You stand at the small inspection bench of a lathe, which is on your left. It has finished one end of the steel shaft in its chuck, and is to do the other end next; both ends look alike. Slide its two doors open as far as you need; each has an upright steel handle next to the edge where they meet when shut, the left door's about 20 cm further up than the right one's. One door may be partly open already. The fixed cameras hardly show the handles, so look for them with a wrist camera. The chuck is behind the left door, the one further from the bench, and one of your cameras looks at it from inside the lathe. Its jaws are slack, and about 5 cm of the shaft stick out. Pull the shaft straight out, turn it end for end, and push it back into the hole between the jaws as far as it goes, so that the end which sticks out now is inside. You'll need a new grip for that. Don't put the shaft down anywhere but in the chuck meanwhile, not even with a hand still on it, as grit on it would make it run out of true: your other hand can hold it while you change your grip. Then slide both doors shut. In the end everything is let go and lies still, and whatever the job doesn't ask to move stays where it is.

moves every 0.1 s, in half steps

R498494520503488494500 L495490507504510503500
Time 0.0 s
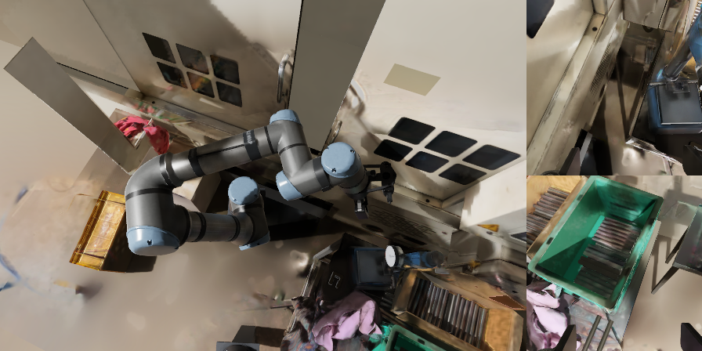C569 R572707164548588500498502400088 L577712313545589499497500400087

R495486538504476489500 L489480514506522503500
R491474572508456479500 L479462527511540506494
R488464599511440472500 L471448537515554509494
R484458621512426466500 L465436545518566511491
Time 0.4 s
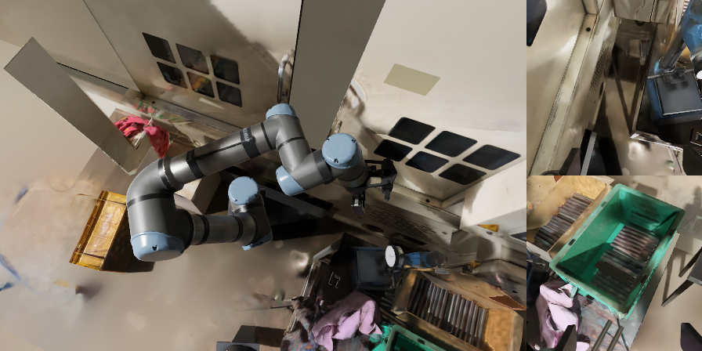C569 R572705171554584511513504401088 L575708315543590496484504401085

R482452635515420462500 L460430550520574514490
R481452641517416460500 L458426551520576514492
R478452644519414461500 L458426553520578514493
R478456644524416460500 L458426553520580514492
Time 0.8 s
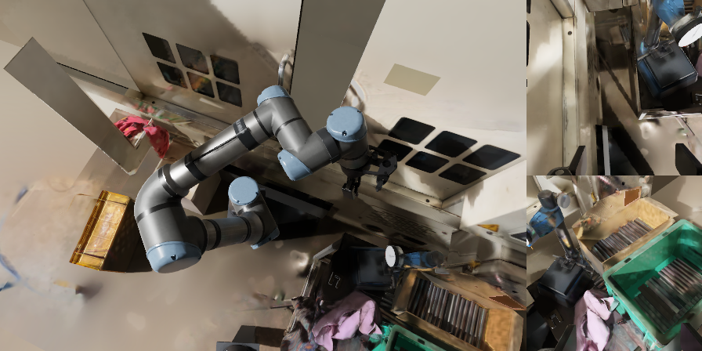C569 R570699187558573536547506412088 L570700322535593492454510412076

R478458644528418460500 L458424553520580514493
R478462644533420461500 L457424555522580514492
R480468645537420464500 L457424555522580514493
R480474645543422467500 L457426555522580514492
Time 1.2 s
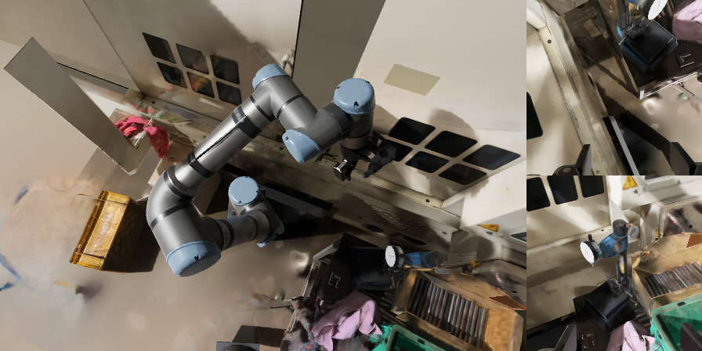C569 R567695203553560560571507430088 L566692327528595490430513430070

R480478643547424468500 L457426555522580514492
R479484640552426471500 L457426555522580514492
R479488640556426474500 L457426557522580514492
R477492638557426476500 L457426557522580514492
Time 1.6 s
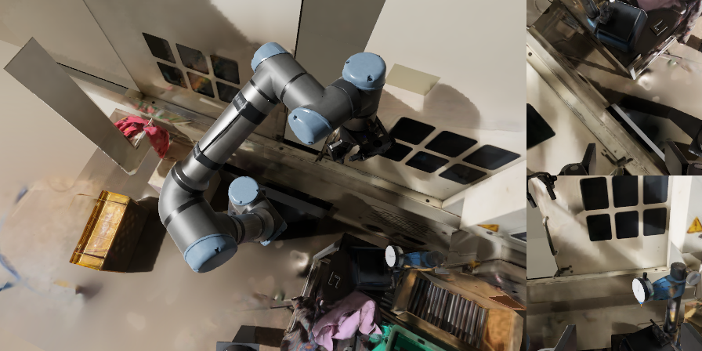C569 R566693220536540584590507458088 L561683334519598491410514458063

R477494638559426476500 L457426557522580514493
R477498628557432480500 L460430554520574514493
R477500618552436481500 L463436548518568513494
R477504593541448485500 L470448539514556511500
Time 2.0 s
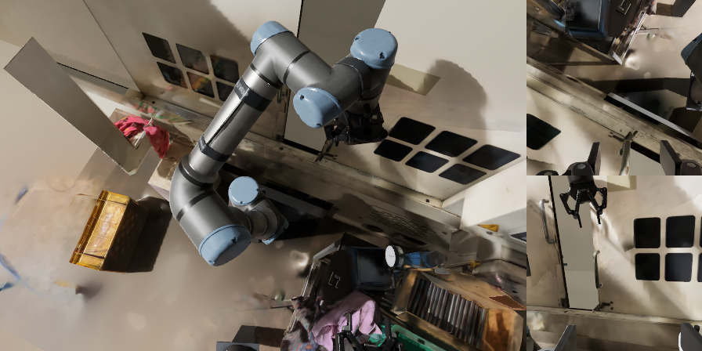C569 R564691238509512599599505490088 L555674341510599496401510493054

R481506574533458488500 L476458532511544508500
R485508550522472492500 L484472521507530505500
R490506531513482494500 L489482514506518503500
R495504517507490497500 L495490507504510503500
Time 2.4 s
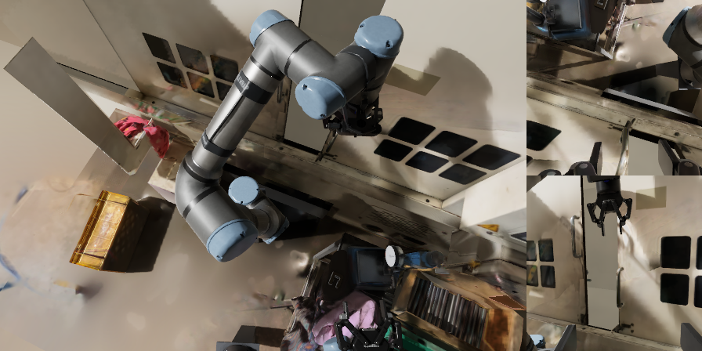C569 R562692245496501600600501504088 L553670344507600498401507508052

R498502510502494498500 L497496504
R499502504
hold
hold
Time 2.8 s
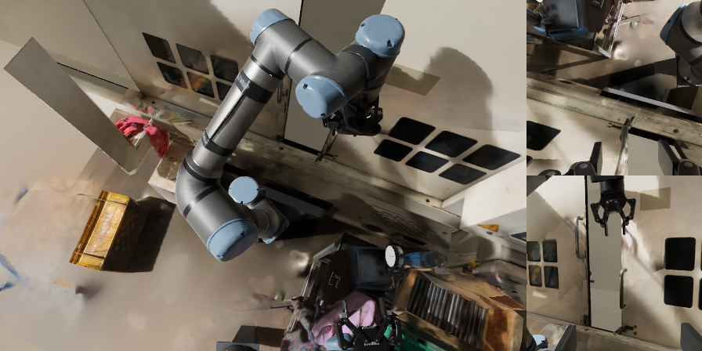C569 R562692246494500600600500506088 L553669344507600499401507510052

hold
hold
hold
L477494514500502500500
L455486526502506500500
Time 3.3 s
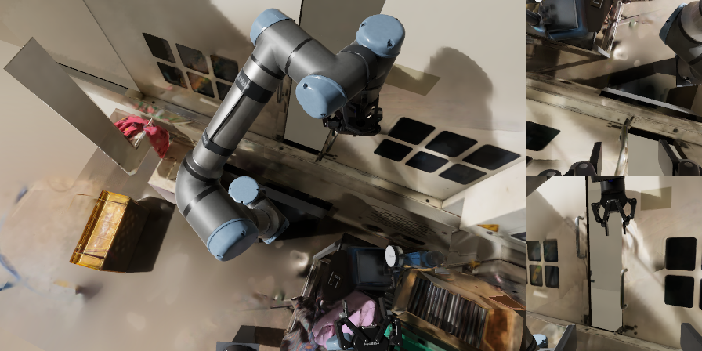C569 R562692246494500600600500506088 L552669345506600499401506510052

L414476549504514503500
L382466568506520503500
L357460582507524505500
L342456589507528505500
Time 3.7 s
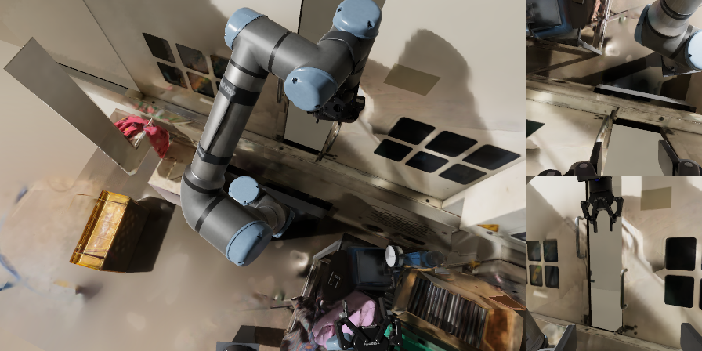C569 R562692246494500600600500506088 L540666353505600500402505518052

L335454592507528505500
L331452593507530505500
L339456593509528504500
L349458591509526504500
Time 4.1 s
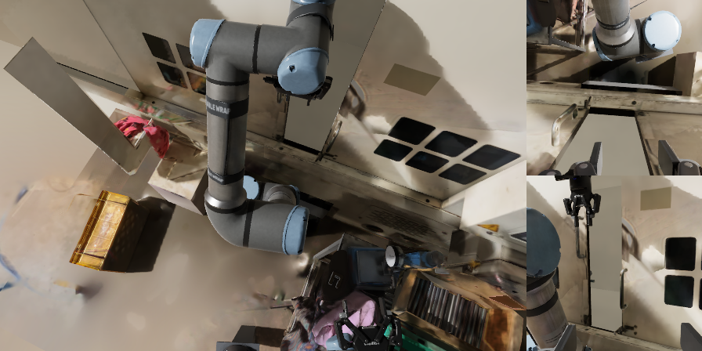C569 R562692246494500600600500506088 L520660365503600503405502530052

L390470590514520501500
L429480587517514497500
L467490579519508495500
L492496576521504494500
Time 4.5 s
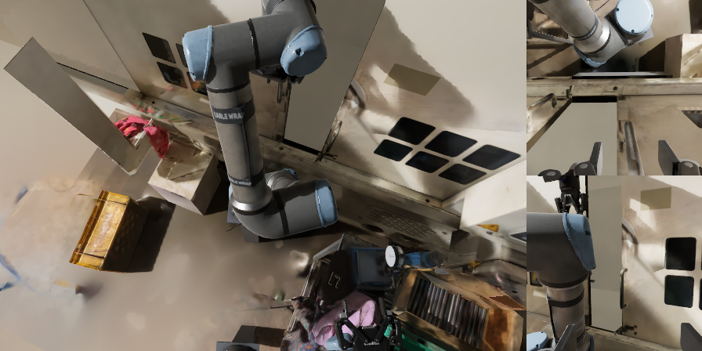C569 R562692246494500600600500506088 L510657375504600509407501536052

L505500562517502495500
L511502549515502495500
L510502532509500497500
L507502519507500497500
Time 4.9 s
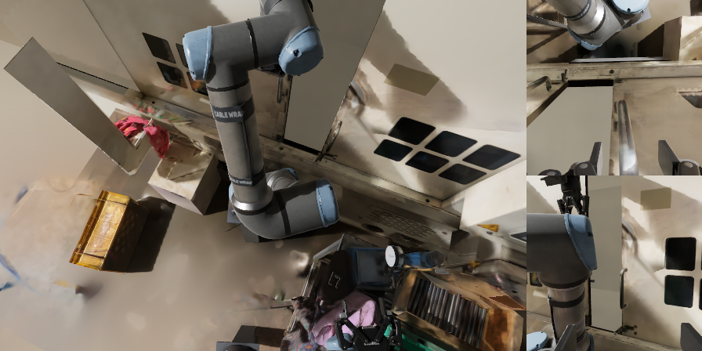C569 R562692246494500600600500506088 L510657381506599515407500537052

L504502511
L503500507
hold
hold
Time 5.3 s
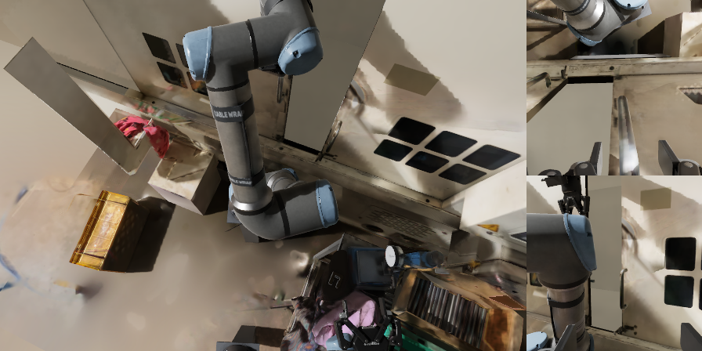C569 R562692246494500600600500506088 L511657382507598516407500537052

hold
hold
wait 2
L500500498500500500481
L500500498500500502481
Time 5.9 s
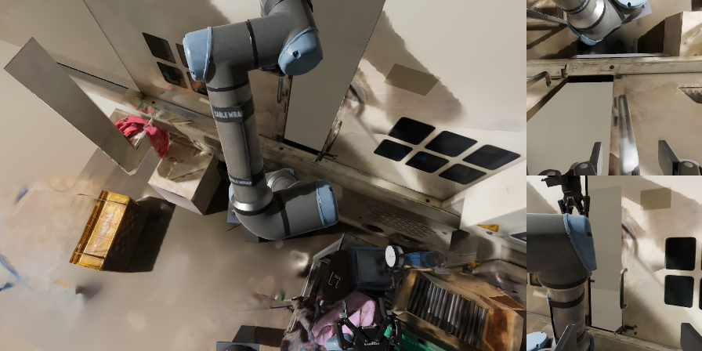C569 R562692246494500600600500506088 L511657383507598517407500537052

L500500498500500502473
L500500498500500502474
L500502500500500500488
L500502500500500500493
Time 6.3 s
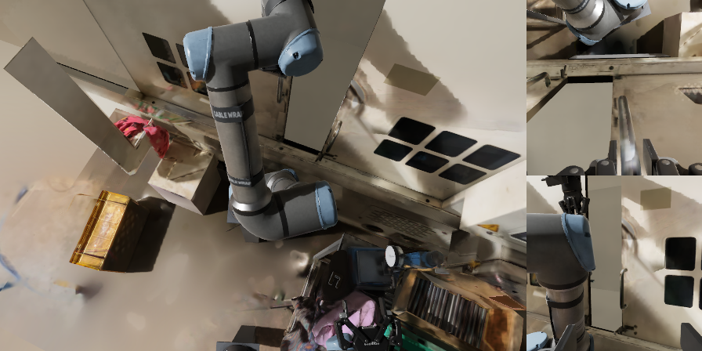C569 R562692246494500600600500506088 L511657382506598517407500537026

hold
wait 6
L495498503
L491500504
L478500508
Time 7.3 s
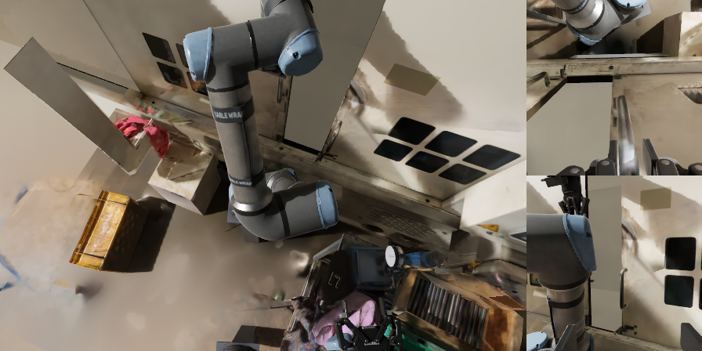C569 R562692246494500600600500506088 L511657383506598517407500537026

L469500513
L452500518
L437498523
L421498530
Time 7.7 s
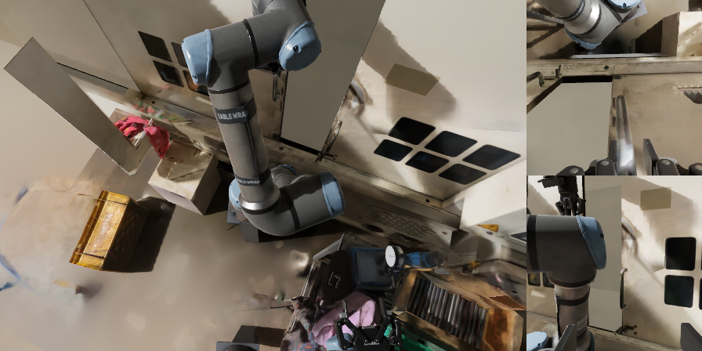C569 R562692246494500600600500506088 L506657385507598517407500537026

L406498536
L389500543
L375500550
L362500554
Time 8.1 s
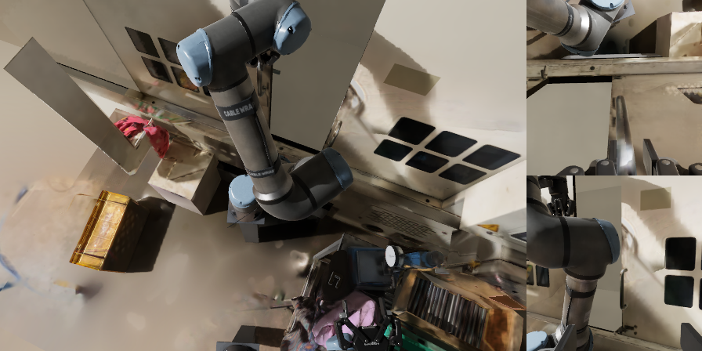C569 R562692246494500600600500506088 L494657389506598517407500537026

L355500557
L360500556
L366500553
L384500546
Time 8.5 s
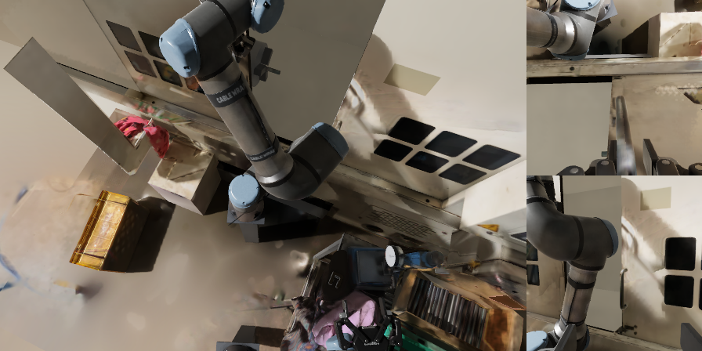C569 R562692246494500600600500506088 L477657396506598516407500537026

L399500539
L421500530
L439500523
L459500515
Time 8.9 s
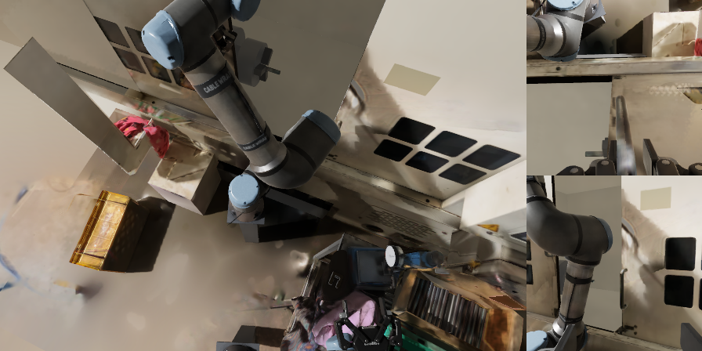C569 R562692246494500600600500506088 L468657400507598517407500537026

L474500509
L485500505
L491500503
L495500503
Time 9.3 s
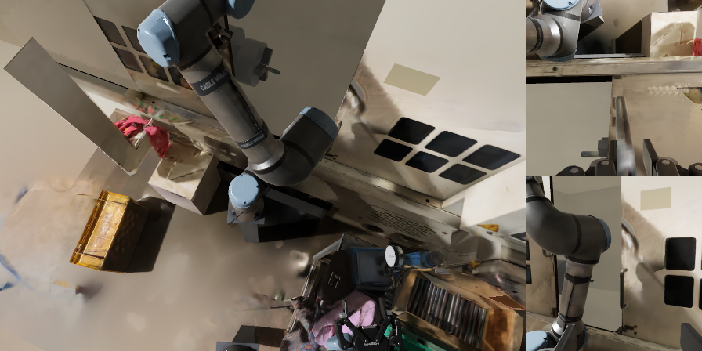C569 R562692246494500600600500506088 L466657400507598517407500537026

L496500501
L496500501
L496500501
L496500501498500500525
L496500501498500500525
L492498486496500501525
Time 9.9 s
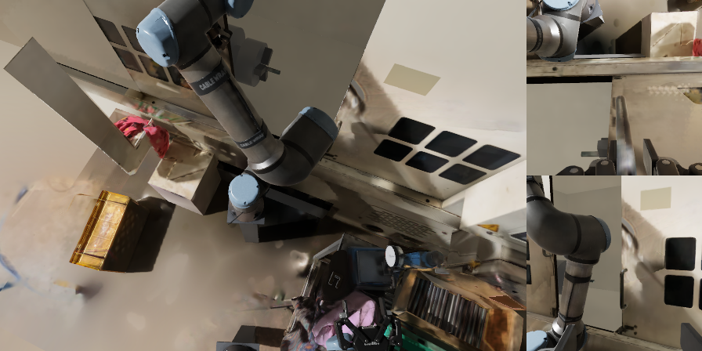C569 R562692246494500600600500506088 L465657401507598516407500537034

L491496472491500503525
L489496447485500505510
L485494428480500509500
L517514418480500509500
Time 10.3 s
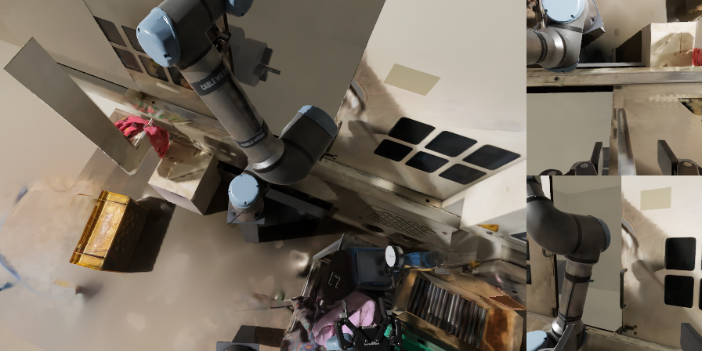C569 R562692246494500600600500506088 L464657395505599511407500537051

L548530413482500507500
L597556414487500506500
L635578417491500503500
L661594419
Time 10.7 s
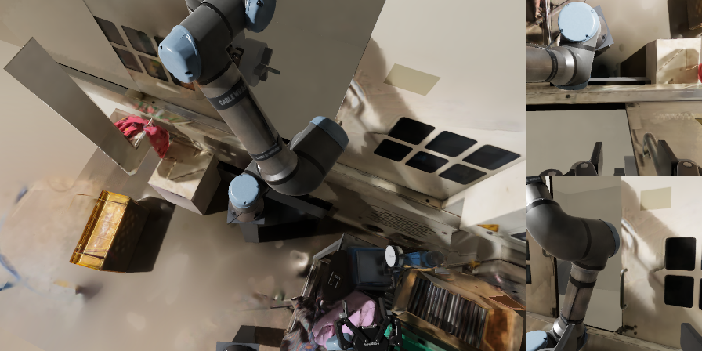C569 R562692246494500600600500506088 L471661387502600506407500537051

L675602420
L683608421
L685610420
L687610420
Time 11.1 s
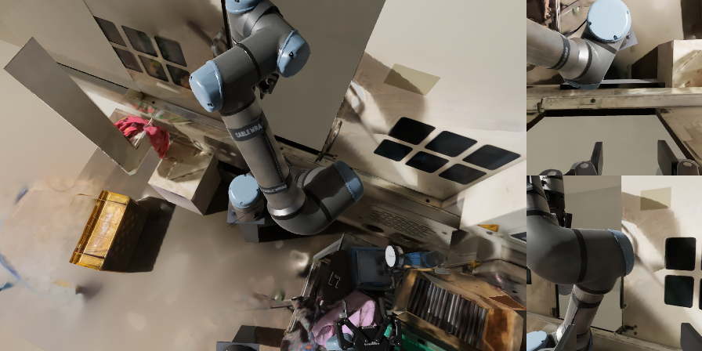C569 R562692246494500600600500506088 L495675377502600505407500537051

L688610418
L688610418
L688610416
L690610417
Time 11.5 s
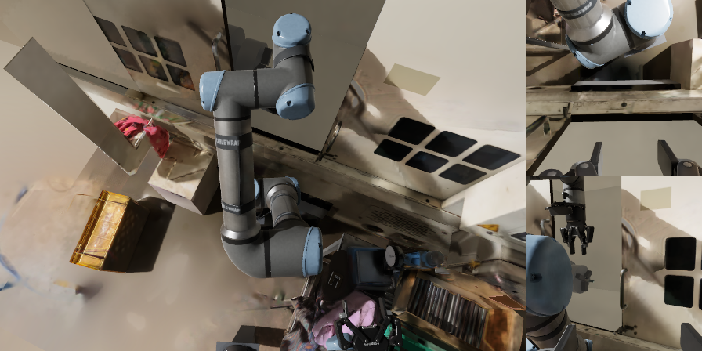C569 R562692246494500600600500506088 L515686369502600505407500537051

L690610417
L690610419
L690610419
L663592450507500497500
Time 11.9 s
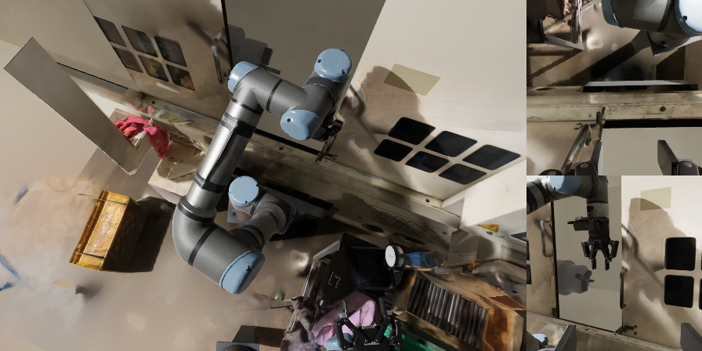C569 R562692246494500600600500506088 L540701359502600505407500537051

L635574482513500496500
L599550516517500495500
L570532539519500493500
L547520545518500493500
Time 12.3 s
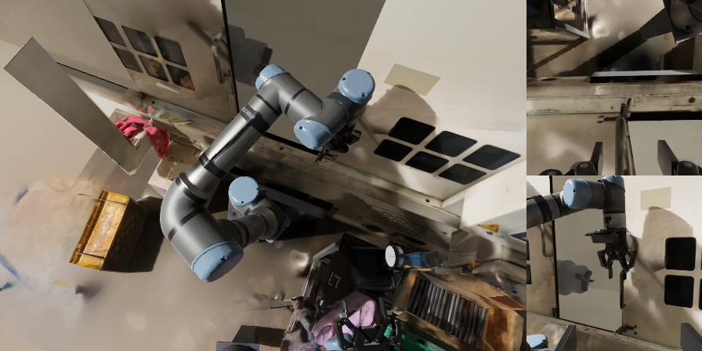C569 R562692246494500600600500506088 L554708359504599511407500537051

L531512544515500495500
L519508532509500496500
L511504520507500497500
L506502511
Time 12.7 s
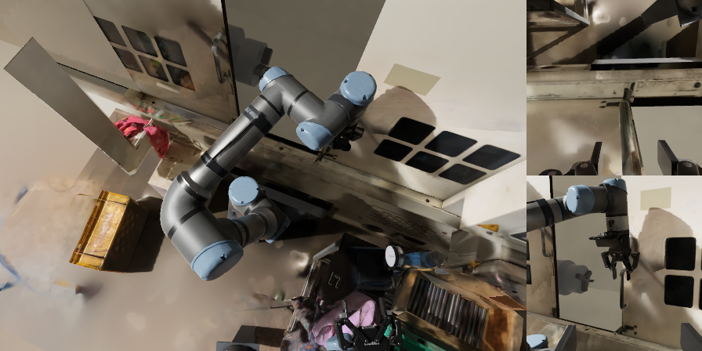C569 R562692246494500600600500506088 L557709363507599516407500537051

L503502507
hold
hold
hold
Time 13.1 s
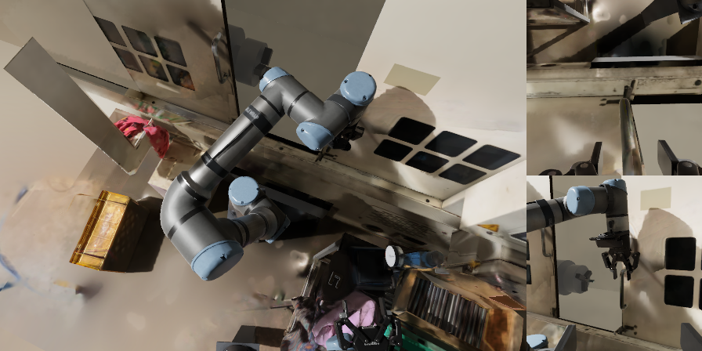C569 R562692246494500600600500506088 L557709364507598516407500537051

hold
hold
L502500498500500502482
L502500498500500502482
L505500497500500500474
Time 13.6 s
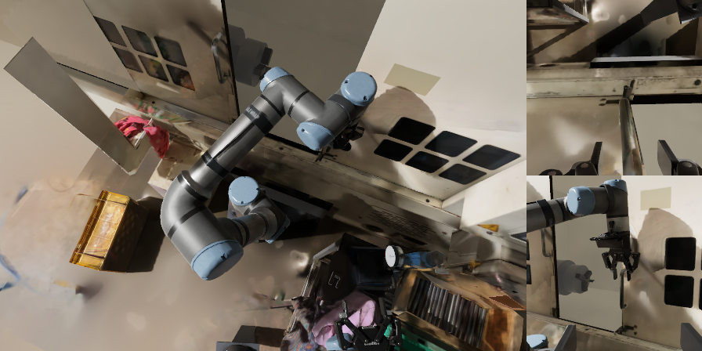C569 R562692246494500600600500506088 L557709364506598517407500537044

L505498497500500500475
L507498497500500500489
L511498496500500500493
L524498492
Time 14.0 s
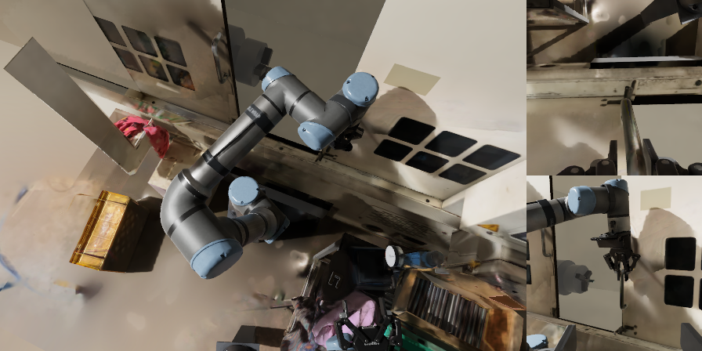C569 R562692246494500600600500506088 L558709364506598516407500537025

L533498488
L550498481
L568498474
L585498467
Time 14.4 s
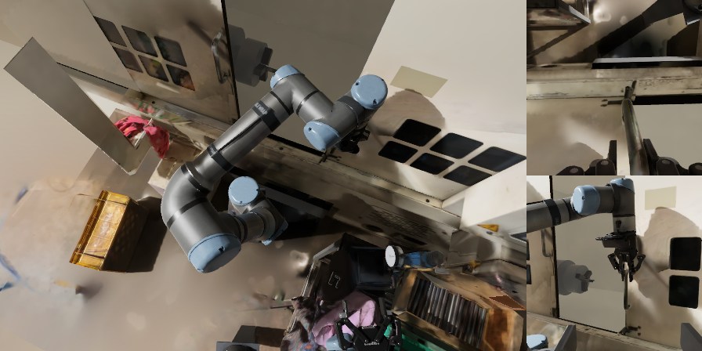C569 R562692246494500600600500506088 L562709362506598516407499537026

L599498461
L599498461
L594498462
L577498469
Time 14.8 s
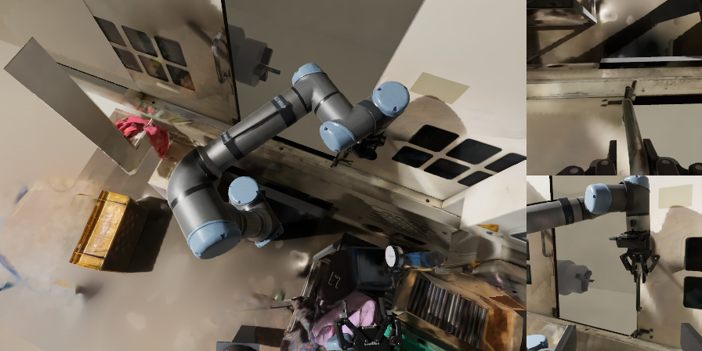C569 R562692246494500600600500506088 L574709357506598516407499537026

L561500477
L539500485
L524500490
L513500494
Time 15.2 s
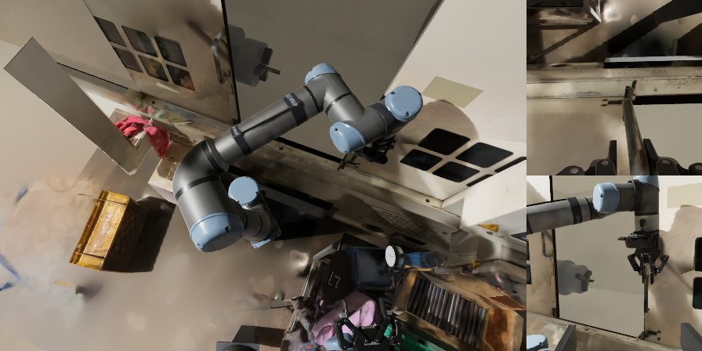C569 R562692246494500600600500506088 L580709355506598517407499537026

L507498497
L504498499
hold
hold
hold
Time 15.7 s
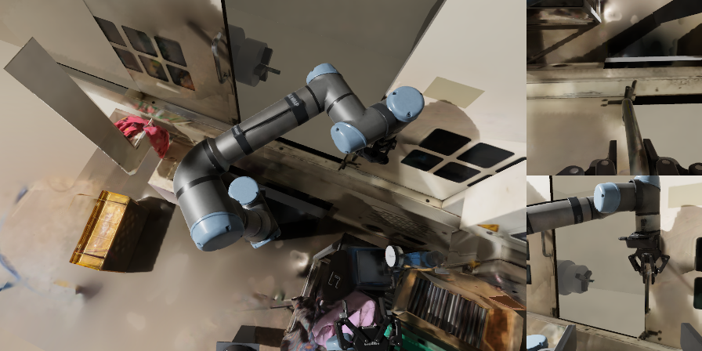C569 R562692246494500600600500506088 L580709355506598517407499537026

L502498498498500498525
L502498498498500498525
L494498487496500499525
L489496474491500503525
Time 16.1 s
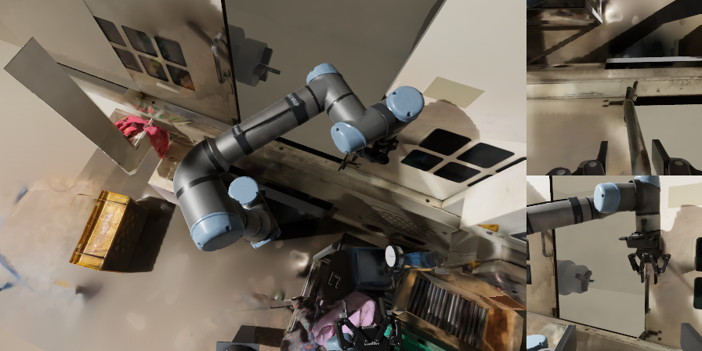C569 R562692246494500600600500506088 L580709354506599516407500537046

L471494456485500505510
L460492438480500509500
L425492456484504511500
L392492478489510516500
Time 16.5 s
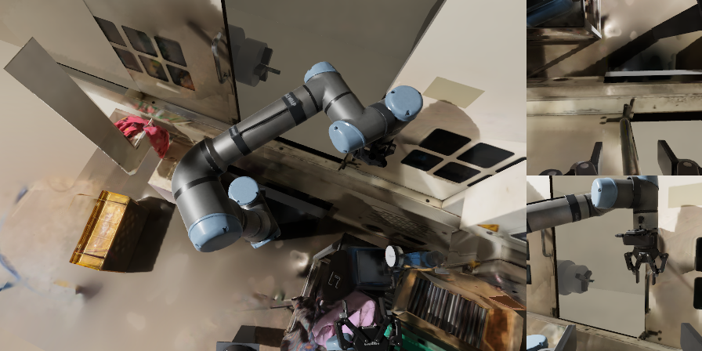C569 R562692246494500600600500506088 L575708349503600509407499537051

L362496524503520519500
L340500562514530521500
L341506605531546522500
L347508637541560522500
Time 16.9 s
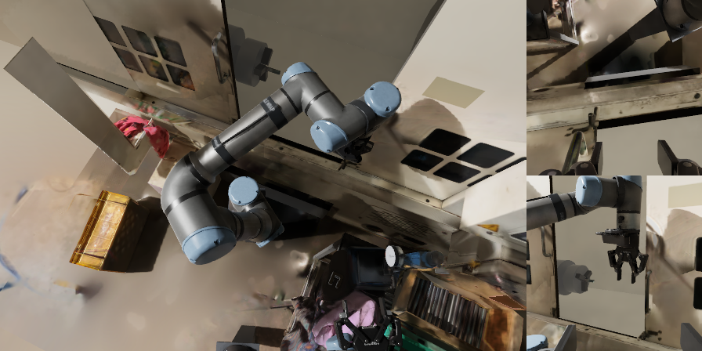C569 R562692246494500600600500506088 L558708355496599514413490548051

L357512659549570523500
L367512673555576524500
L373518682555576530500
L379522685557574535500
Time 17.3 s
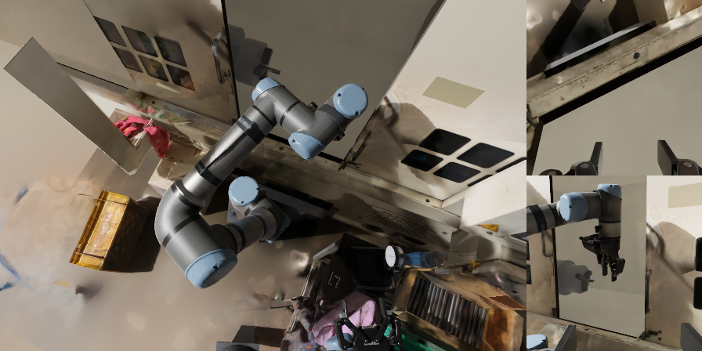C569 R562692246494500600600500506088 L542710375495593537433470568051

L384528688555568545500
L390534689554564550500
L394542690554554561500
L400548691555548569500
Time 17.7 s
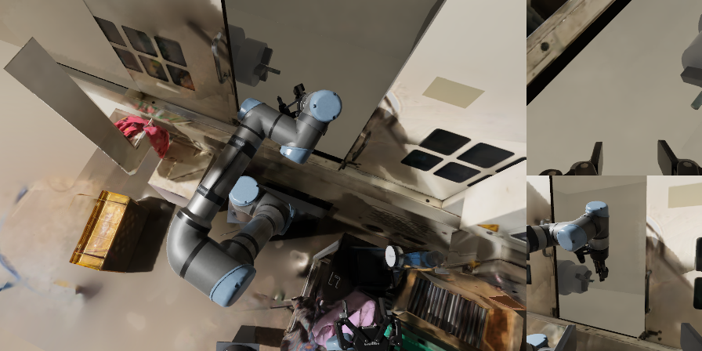C569 R562692246494500600600500506088 L531713396493582556457447573051

L404554692553540577495
L408558693554534581495
L417556678551528578493
L424554661548524574490
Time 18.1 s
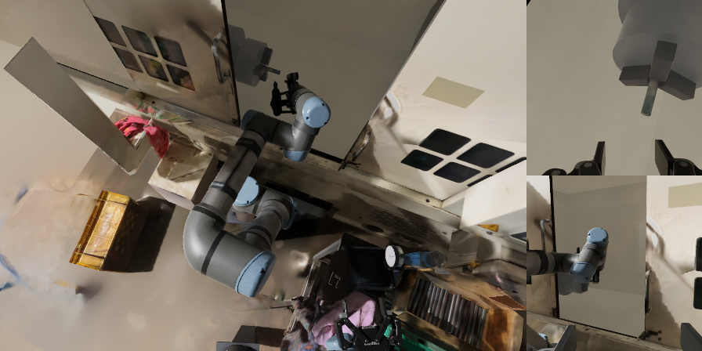C569 R562692246494500600600500506088 L520720422480560577493420560046

L436544629538518562500
L447536600530514550500
L462524564520508534500
L477516538513504521500
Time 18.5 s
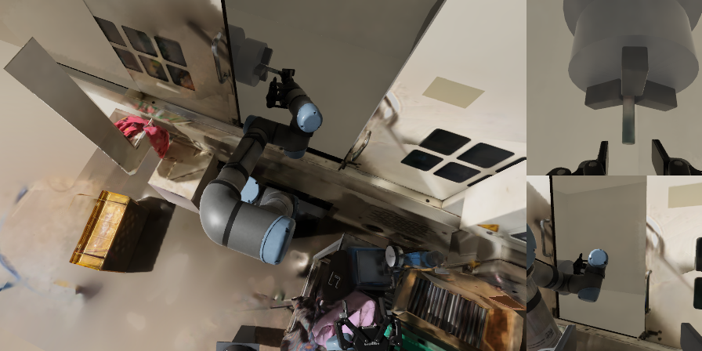C569 R562692246494500600600500506088 L514725436474544586515414549041

L486508520506502511500
L492504509503502505500
L495502503
hold
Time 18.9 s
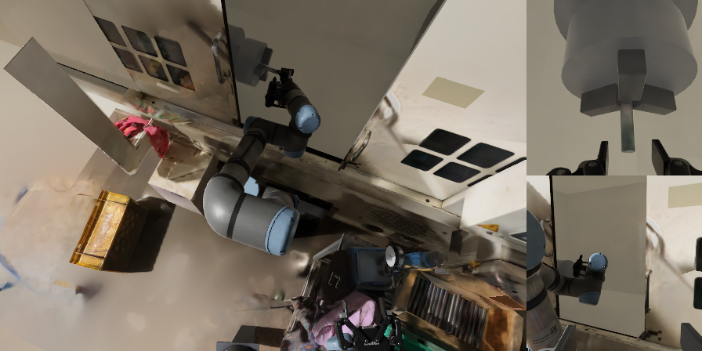C569 R562692246494500600600500506088 L513726437473541587518414547041

hold
hold
hold
hold
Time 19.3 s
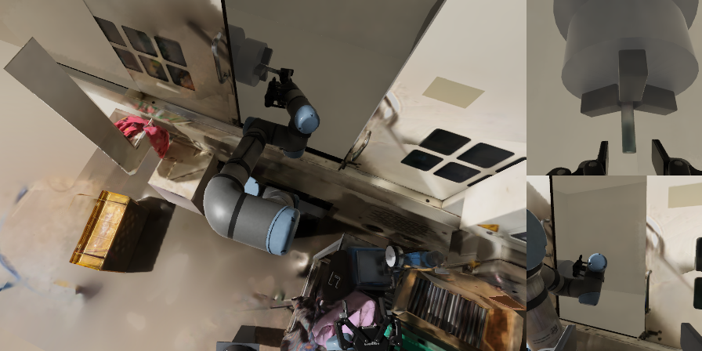C569 R562692246494500600600500506088 L512726437473541587519414547041

hold
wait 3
L498504512
L494508521
L489516541500500500493
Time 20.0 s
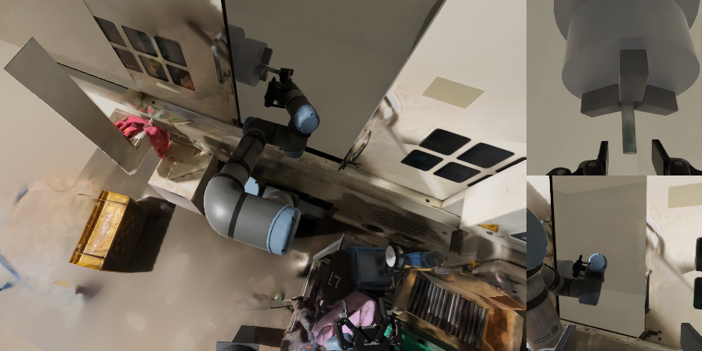C569 R562692246494500600600500506088 L512726438473541587518414547041

L484524556500500500493
L483526562500500500489
L482526564500500500489
L484522554502500500494
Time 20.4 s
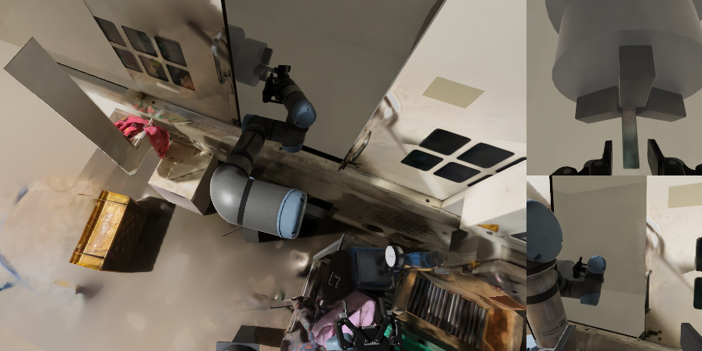C569 R562692246494500600600500506088 L510729444473542587518414547034

L488518545502500500494
L490512531502500500470
L494508519500500500470
L496504511500500500471
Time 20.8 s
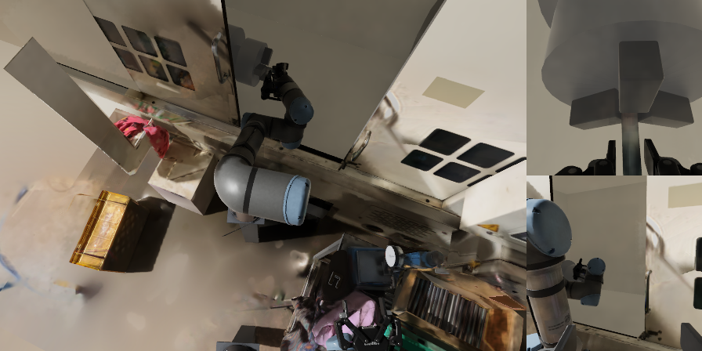C569 R562692246494500600600500506088 L509731449473541587518413546022

L499502506500500502472
L499500504500500502485
L500500502500500502485
L500500502500500500485
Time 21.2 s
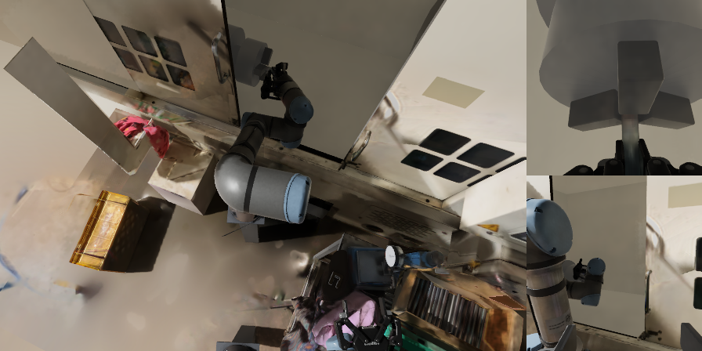C569 R562692246494500600600500506088 L509731450473541587519414547015

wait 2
L509498497
L515498495
L537496484
L555494477
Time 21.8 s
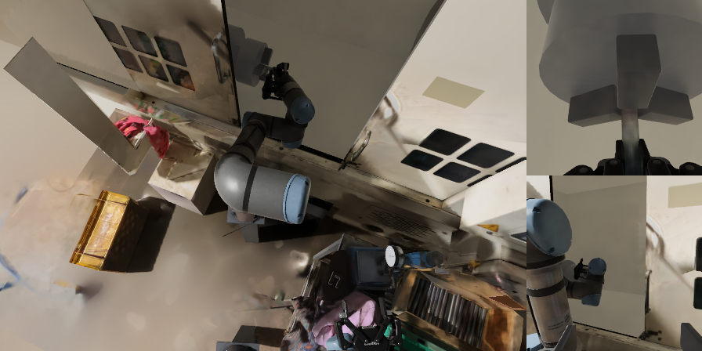C569 R562692246494500600600500506088 L511731449473541587519413547015

L577494467
L594496462
L606496456
L612496455
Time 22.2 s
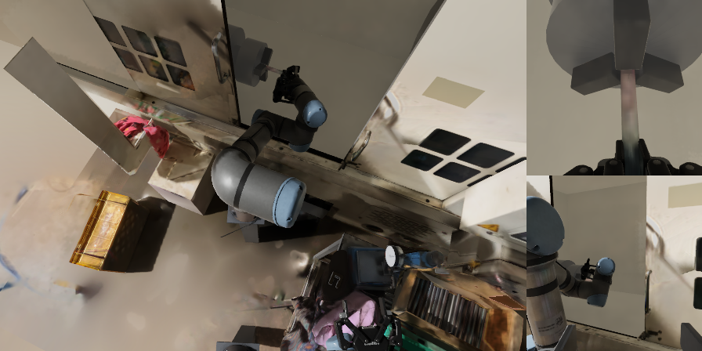C569 R562692246494500600600500506088 L521731445473541587518414547015

L614496452
L615496450
L593476415492504490490
L572456383483510483490
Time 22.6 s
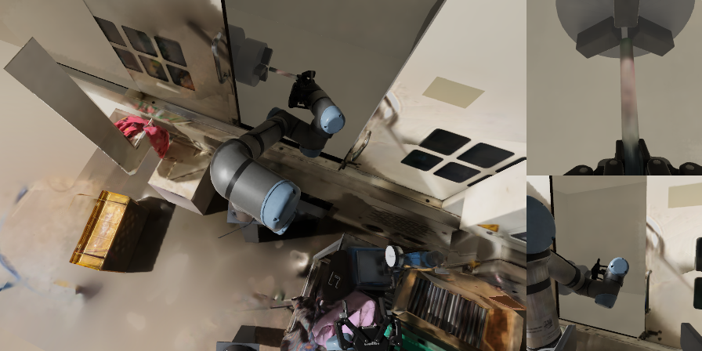C569 R562692246494500600600500506088 L534730438474543587518414548015

L548434348472514473490
L530418323466518465490
L519410306462520461490
L511406297461522458490
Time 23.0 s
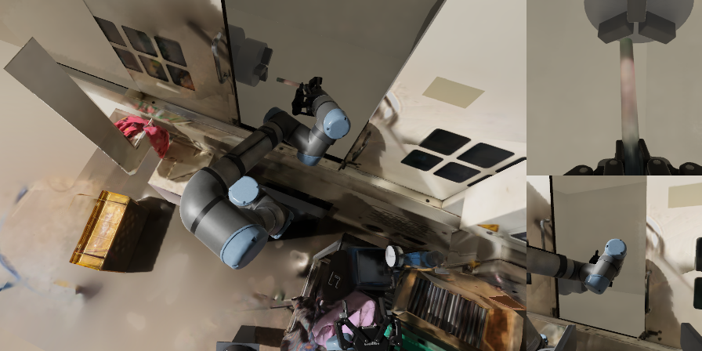C569 R562692246494500600600500506088 L540721420486556582511419557015

L509404292459522458490
L510404288457522456490
R506498521500502500500 L516406289457522456490
R515498541500504500500 L522406289455522455490
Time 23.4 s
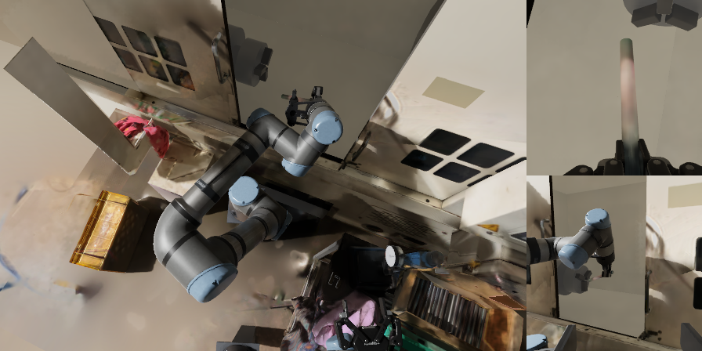C569 R562692247494500600600500506088 L542709395505570571503429570015

R528496578500508500490 L532410290456524453490
R539494609500510500490 L540410290454524453490
R549494633500510500483 L552414292454526451490
R553494646500512500483 L562416294452526451490
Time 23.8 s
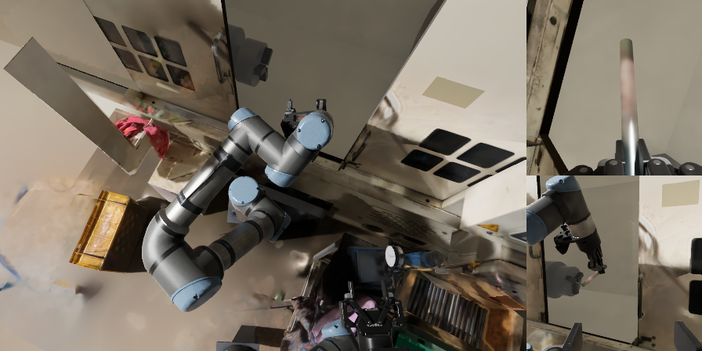C569 R566691256497500600600500503079 L546700374524578558499441581015

R556494652500512500485 L575418298450526450490
R557494657500512500487 L587422302448528448490
R557494657500512500486 L601426311447528446490
R557494659500512500487 L613428317445530445490
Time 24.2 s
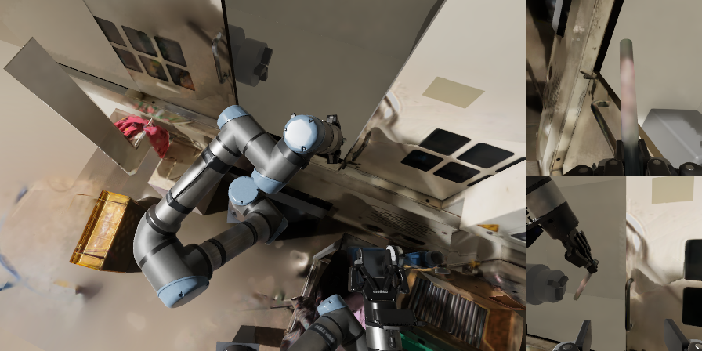C569 R573690276503500600600500497065 L557690348549580534498462592015

R557494659500512500486 L629434326443530443490
R557494659500514500487 L642436335444532441490
R552496648500512500487 L641444351445530445490
R548496637500512500488 L635450364448528448490
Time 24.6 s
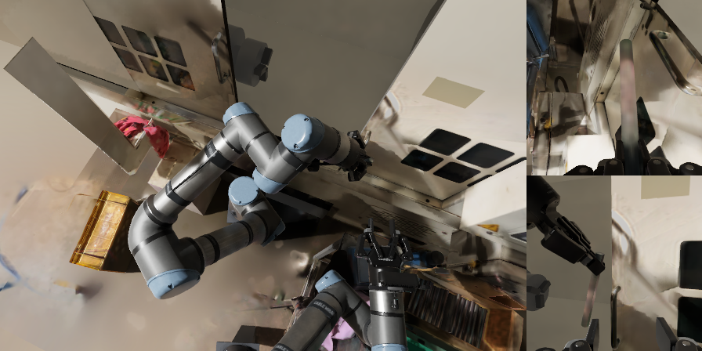C569 R580690294508500600600500492052 L574682328570571509503484599015

R539498611500508500492 L611462390459524458490
R531498589500506502493 L589470413465520467490
R520498560 L557480441478514478490
R512500537 L535488464486508487490
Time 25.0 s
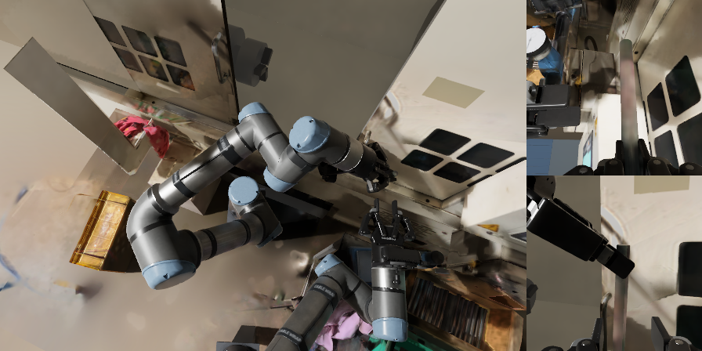C569 R584689306511500599599500489045 L586678317580559493511498599015

R506500521 L518494481493504493490
R504502511 L508498489
R503502507 L503500494
R501502504
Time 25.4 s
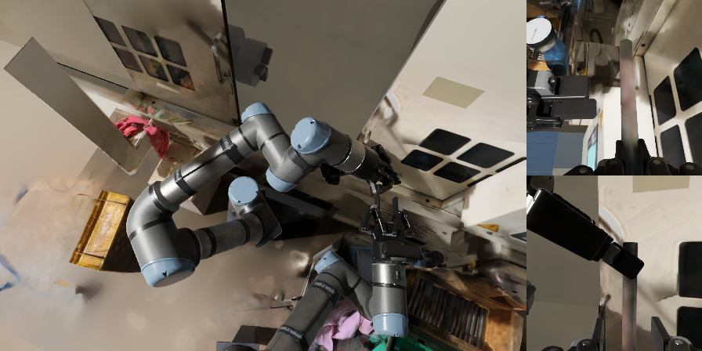C569 R585689307511500599599500489044 L587677315581557491512499599015

hold
hold
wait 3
R503498509
R503498517
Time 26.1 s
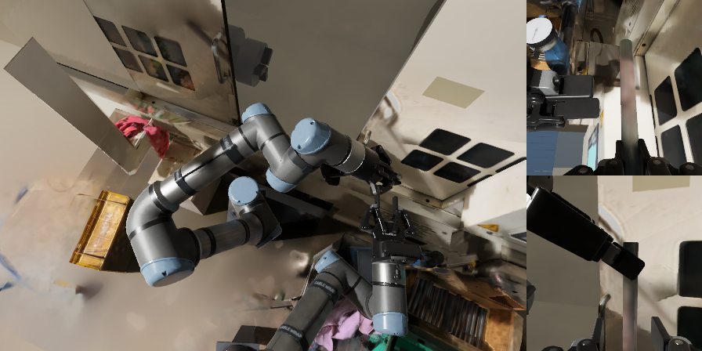C569 R585689308511500599599501489044 L587678315582557491512500599015

R508496532500500498490
R512496545500500498490
R513496549500500500486
R513496551500500500486
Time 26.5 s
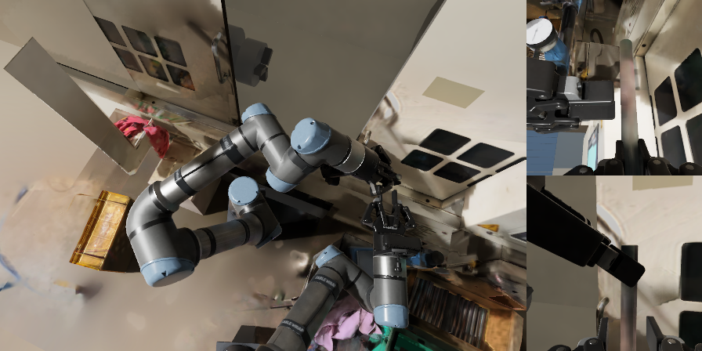C569 R586689312511500599599500489036 L587678315581557491512500599015

R511496543500500500493
R508498534500500500494
R506498523500502500469
R503498515500502500470
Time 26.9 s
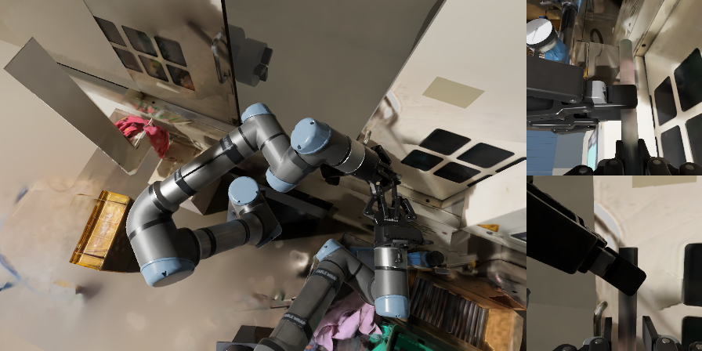C569 R587689317512500599599500488029 L587678315581557491512499599015

R503498509500500500471
R501500504500500500472
R502500502500500500486
R502500500500500500486
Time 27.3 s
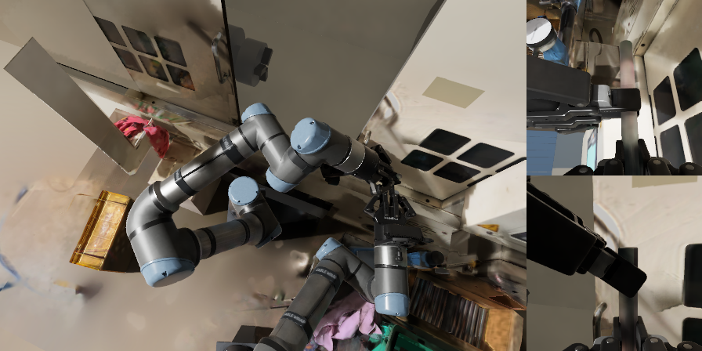C569 R587688318512500599599500488015 L587677315582557491511499599015

R500500500500500500486
hold
L500502498498500502529
L500500498498500502529
L500490498498500502529
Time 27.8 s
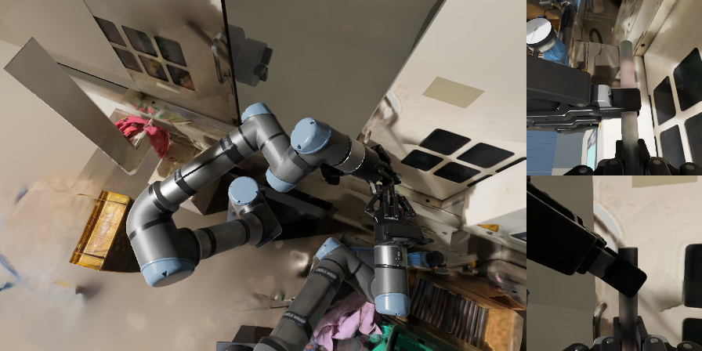C569 R587688318512500599599500488015 L587677315582557491511499599021

L500480498498500500529
R500500500504500523490 L500470500500500500518
R500500500506500548490 L502460500
R500500500511500585490 L502462500
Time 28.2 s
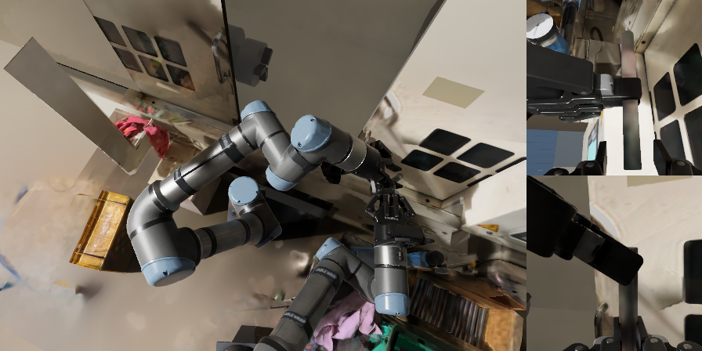C569 R587689318512500599599509488015 L587674315582557491511500599044

R500500500513500616490 L502466500
R500500498517500639490 L500476500
R500500498519500654490 L500486500
R500498498520500660490 L500494500
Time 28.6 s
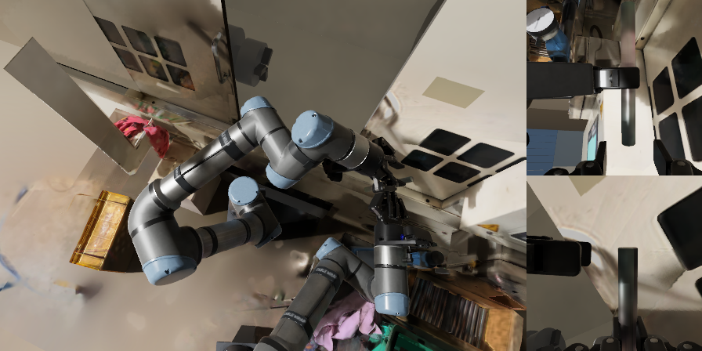C569 R587688318512500599580559490015 L587670315582557491511499599044

R500500500519500662490
R500500500519500664490
R500500500519500664490
R500500500519500666490
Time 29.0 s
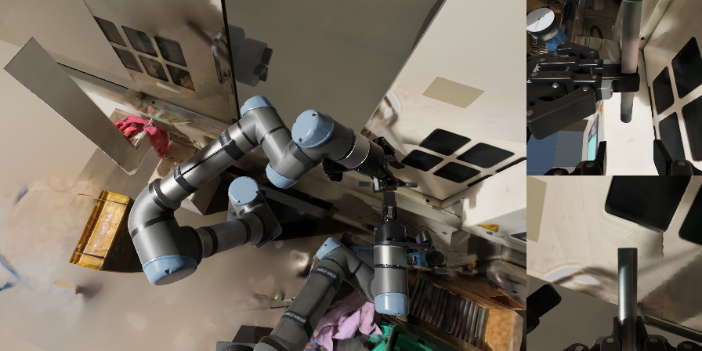C569 R587688318512500599525597497015 L587670315582557491511500599044

R498500500519500666490
R498500500519500666490
R498498498519500666490
R498498498519500666490
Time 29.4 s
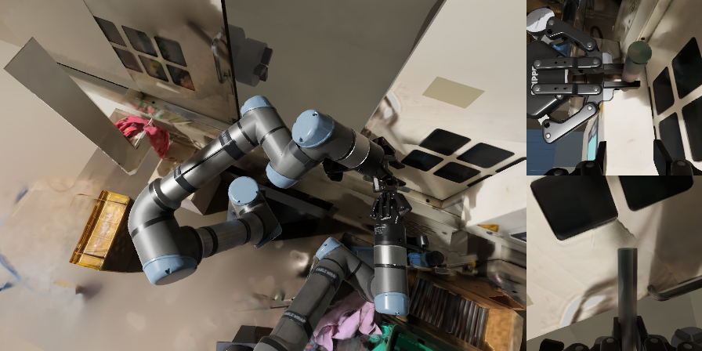C569 R587689318512501599465594504015 L587670315581557491512500599044

R498496498521500664490
R498496498519500662490
R498496498520500660490
R500496498517500639490
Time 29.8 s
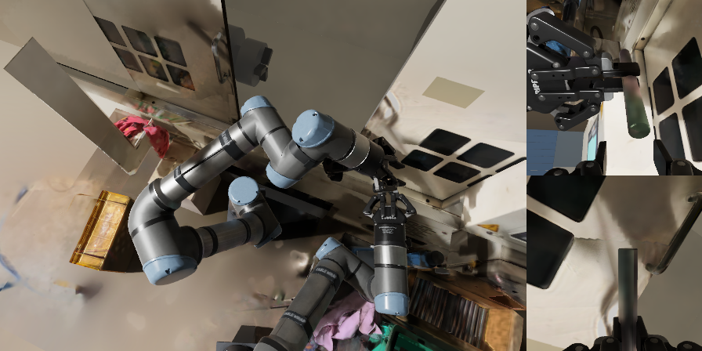C569 R587689318511501599410542510015 L587670315581557491512500599044

R500496498515500619490
R500496498510500581490
R500498498507500552490
R500498498503500527490
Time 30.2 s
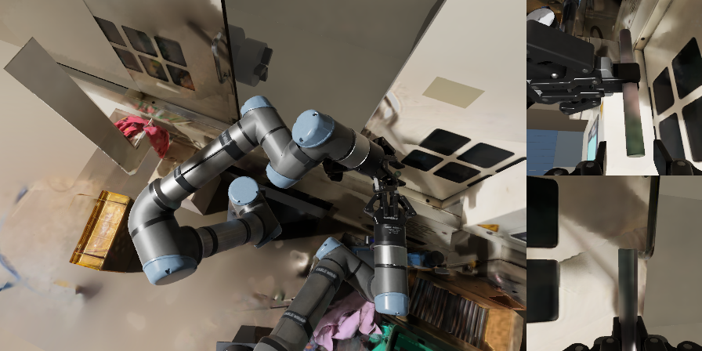C569 R587688318511500599401506511015 L587670315581557491512500599044

R500498498502500513490
hold
hold
hold
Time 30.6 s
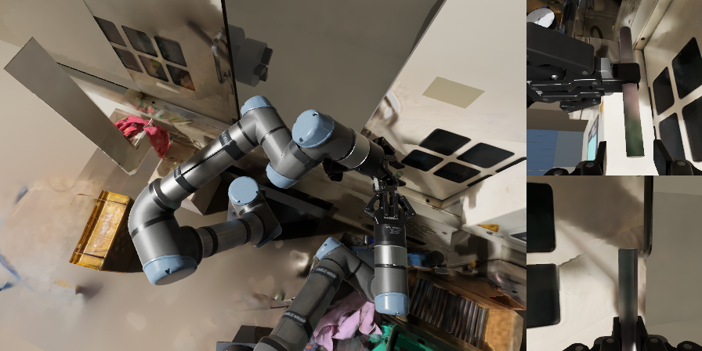C569 R587688318511500599401500511015 L587670315581557491512500599044

hold
L500506500500500500494
L500514502500500500494
L502524502500500500487
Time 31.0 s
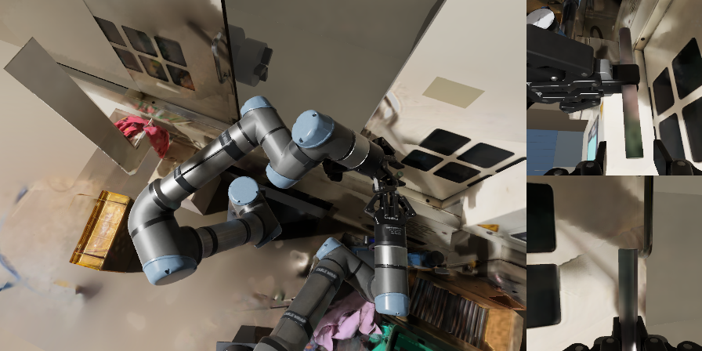C569 R587688318511500599401500511015 L587671315581557491511500599041

L501532504500500500487
L501532504500500500489
L500528502500500500490
L500520502500500500468
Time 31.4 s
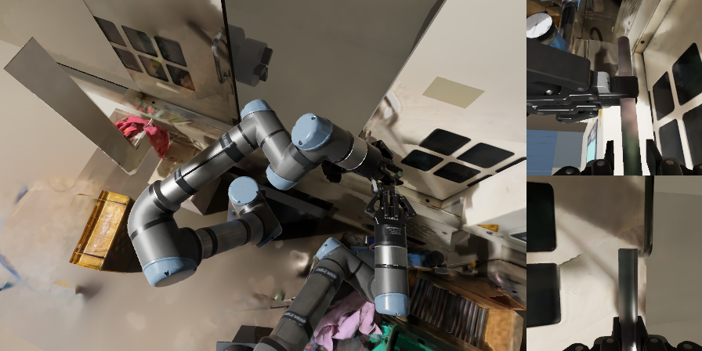C569 R587688318511500599401500511015 L587674316582557491511500599031

L500514502500500500469
L500508500500500500472
L500504500500500500473
L500502500500500500485
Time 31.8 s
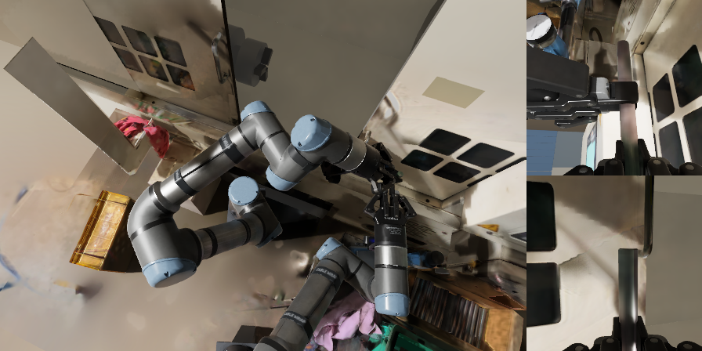C569 R587688318511500599401500511015 L587675316582557491511499599015

L500502500500500500485
L500502500500500502485
R500502500500500502529
R500502500500500502529
R500502500500500502529
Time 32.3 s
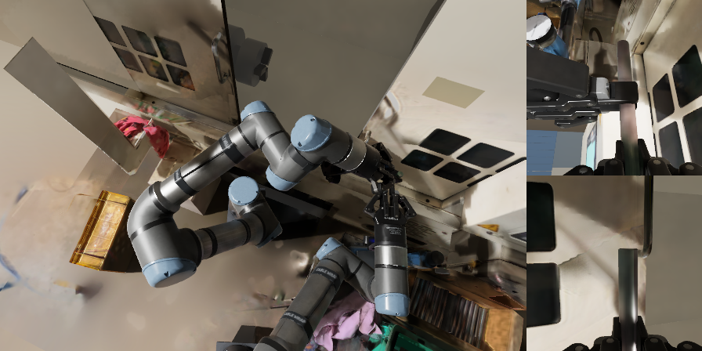C569 R587688318511500599401500511020 L587675316581557491511500599015

R500500498500500500529
R497502481500500500519
R496502465
R496502430500502500500 L478508518507496507490
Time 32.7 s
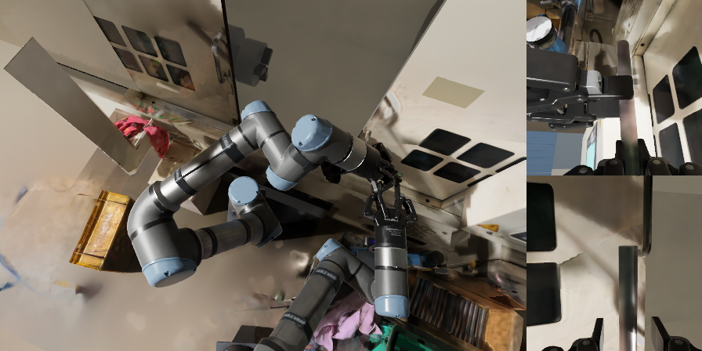C569 R587688316511500599401500511044 L587676316581558491511500599015

R497502404500504500500 L457516537516492515490
R505502381500512500500 L418532570529484530490
R512502366500518500500 L384542599542478540490
R522502356500524500500 L364552622548474549490
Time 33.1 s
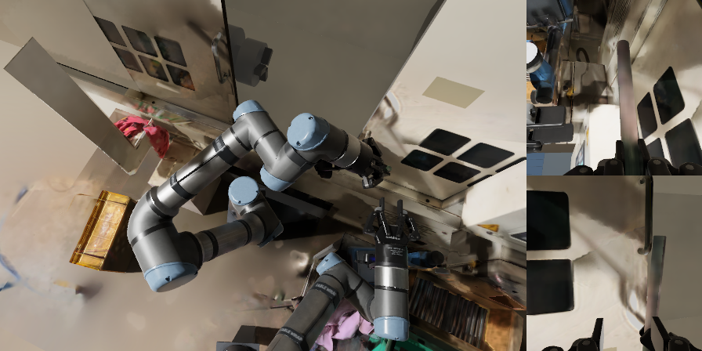C569 R587688303515500599401500515044 L579679323575566502506490599015

R529502351500530500500 L351558636553472554490
R536502348500534500500 L353564648555470557490
R538502346500536500500 L358566655555470557490
R540502345500536500500 L370568665553470556490
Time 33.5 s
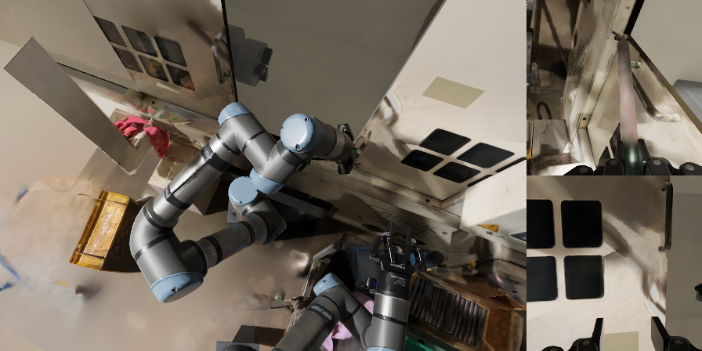C569 R591688285528500596404500528044 L562686340557578526499469595015

R540502345500536500500 L381570674551472554490
R538502357498534500500 L396576682549472554490
R535502366498532500500 L407578688550472552490
R528502391498526500500 L418580692550472552490
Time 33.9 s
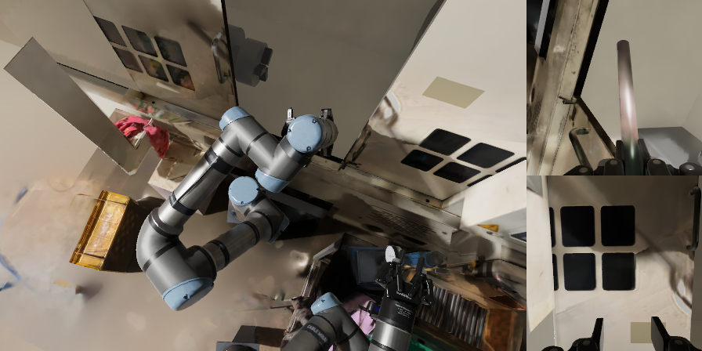C569 R595688270540500592408500540044 L551694359537581546497451587015

R522504413500520500500 L426582694548474551490
R515504442500514500500 L436586696548474551490
R510504465500508500500 L444588695548474551490
R506502481 L450590696548472551490
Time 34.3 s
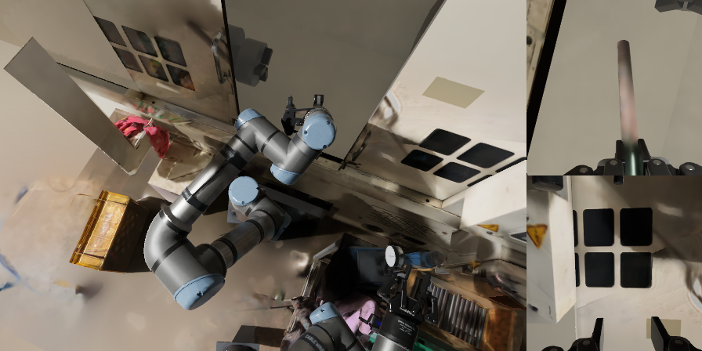C569 R598688260547500588412500547044 L542705386512573567501432574015

R504502491 L456592695548472551490
R503502494 L461594694548472551490
L463596694548472549490
L465590679544474547490
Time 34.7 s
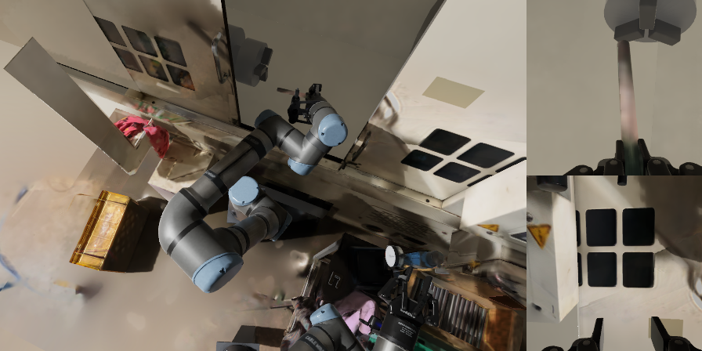C569 R598688259548500588412500548044 L539714407492561579508421561015

L466584663539476542490
L470568629532480534490
L475556601525484529490
L482538566517490519490
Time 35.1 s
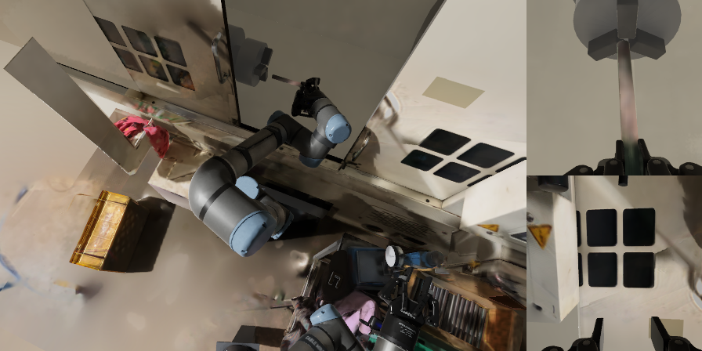C569 R598688259548500588412500548044 L536724426475545586517415549015

L487524540510494512490
L492514521505496507490
L494508509
L495504503
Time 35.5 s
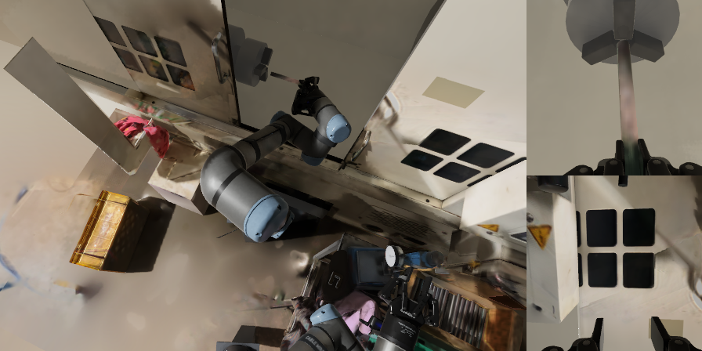C569 R598688259548500588412500548044 L534726431471540587520414546015

L496502501
hold
hold
hold
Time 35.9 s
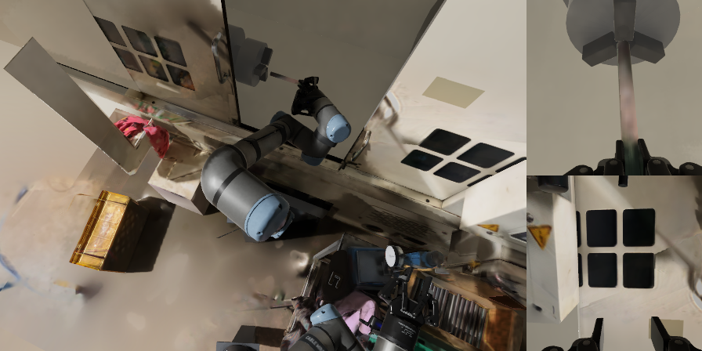C569 R598688259548500588412500548044 L534727431470539587521414546015

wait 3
L500504510
L500510522500502500490
L497516538
L495520552
L491520551
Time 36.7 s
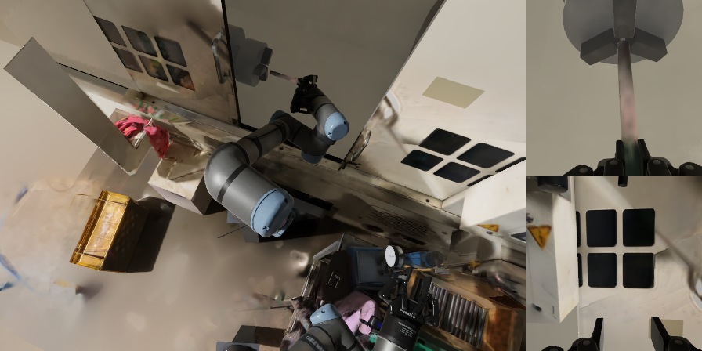C569 R598688259548500588412500548044 L533728435471539587521414546015

L485516548
L478510541
L472506531
L467504525
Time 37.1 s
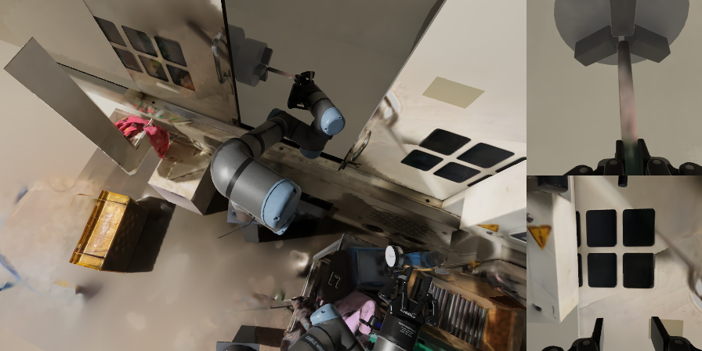C569 R598688259548500588412500548044 L531730440471539587521414546015

L464504522
L464502518
L465500516
L469500513
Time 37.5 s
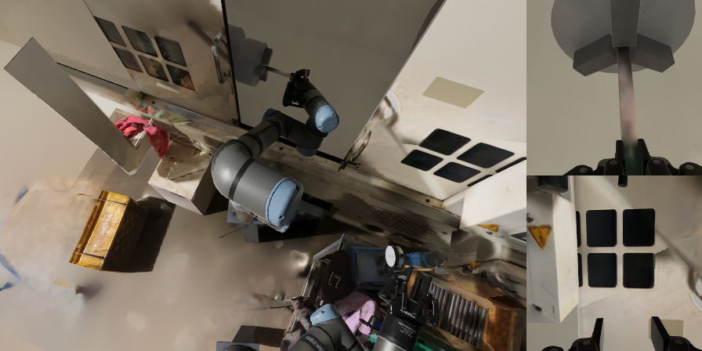C569 R598688259548500588412500548044 L527730442471540587521414546015

L474498511
L476498510
L480498509
L480500509
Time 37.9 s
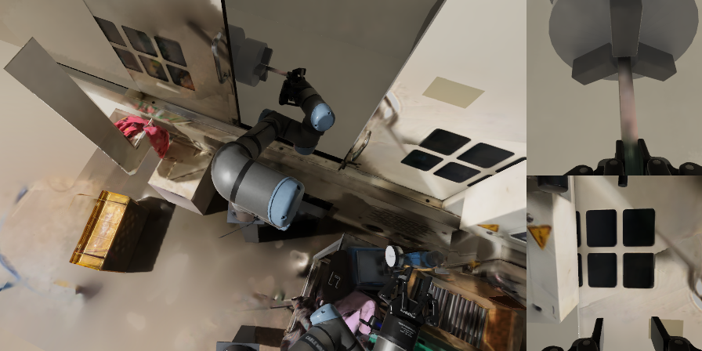C569 R598688259548500588412500548044 L524730443471540587521414546015

L480500509
L476500510
L472500511
L463500516
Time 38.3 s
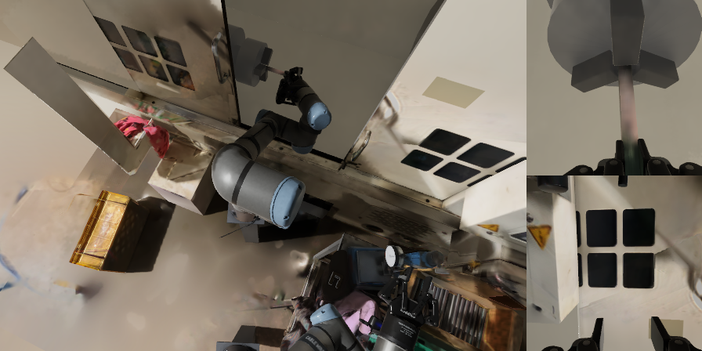C569 R598688259548500588412500548044 L521730444471540587521414546015

L454502518
L447502521
L445504523
L452502520
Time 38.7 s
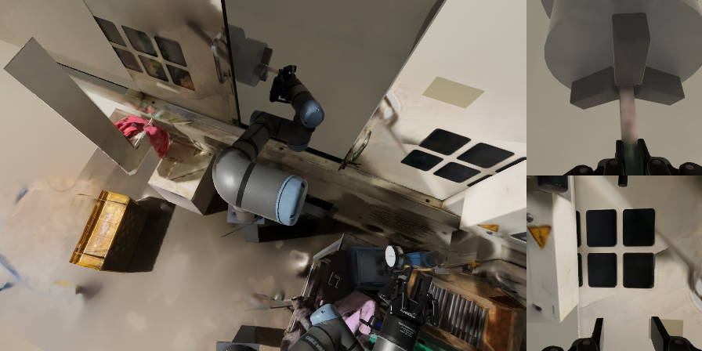C569 R598688259548500588412500548044 L515730447471540587521414546015

L458502517
L471500513
L482500509
L489500504
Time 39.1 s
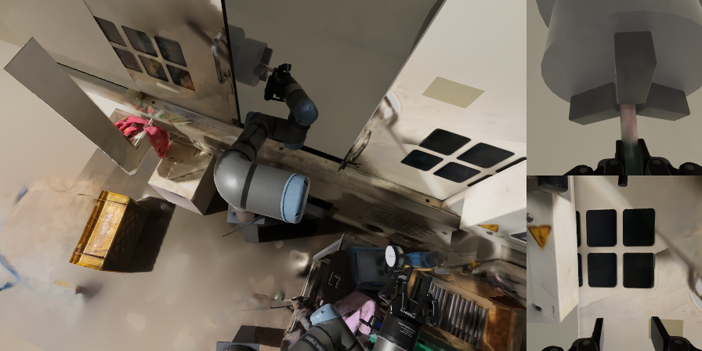C569 R598688259548500588412500548044 L511731448471540587521414546015

L495500503
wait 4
L498500500
L496500501
L493500503
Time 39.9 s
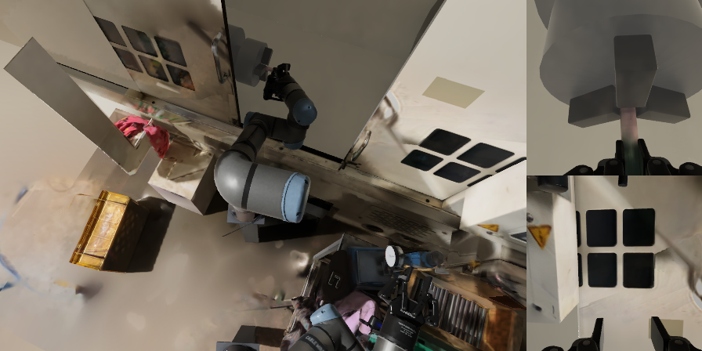C569 R598688259548500588412500548044 L510731449471539587521414546015

L493500503
L494500501
L496500501
L496500501
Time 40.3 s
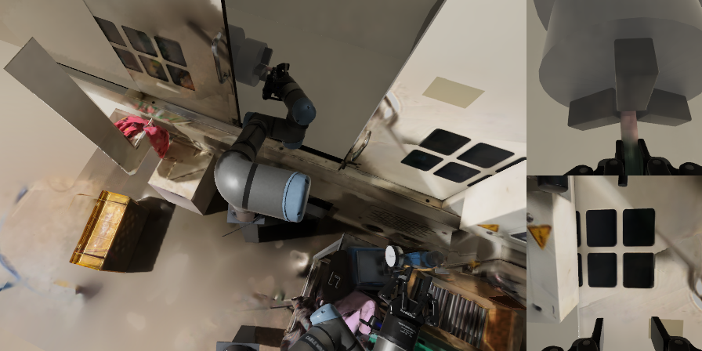C569 R598688259548500588412500548044 L509731449471539587521414546015

hold
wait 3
L498500500
L496500499
L494500501
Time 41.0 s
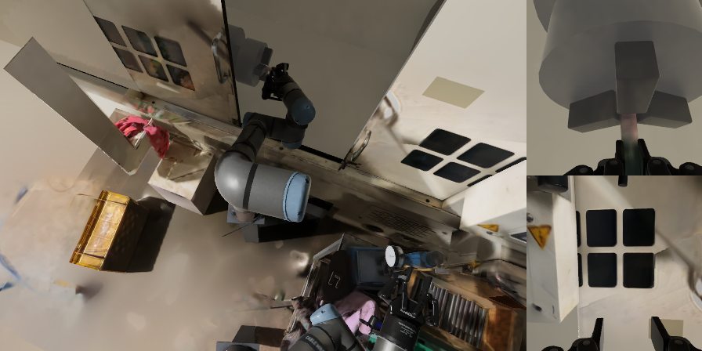C569 R598688259548500588412500548044 L509731449471539587521414546015

L493500503
L493500503
L495500503
L496500501
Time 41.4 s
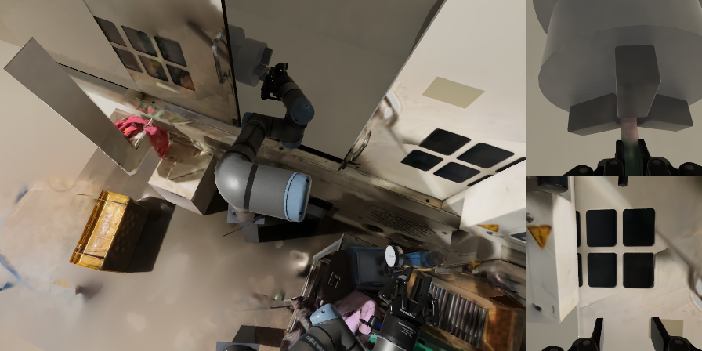C569 R598688259548500588412500548044 L508731449471539587521414546015

hold
hold
L498500502
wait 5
L498500502
L493500503
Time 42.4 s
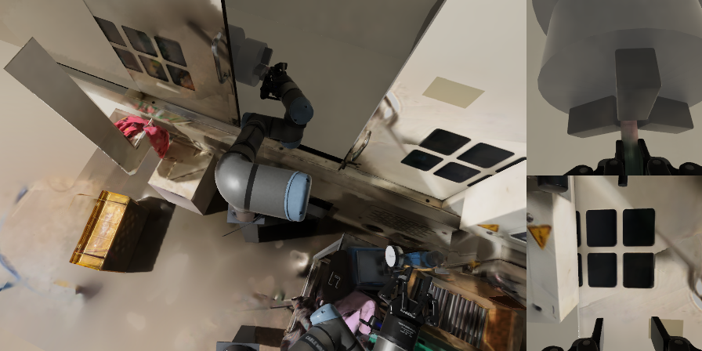C569 R598688259548500588412500548044 L507731450471539587521414546015

L491500503
L491500503
L492500501
L494500501
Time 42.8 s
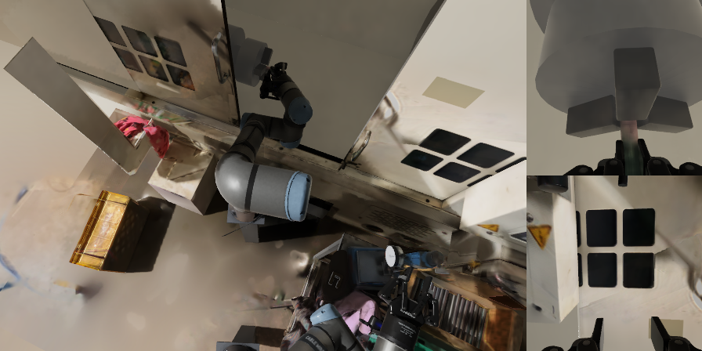C569 R598688259548500588412500548044 L508731450472539588521414546015

L494500499
L496500499
L498500498
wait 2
L500500498
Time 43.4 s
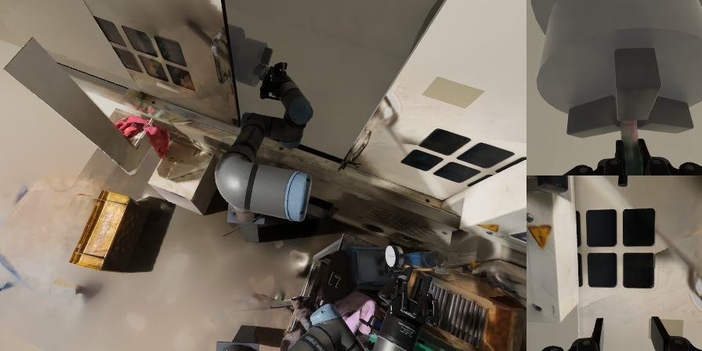C569 R598688259548500588412500548044 L507731450472539587521414546015

hold
L500500500500500500536
L500500500500500500536
L500500500500500500536
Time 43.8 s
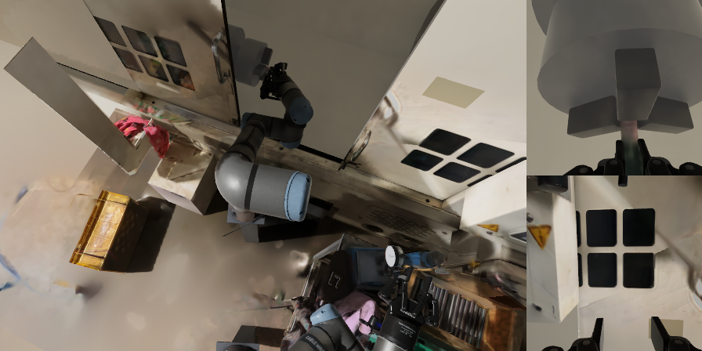C569 R598688259548500588412500548044 L507731450471539587521414546015

L500500500500500500536
L505492485500500500525
L510486469500500500509
L522472435497498495500
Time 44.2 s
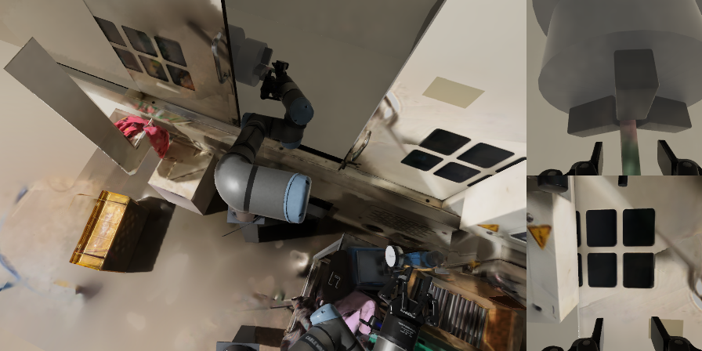C569 R598688259548500588412500548044 L508730448471539587521414546051

L531462406494496489500
L545452374483490470500
L556446350471486456500
L566440329462480440500
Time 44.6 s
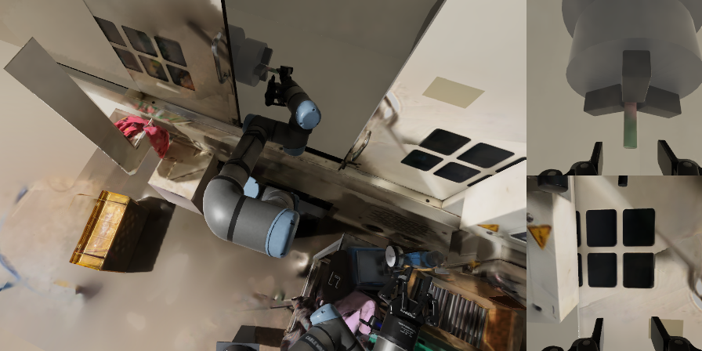C569 R598688259548500588412500548044 L513725436473548584511415552051

L570438316456478431500
L574438304452472426500
L578438297449468422500
L583440291449462424500
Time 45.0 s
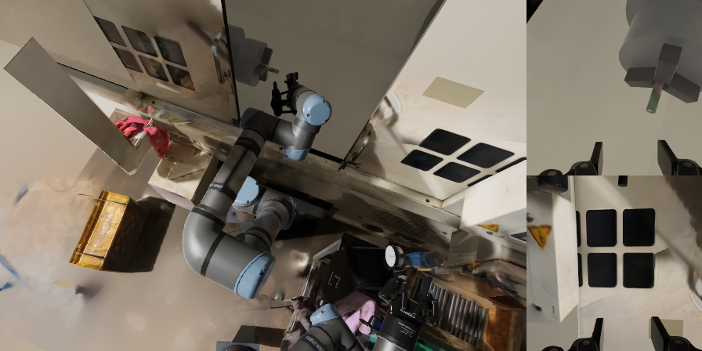C569 R598688259548500588412500548044 L521719418481566573486425564051

L585444292448456428500
L588450294448450438500
L591456299447444446500
L597462304447436456500
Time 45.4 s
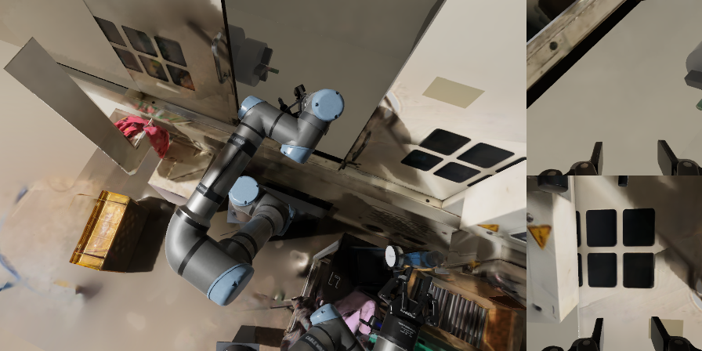C569 R598688259548500588412500548044 L533712391493585552450452572051

L600470309446430464500
L605474312446424472500
L607478314445422476500
L619482325449426481500
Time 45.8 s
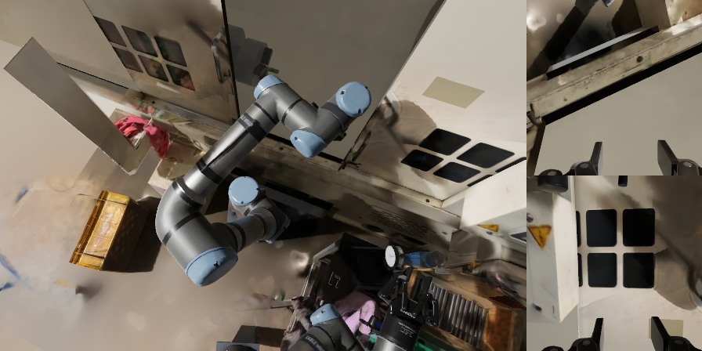C569 R598688259548500588412500548044 L546709369494596529425477562051

L630486333451430481500
L648492358459442480500
L662496379467454480500
L647500431483468481500
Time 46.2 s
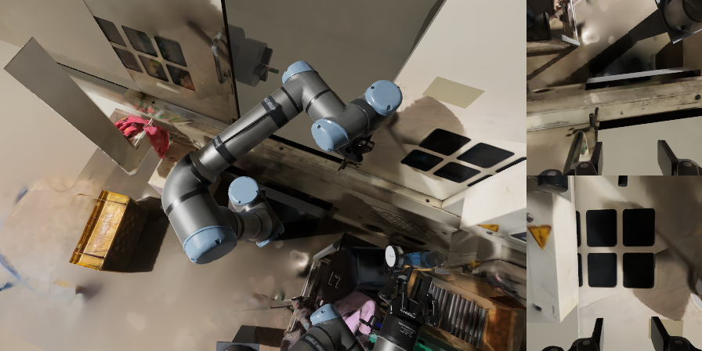C569 R598688259548500588412500548044 L563708351497599510410493543051

L625504474495478481500
L593506513507488485500
L566506538513494486500
L545504545514498490500
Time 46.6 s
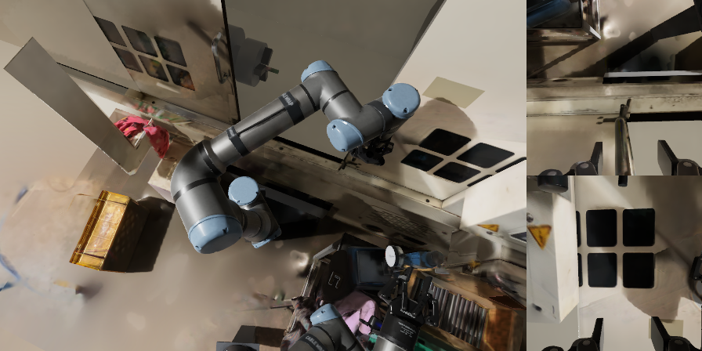C569 R598688259548500588412500548044 L576708351504599510407500537051

L529504542514498492500
L517504530509500496500
L511504520507500497500
L504502511
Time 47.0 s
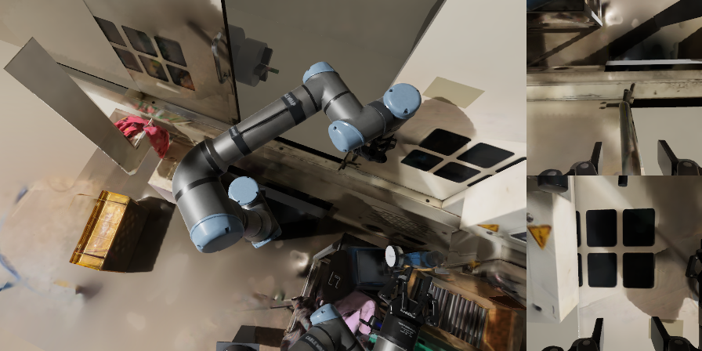C569 R598688259548500588412500548044 L579708355506599515407500537051

L503502507
hold
hold
hold
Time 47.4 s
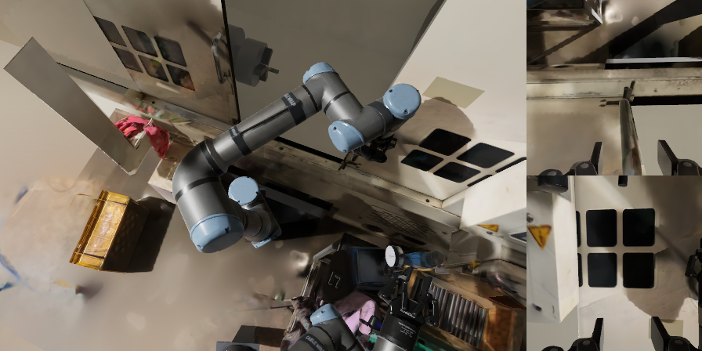C569 R598688259548500588412500548044 L579709355506599516407500537051

hold
hold
L498500500500500500482
L498500500500500500482
L496500499500500500474
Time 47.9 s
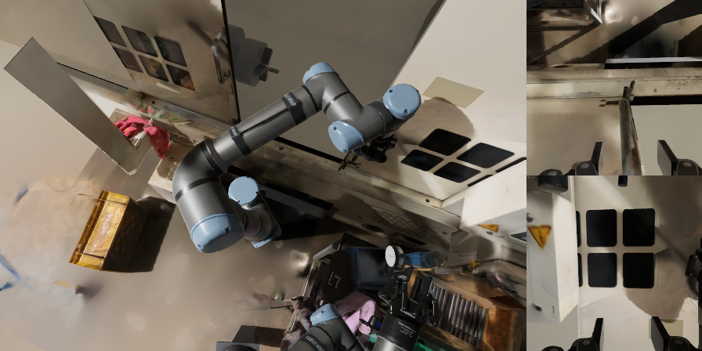C569 R598688259548500588412500548044 L579709355506599516407500537043

L496500499500500500475
L491498503500500500490
L487498504500500500493
L476498510
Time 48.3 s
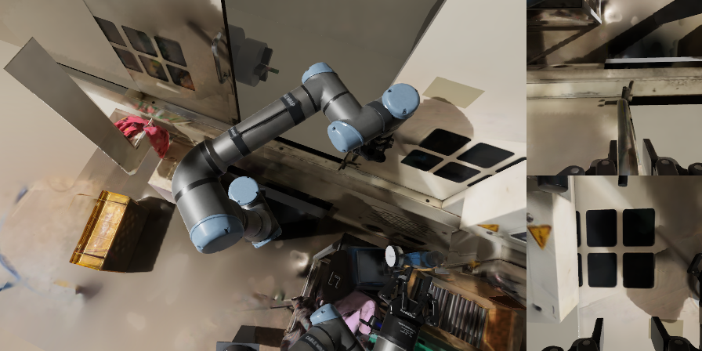C569 R598688259548500588412500548044 L578709356506599516407500537025

L465500512
L448500519
L432500526
L415500533
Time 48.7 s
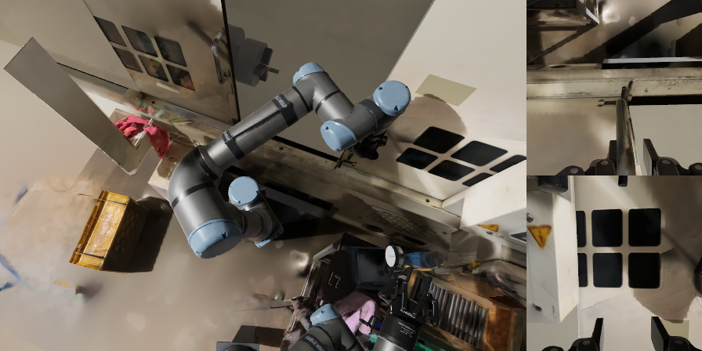C569 R598688259548500588412500548044 L573709358506599515407500537026

L399500539
L380500545
L366498553
L353498557
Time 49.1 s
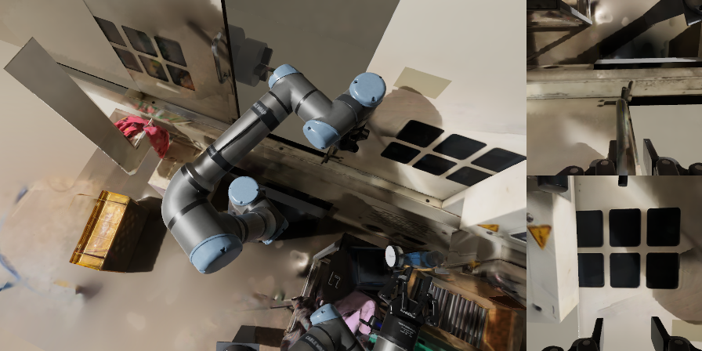C569 R598688259548500588412500548044 L559709363506599515407500537026

L345498561
L341500560
L338500562
L348500556
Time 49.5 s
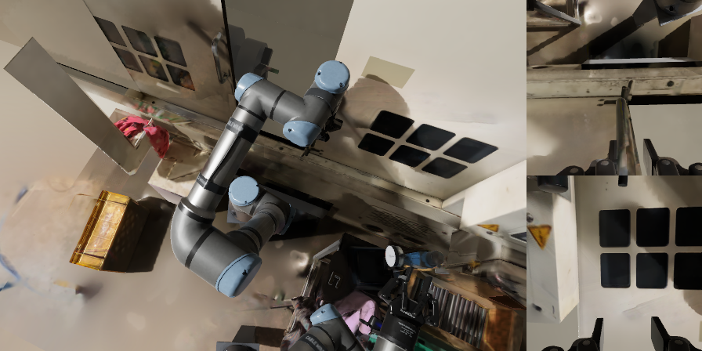C569 R598688259548500588412500548044 L540709371506599515407500537026

L359500552
L380500543
L398500536
L422500528
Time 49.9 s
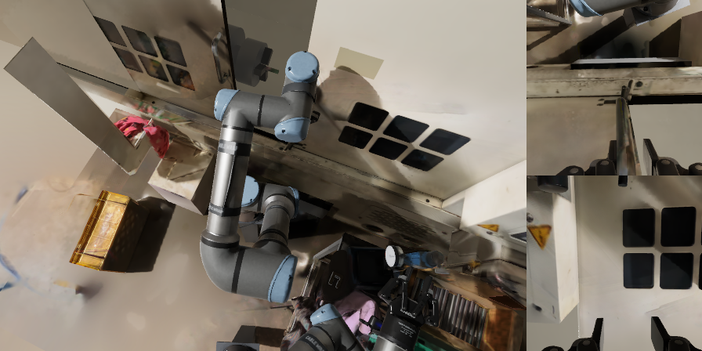C569 R598688259548500588412500548044 L525709377506599516407500537026

L439500521
L459500515
L472500509
L483500505
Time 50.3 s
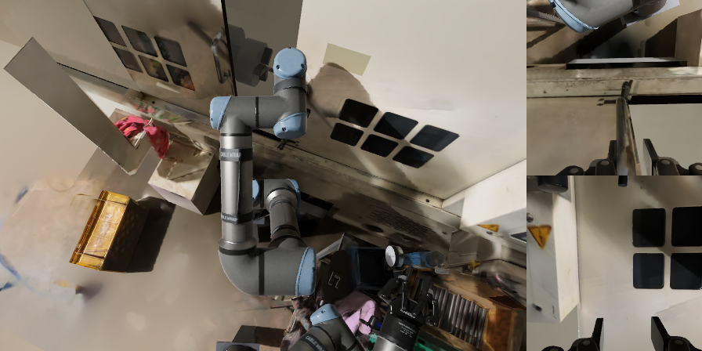C569 R598688259548500588412500548044 L520709379506599516407500537026

L489500502
L494500499
L494500499
L494500499
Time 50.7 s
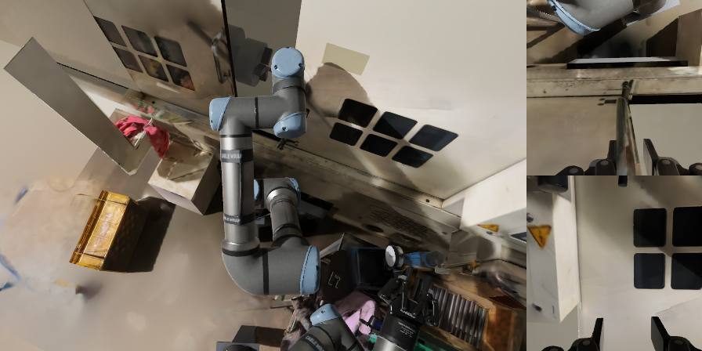C569 R598688259548500588412500548044 L519709379507599516407501537026

L494500499
L494500499
L494500499
L494500499500498502525
L494500499500498502525
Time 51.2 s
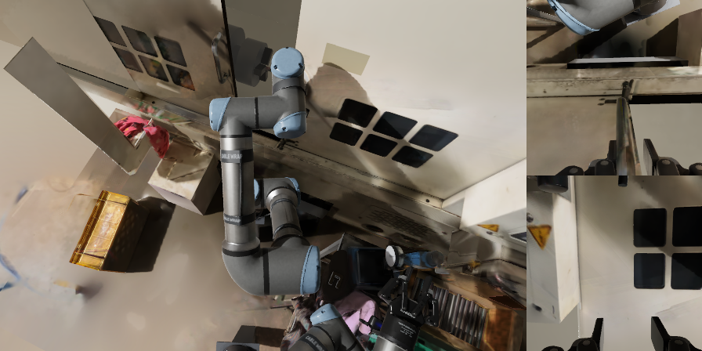C569 R598688259548500588412500548044 L519709379507598516407501537027

L492498486495498503525
L489496472493498505524
L489494449487500506510
L484490432480500509500
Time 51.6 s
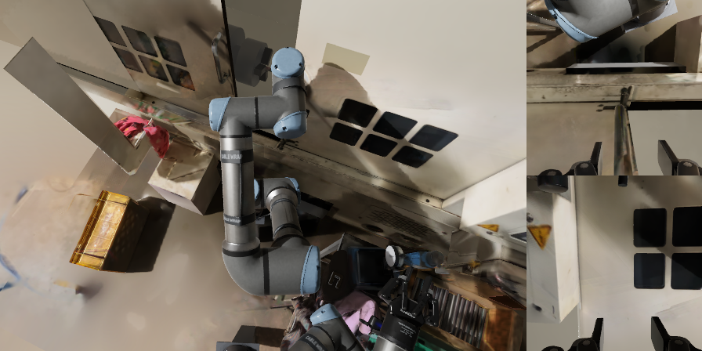C569 R598688259548500588412500548044 L518709378506599514407500536051

L460468440480500509500
L439446456482500507500
L406414489489500506500
L383390515493500503500
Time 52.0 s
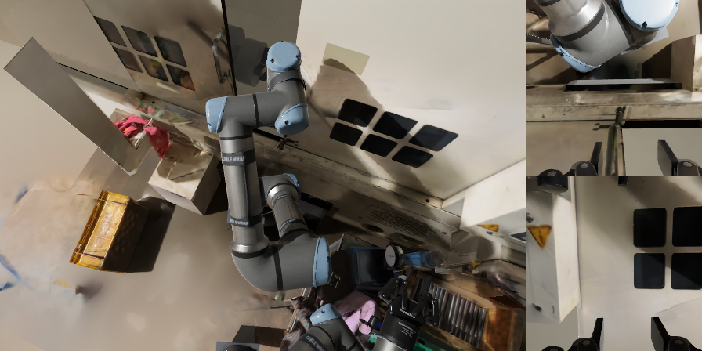C569 R598688259548500588412500548044 L511703371502600506407500536051

L366372535
L355360547
L350356552
L348352556
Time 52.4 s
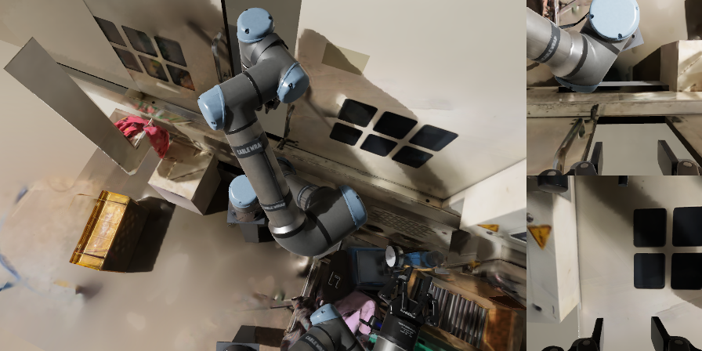C569 R598688259548500588412500548044 L494687377501600505407500536051

L345352557
L345352557
L349354560
L353358561
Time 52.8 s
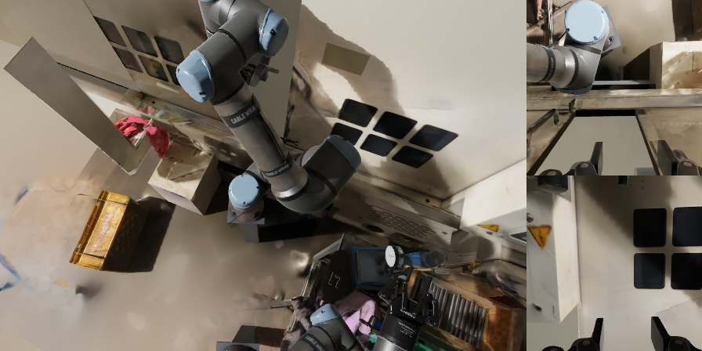C569 R598688259548500588412500548044 L476669384501600504407500536051

L390390567507500497500
L425418576511500494500
L464452577516500493500
L492476576519500493500
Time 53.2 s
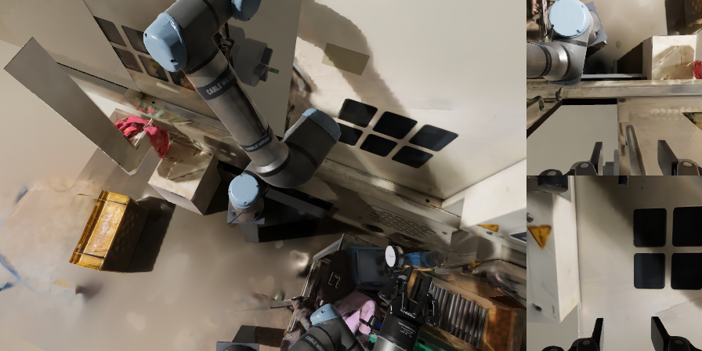C569 R598688259548500588412500548044 L465658392503600508407500536051

L507490564518500493500
L513496553515500495500
L512498535511500496500
L508500522507500497500
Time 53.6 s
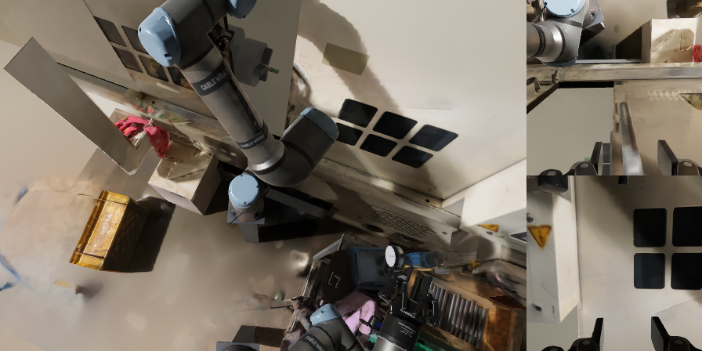C569 R598688259548500588412500548044 L466657399506599514407500536051

L504500511
L503500507
hold
hold
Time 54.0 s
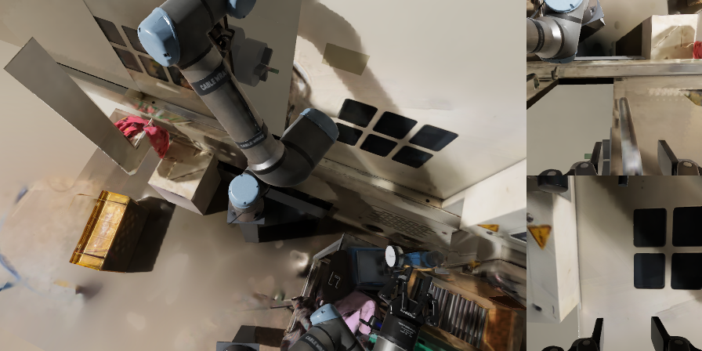C569 R598688259548500588412500548044 L466657400506599516407500536051

hold
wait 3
L500500498500500500482
L502500498500500500482
L502500498500500500474
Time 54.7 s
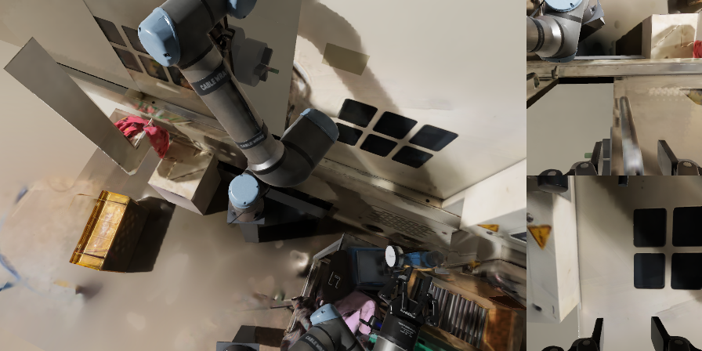C569 R598688259548500588412500548044 L467657400506599516407500536044

L502500498500500500475
L507500497500500500489
L511500496500500500493
L522500492
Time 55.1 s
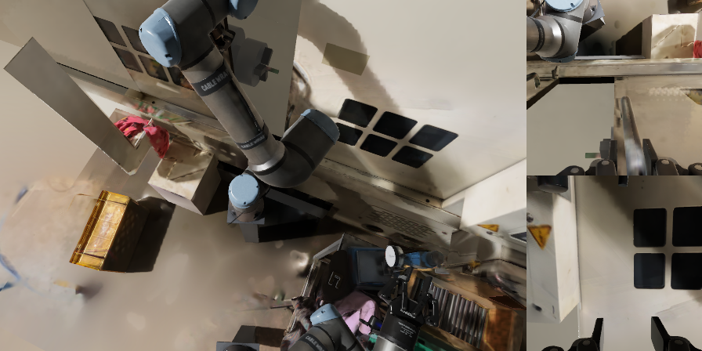C569 R598688259548500588412500548044 L467657400506599516407500536025

L531500487
L548500480
L562500475
L579500468
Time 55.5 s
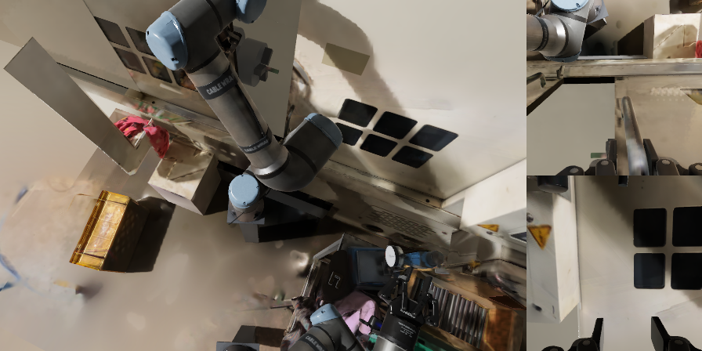C569 R598688259548500588412500548044 L472657398506599516407500536026

L592500462
L610500455
L625500450
L636500445
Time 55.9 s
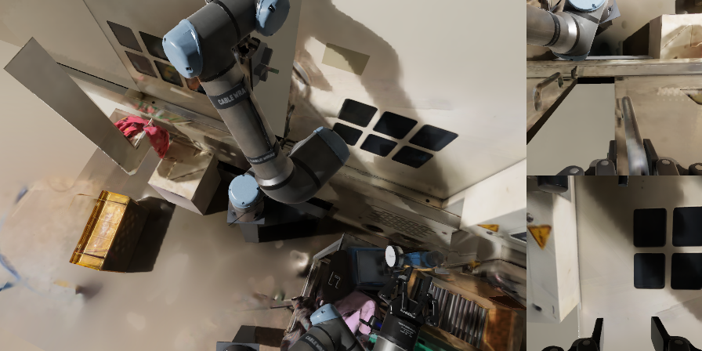C569 R598688259548500588412500548044 L484657393506599516407500536026

L643500443
L638500446
L627500448
L610500455
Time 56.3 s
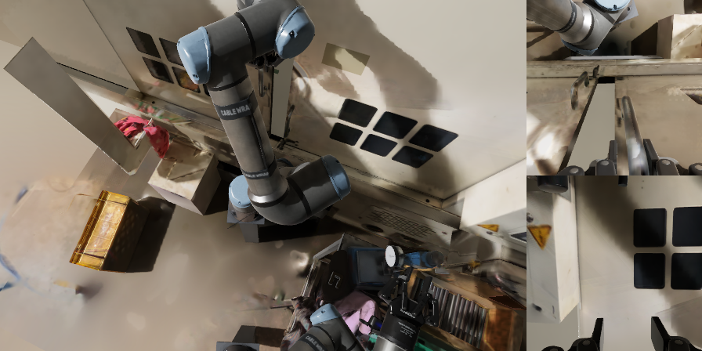C569 R598688259548500588412500548044 L501657387506599516407500536026

L595500460
L573500469
L557500476
L538500482
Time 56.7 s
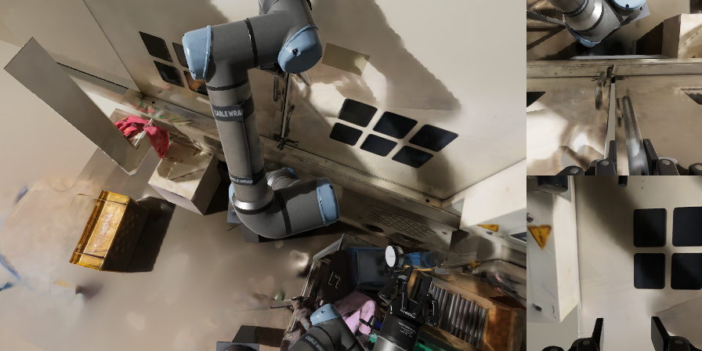C569 R598688259548500588412500548044 L510657383506599516407500536026

L526500489
L515500495
L509500497
L504500499
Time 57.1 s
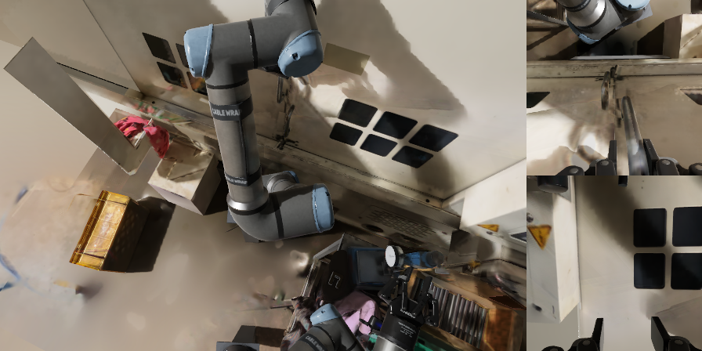C569 R598688259548500588412500548044 L512657382506599516407499536026

hold
hold
hold
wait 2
L504500499498500500525
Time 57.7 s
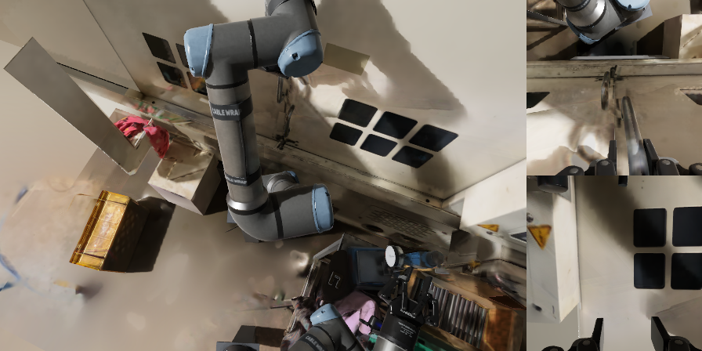C569 R598688259548500588412500548044 L512657382505599516407499536026

L504500499498500500525
L496500487496500501525
L490498476492500501524
L475496457487500506510
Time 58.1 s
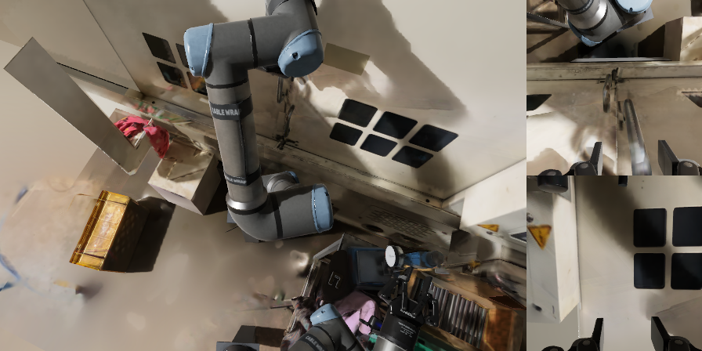C569 R598688259548500588412500548044 L512657380505599514407500536051

L466494441481500507500
L480494431478500508500
L497494426478500508500
L522496433481500507500
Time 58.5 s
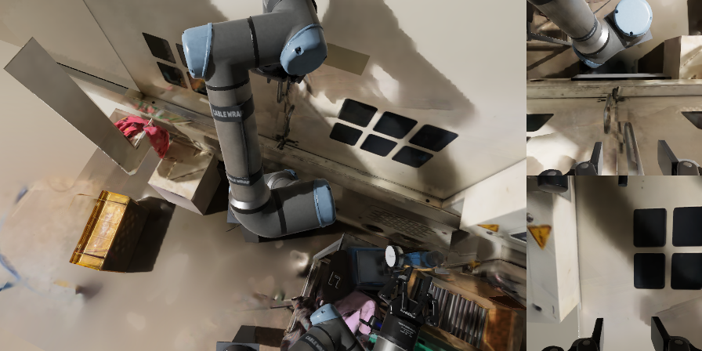C569 R598688259548500588412500548044 L510657372503600506407500536051

L541498440484500507500
L543498453489500506500
L541498465491500504500
L529498477495500503500
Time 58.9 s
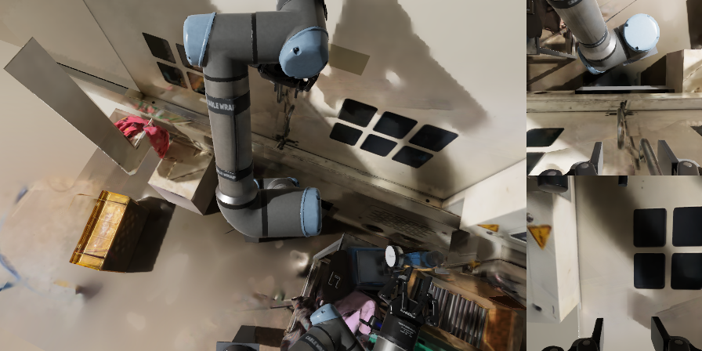C569 R598688259548500588412500548044 L515656366500600501407500536051

L519500487
L511500494
L504500499
hold
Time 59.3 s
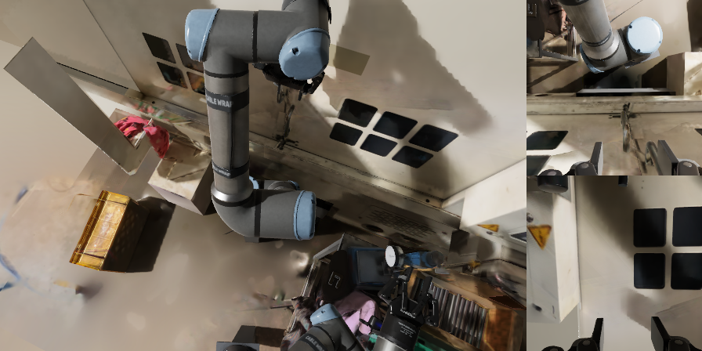C569 R598688259548500588412500548044 L517656365500600500407500536051

hold
hold
hold
hold
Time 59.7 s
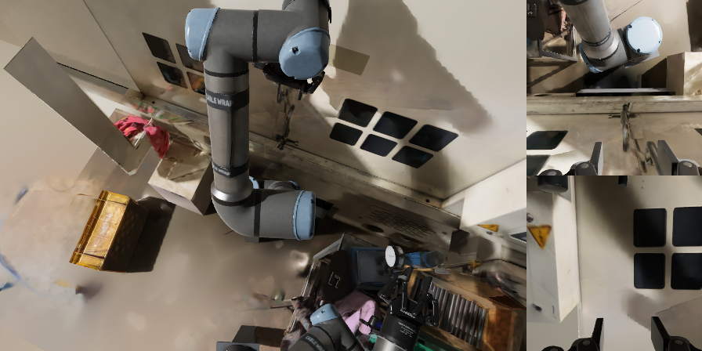C569 R598688259548500588412500548044 L517656365500600500407500536051

hold
hold
hold
hold
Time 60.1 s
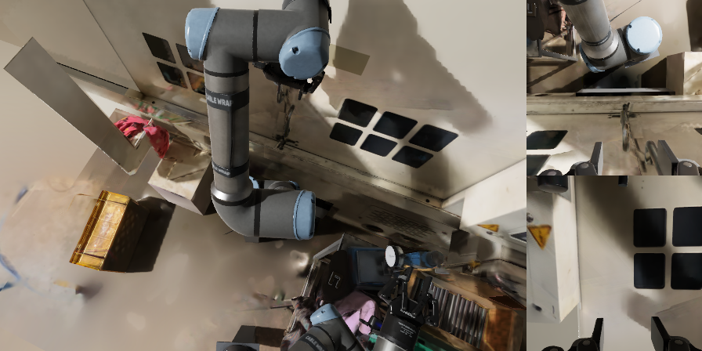C569 R598688259548500588412500548044 L517656365499600500407500536051

hold
hold
hold
hold
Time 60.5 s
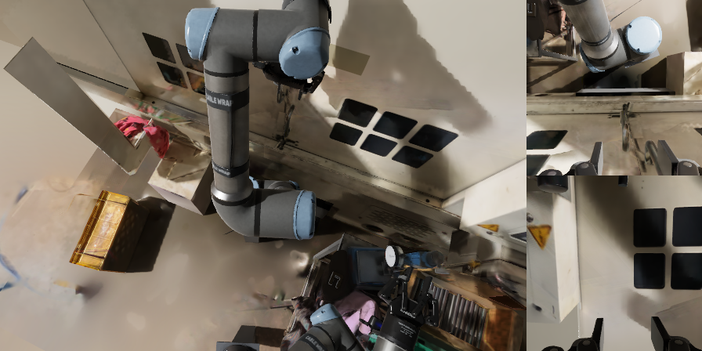C569 R598688259548500588412500548044 L516656365499600500407500536051

done
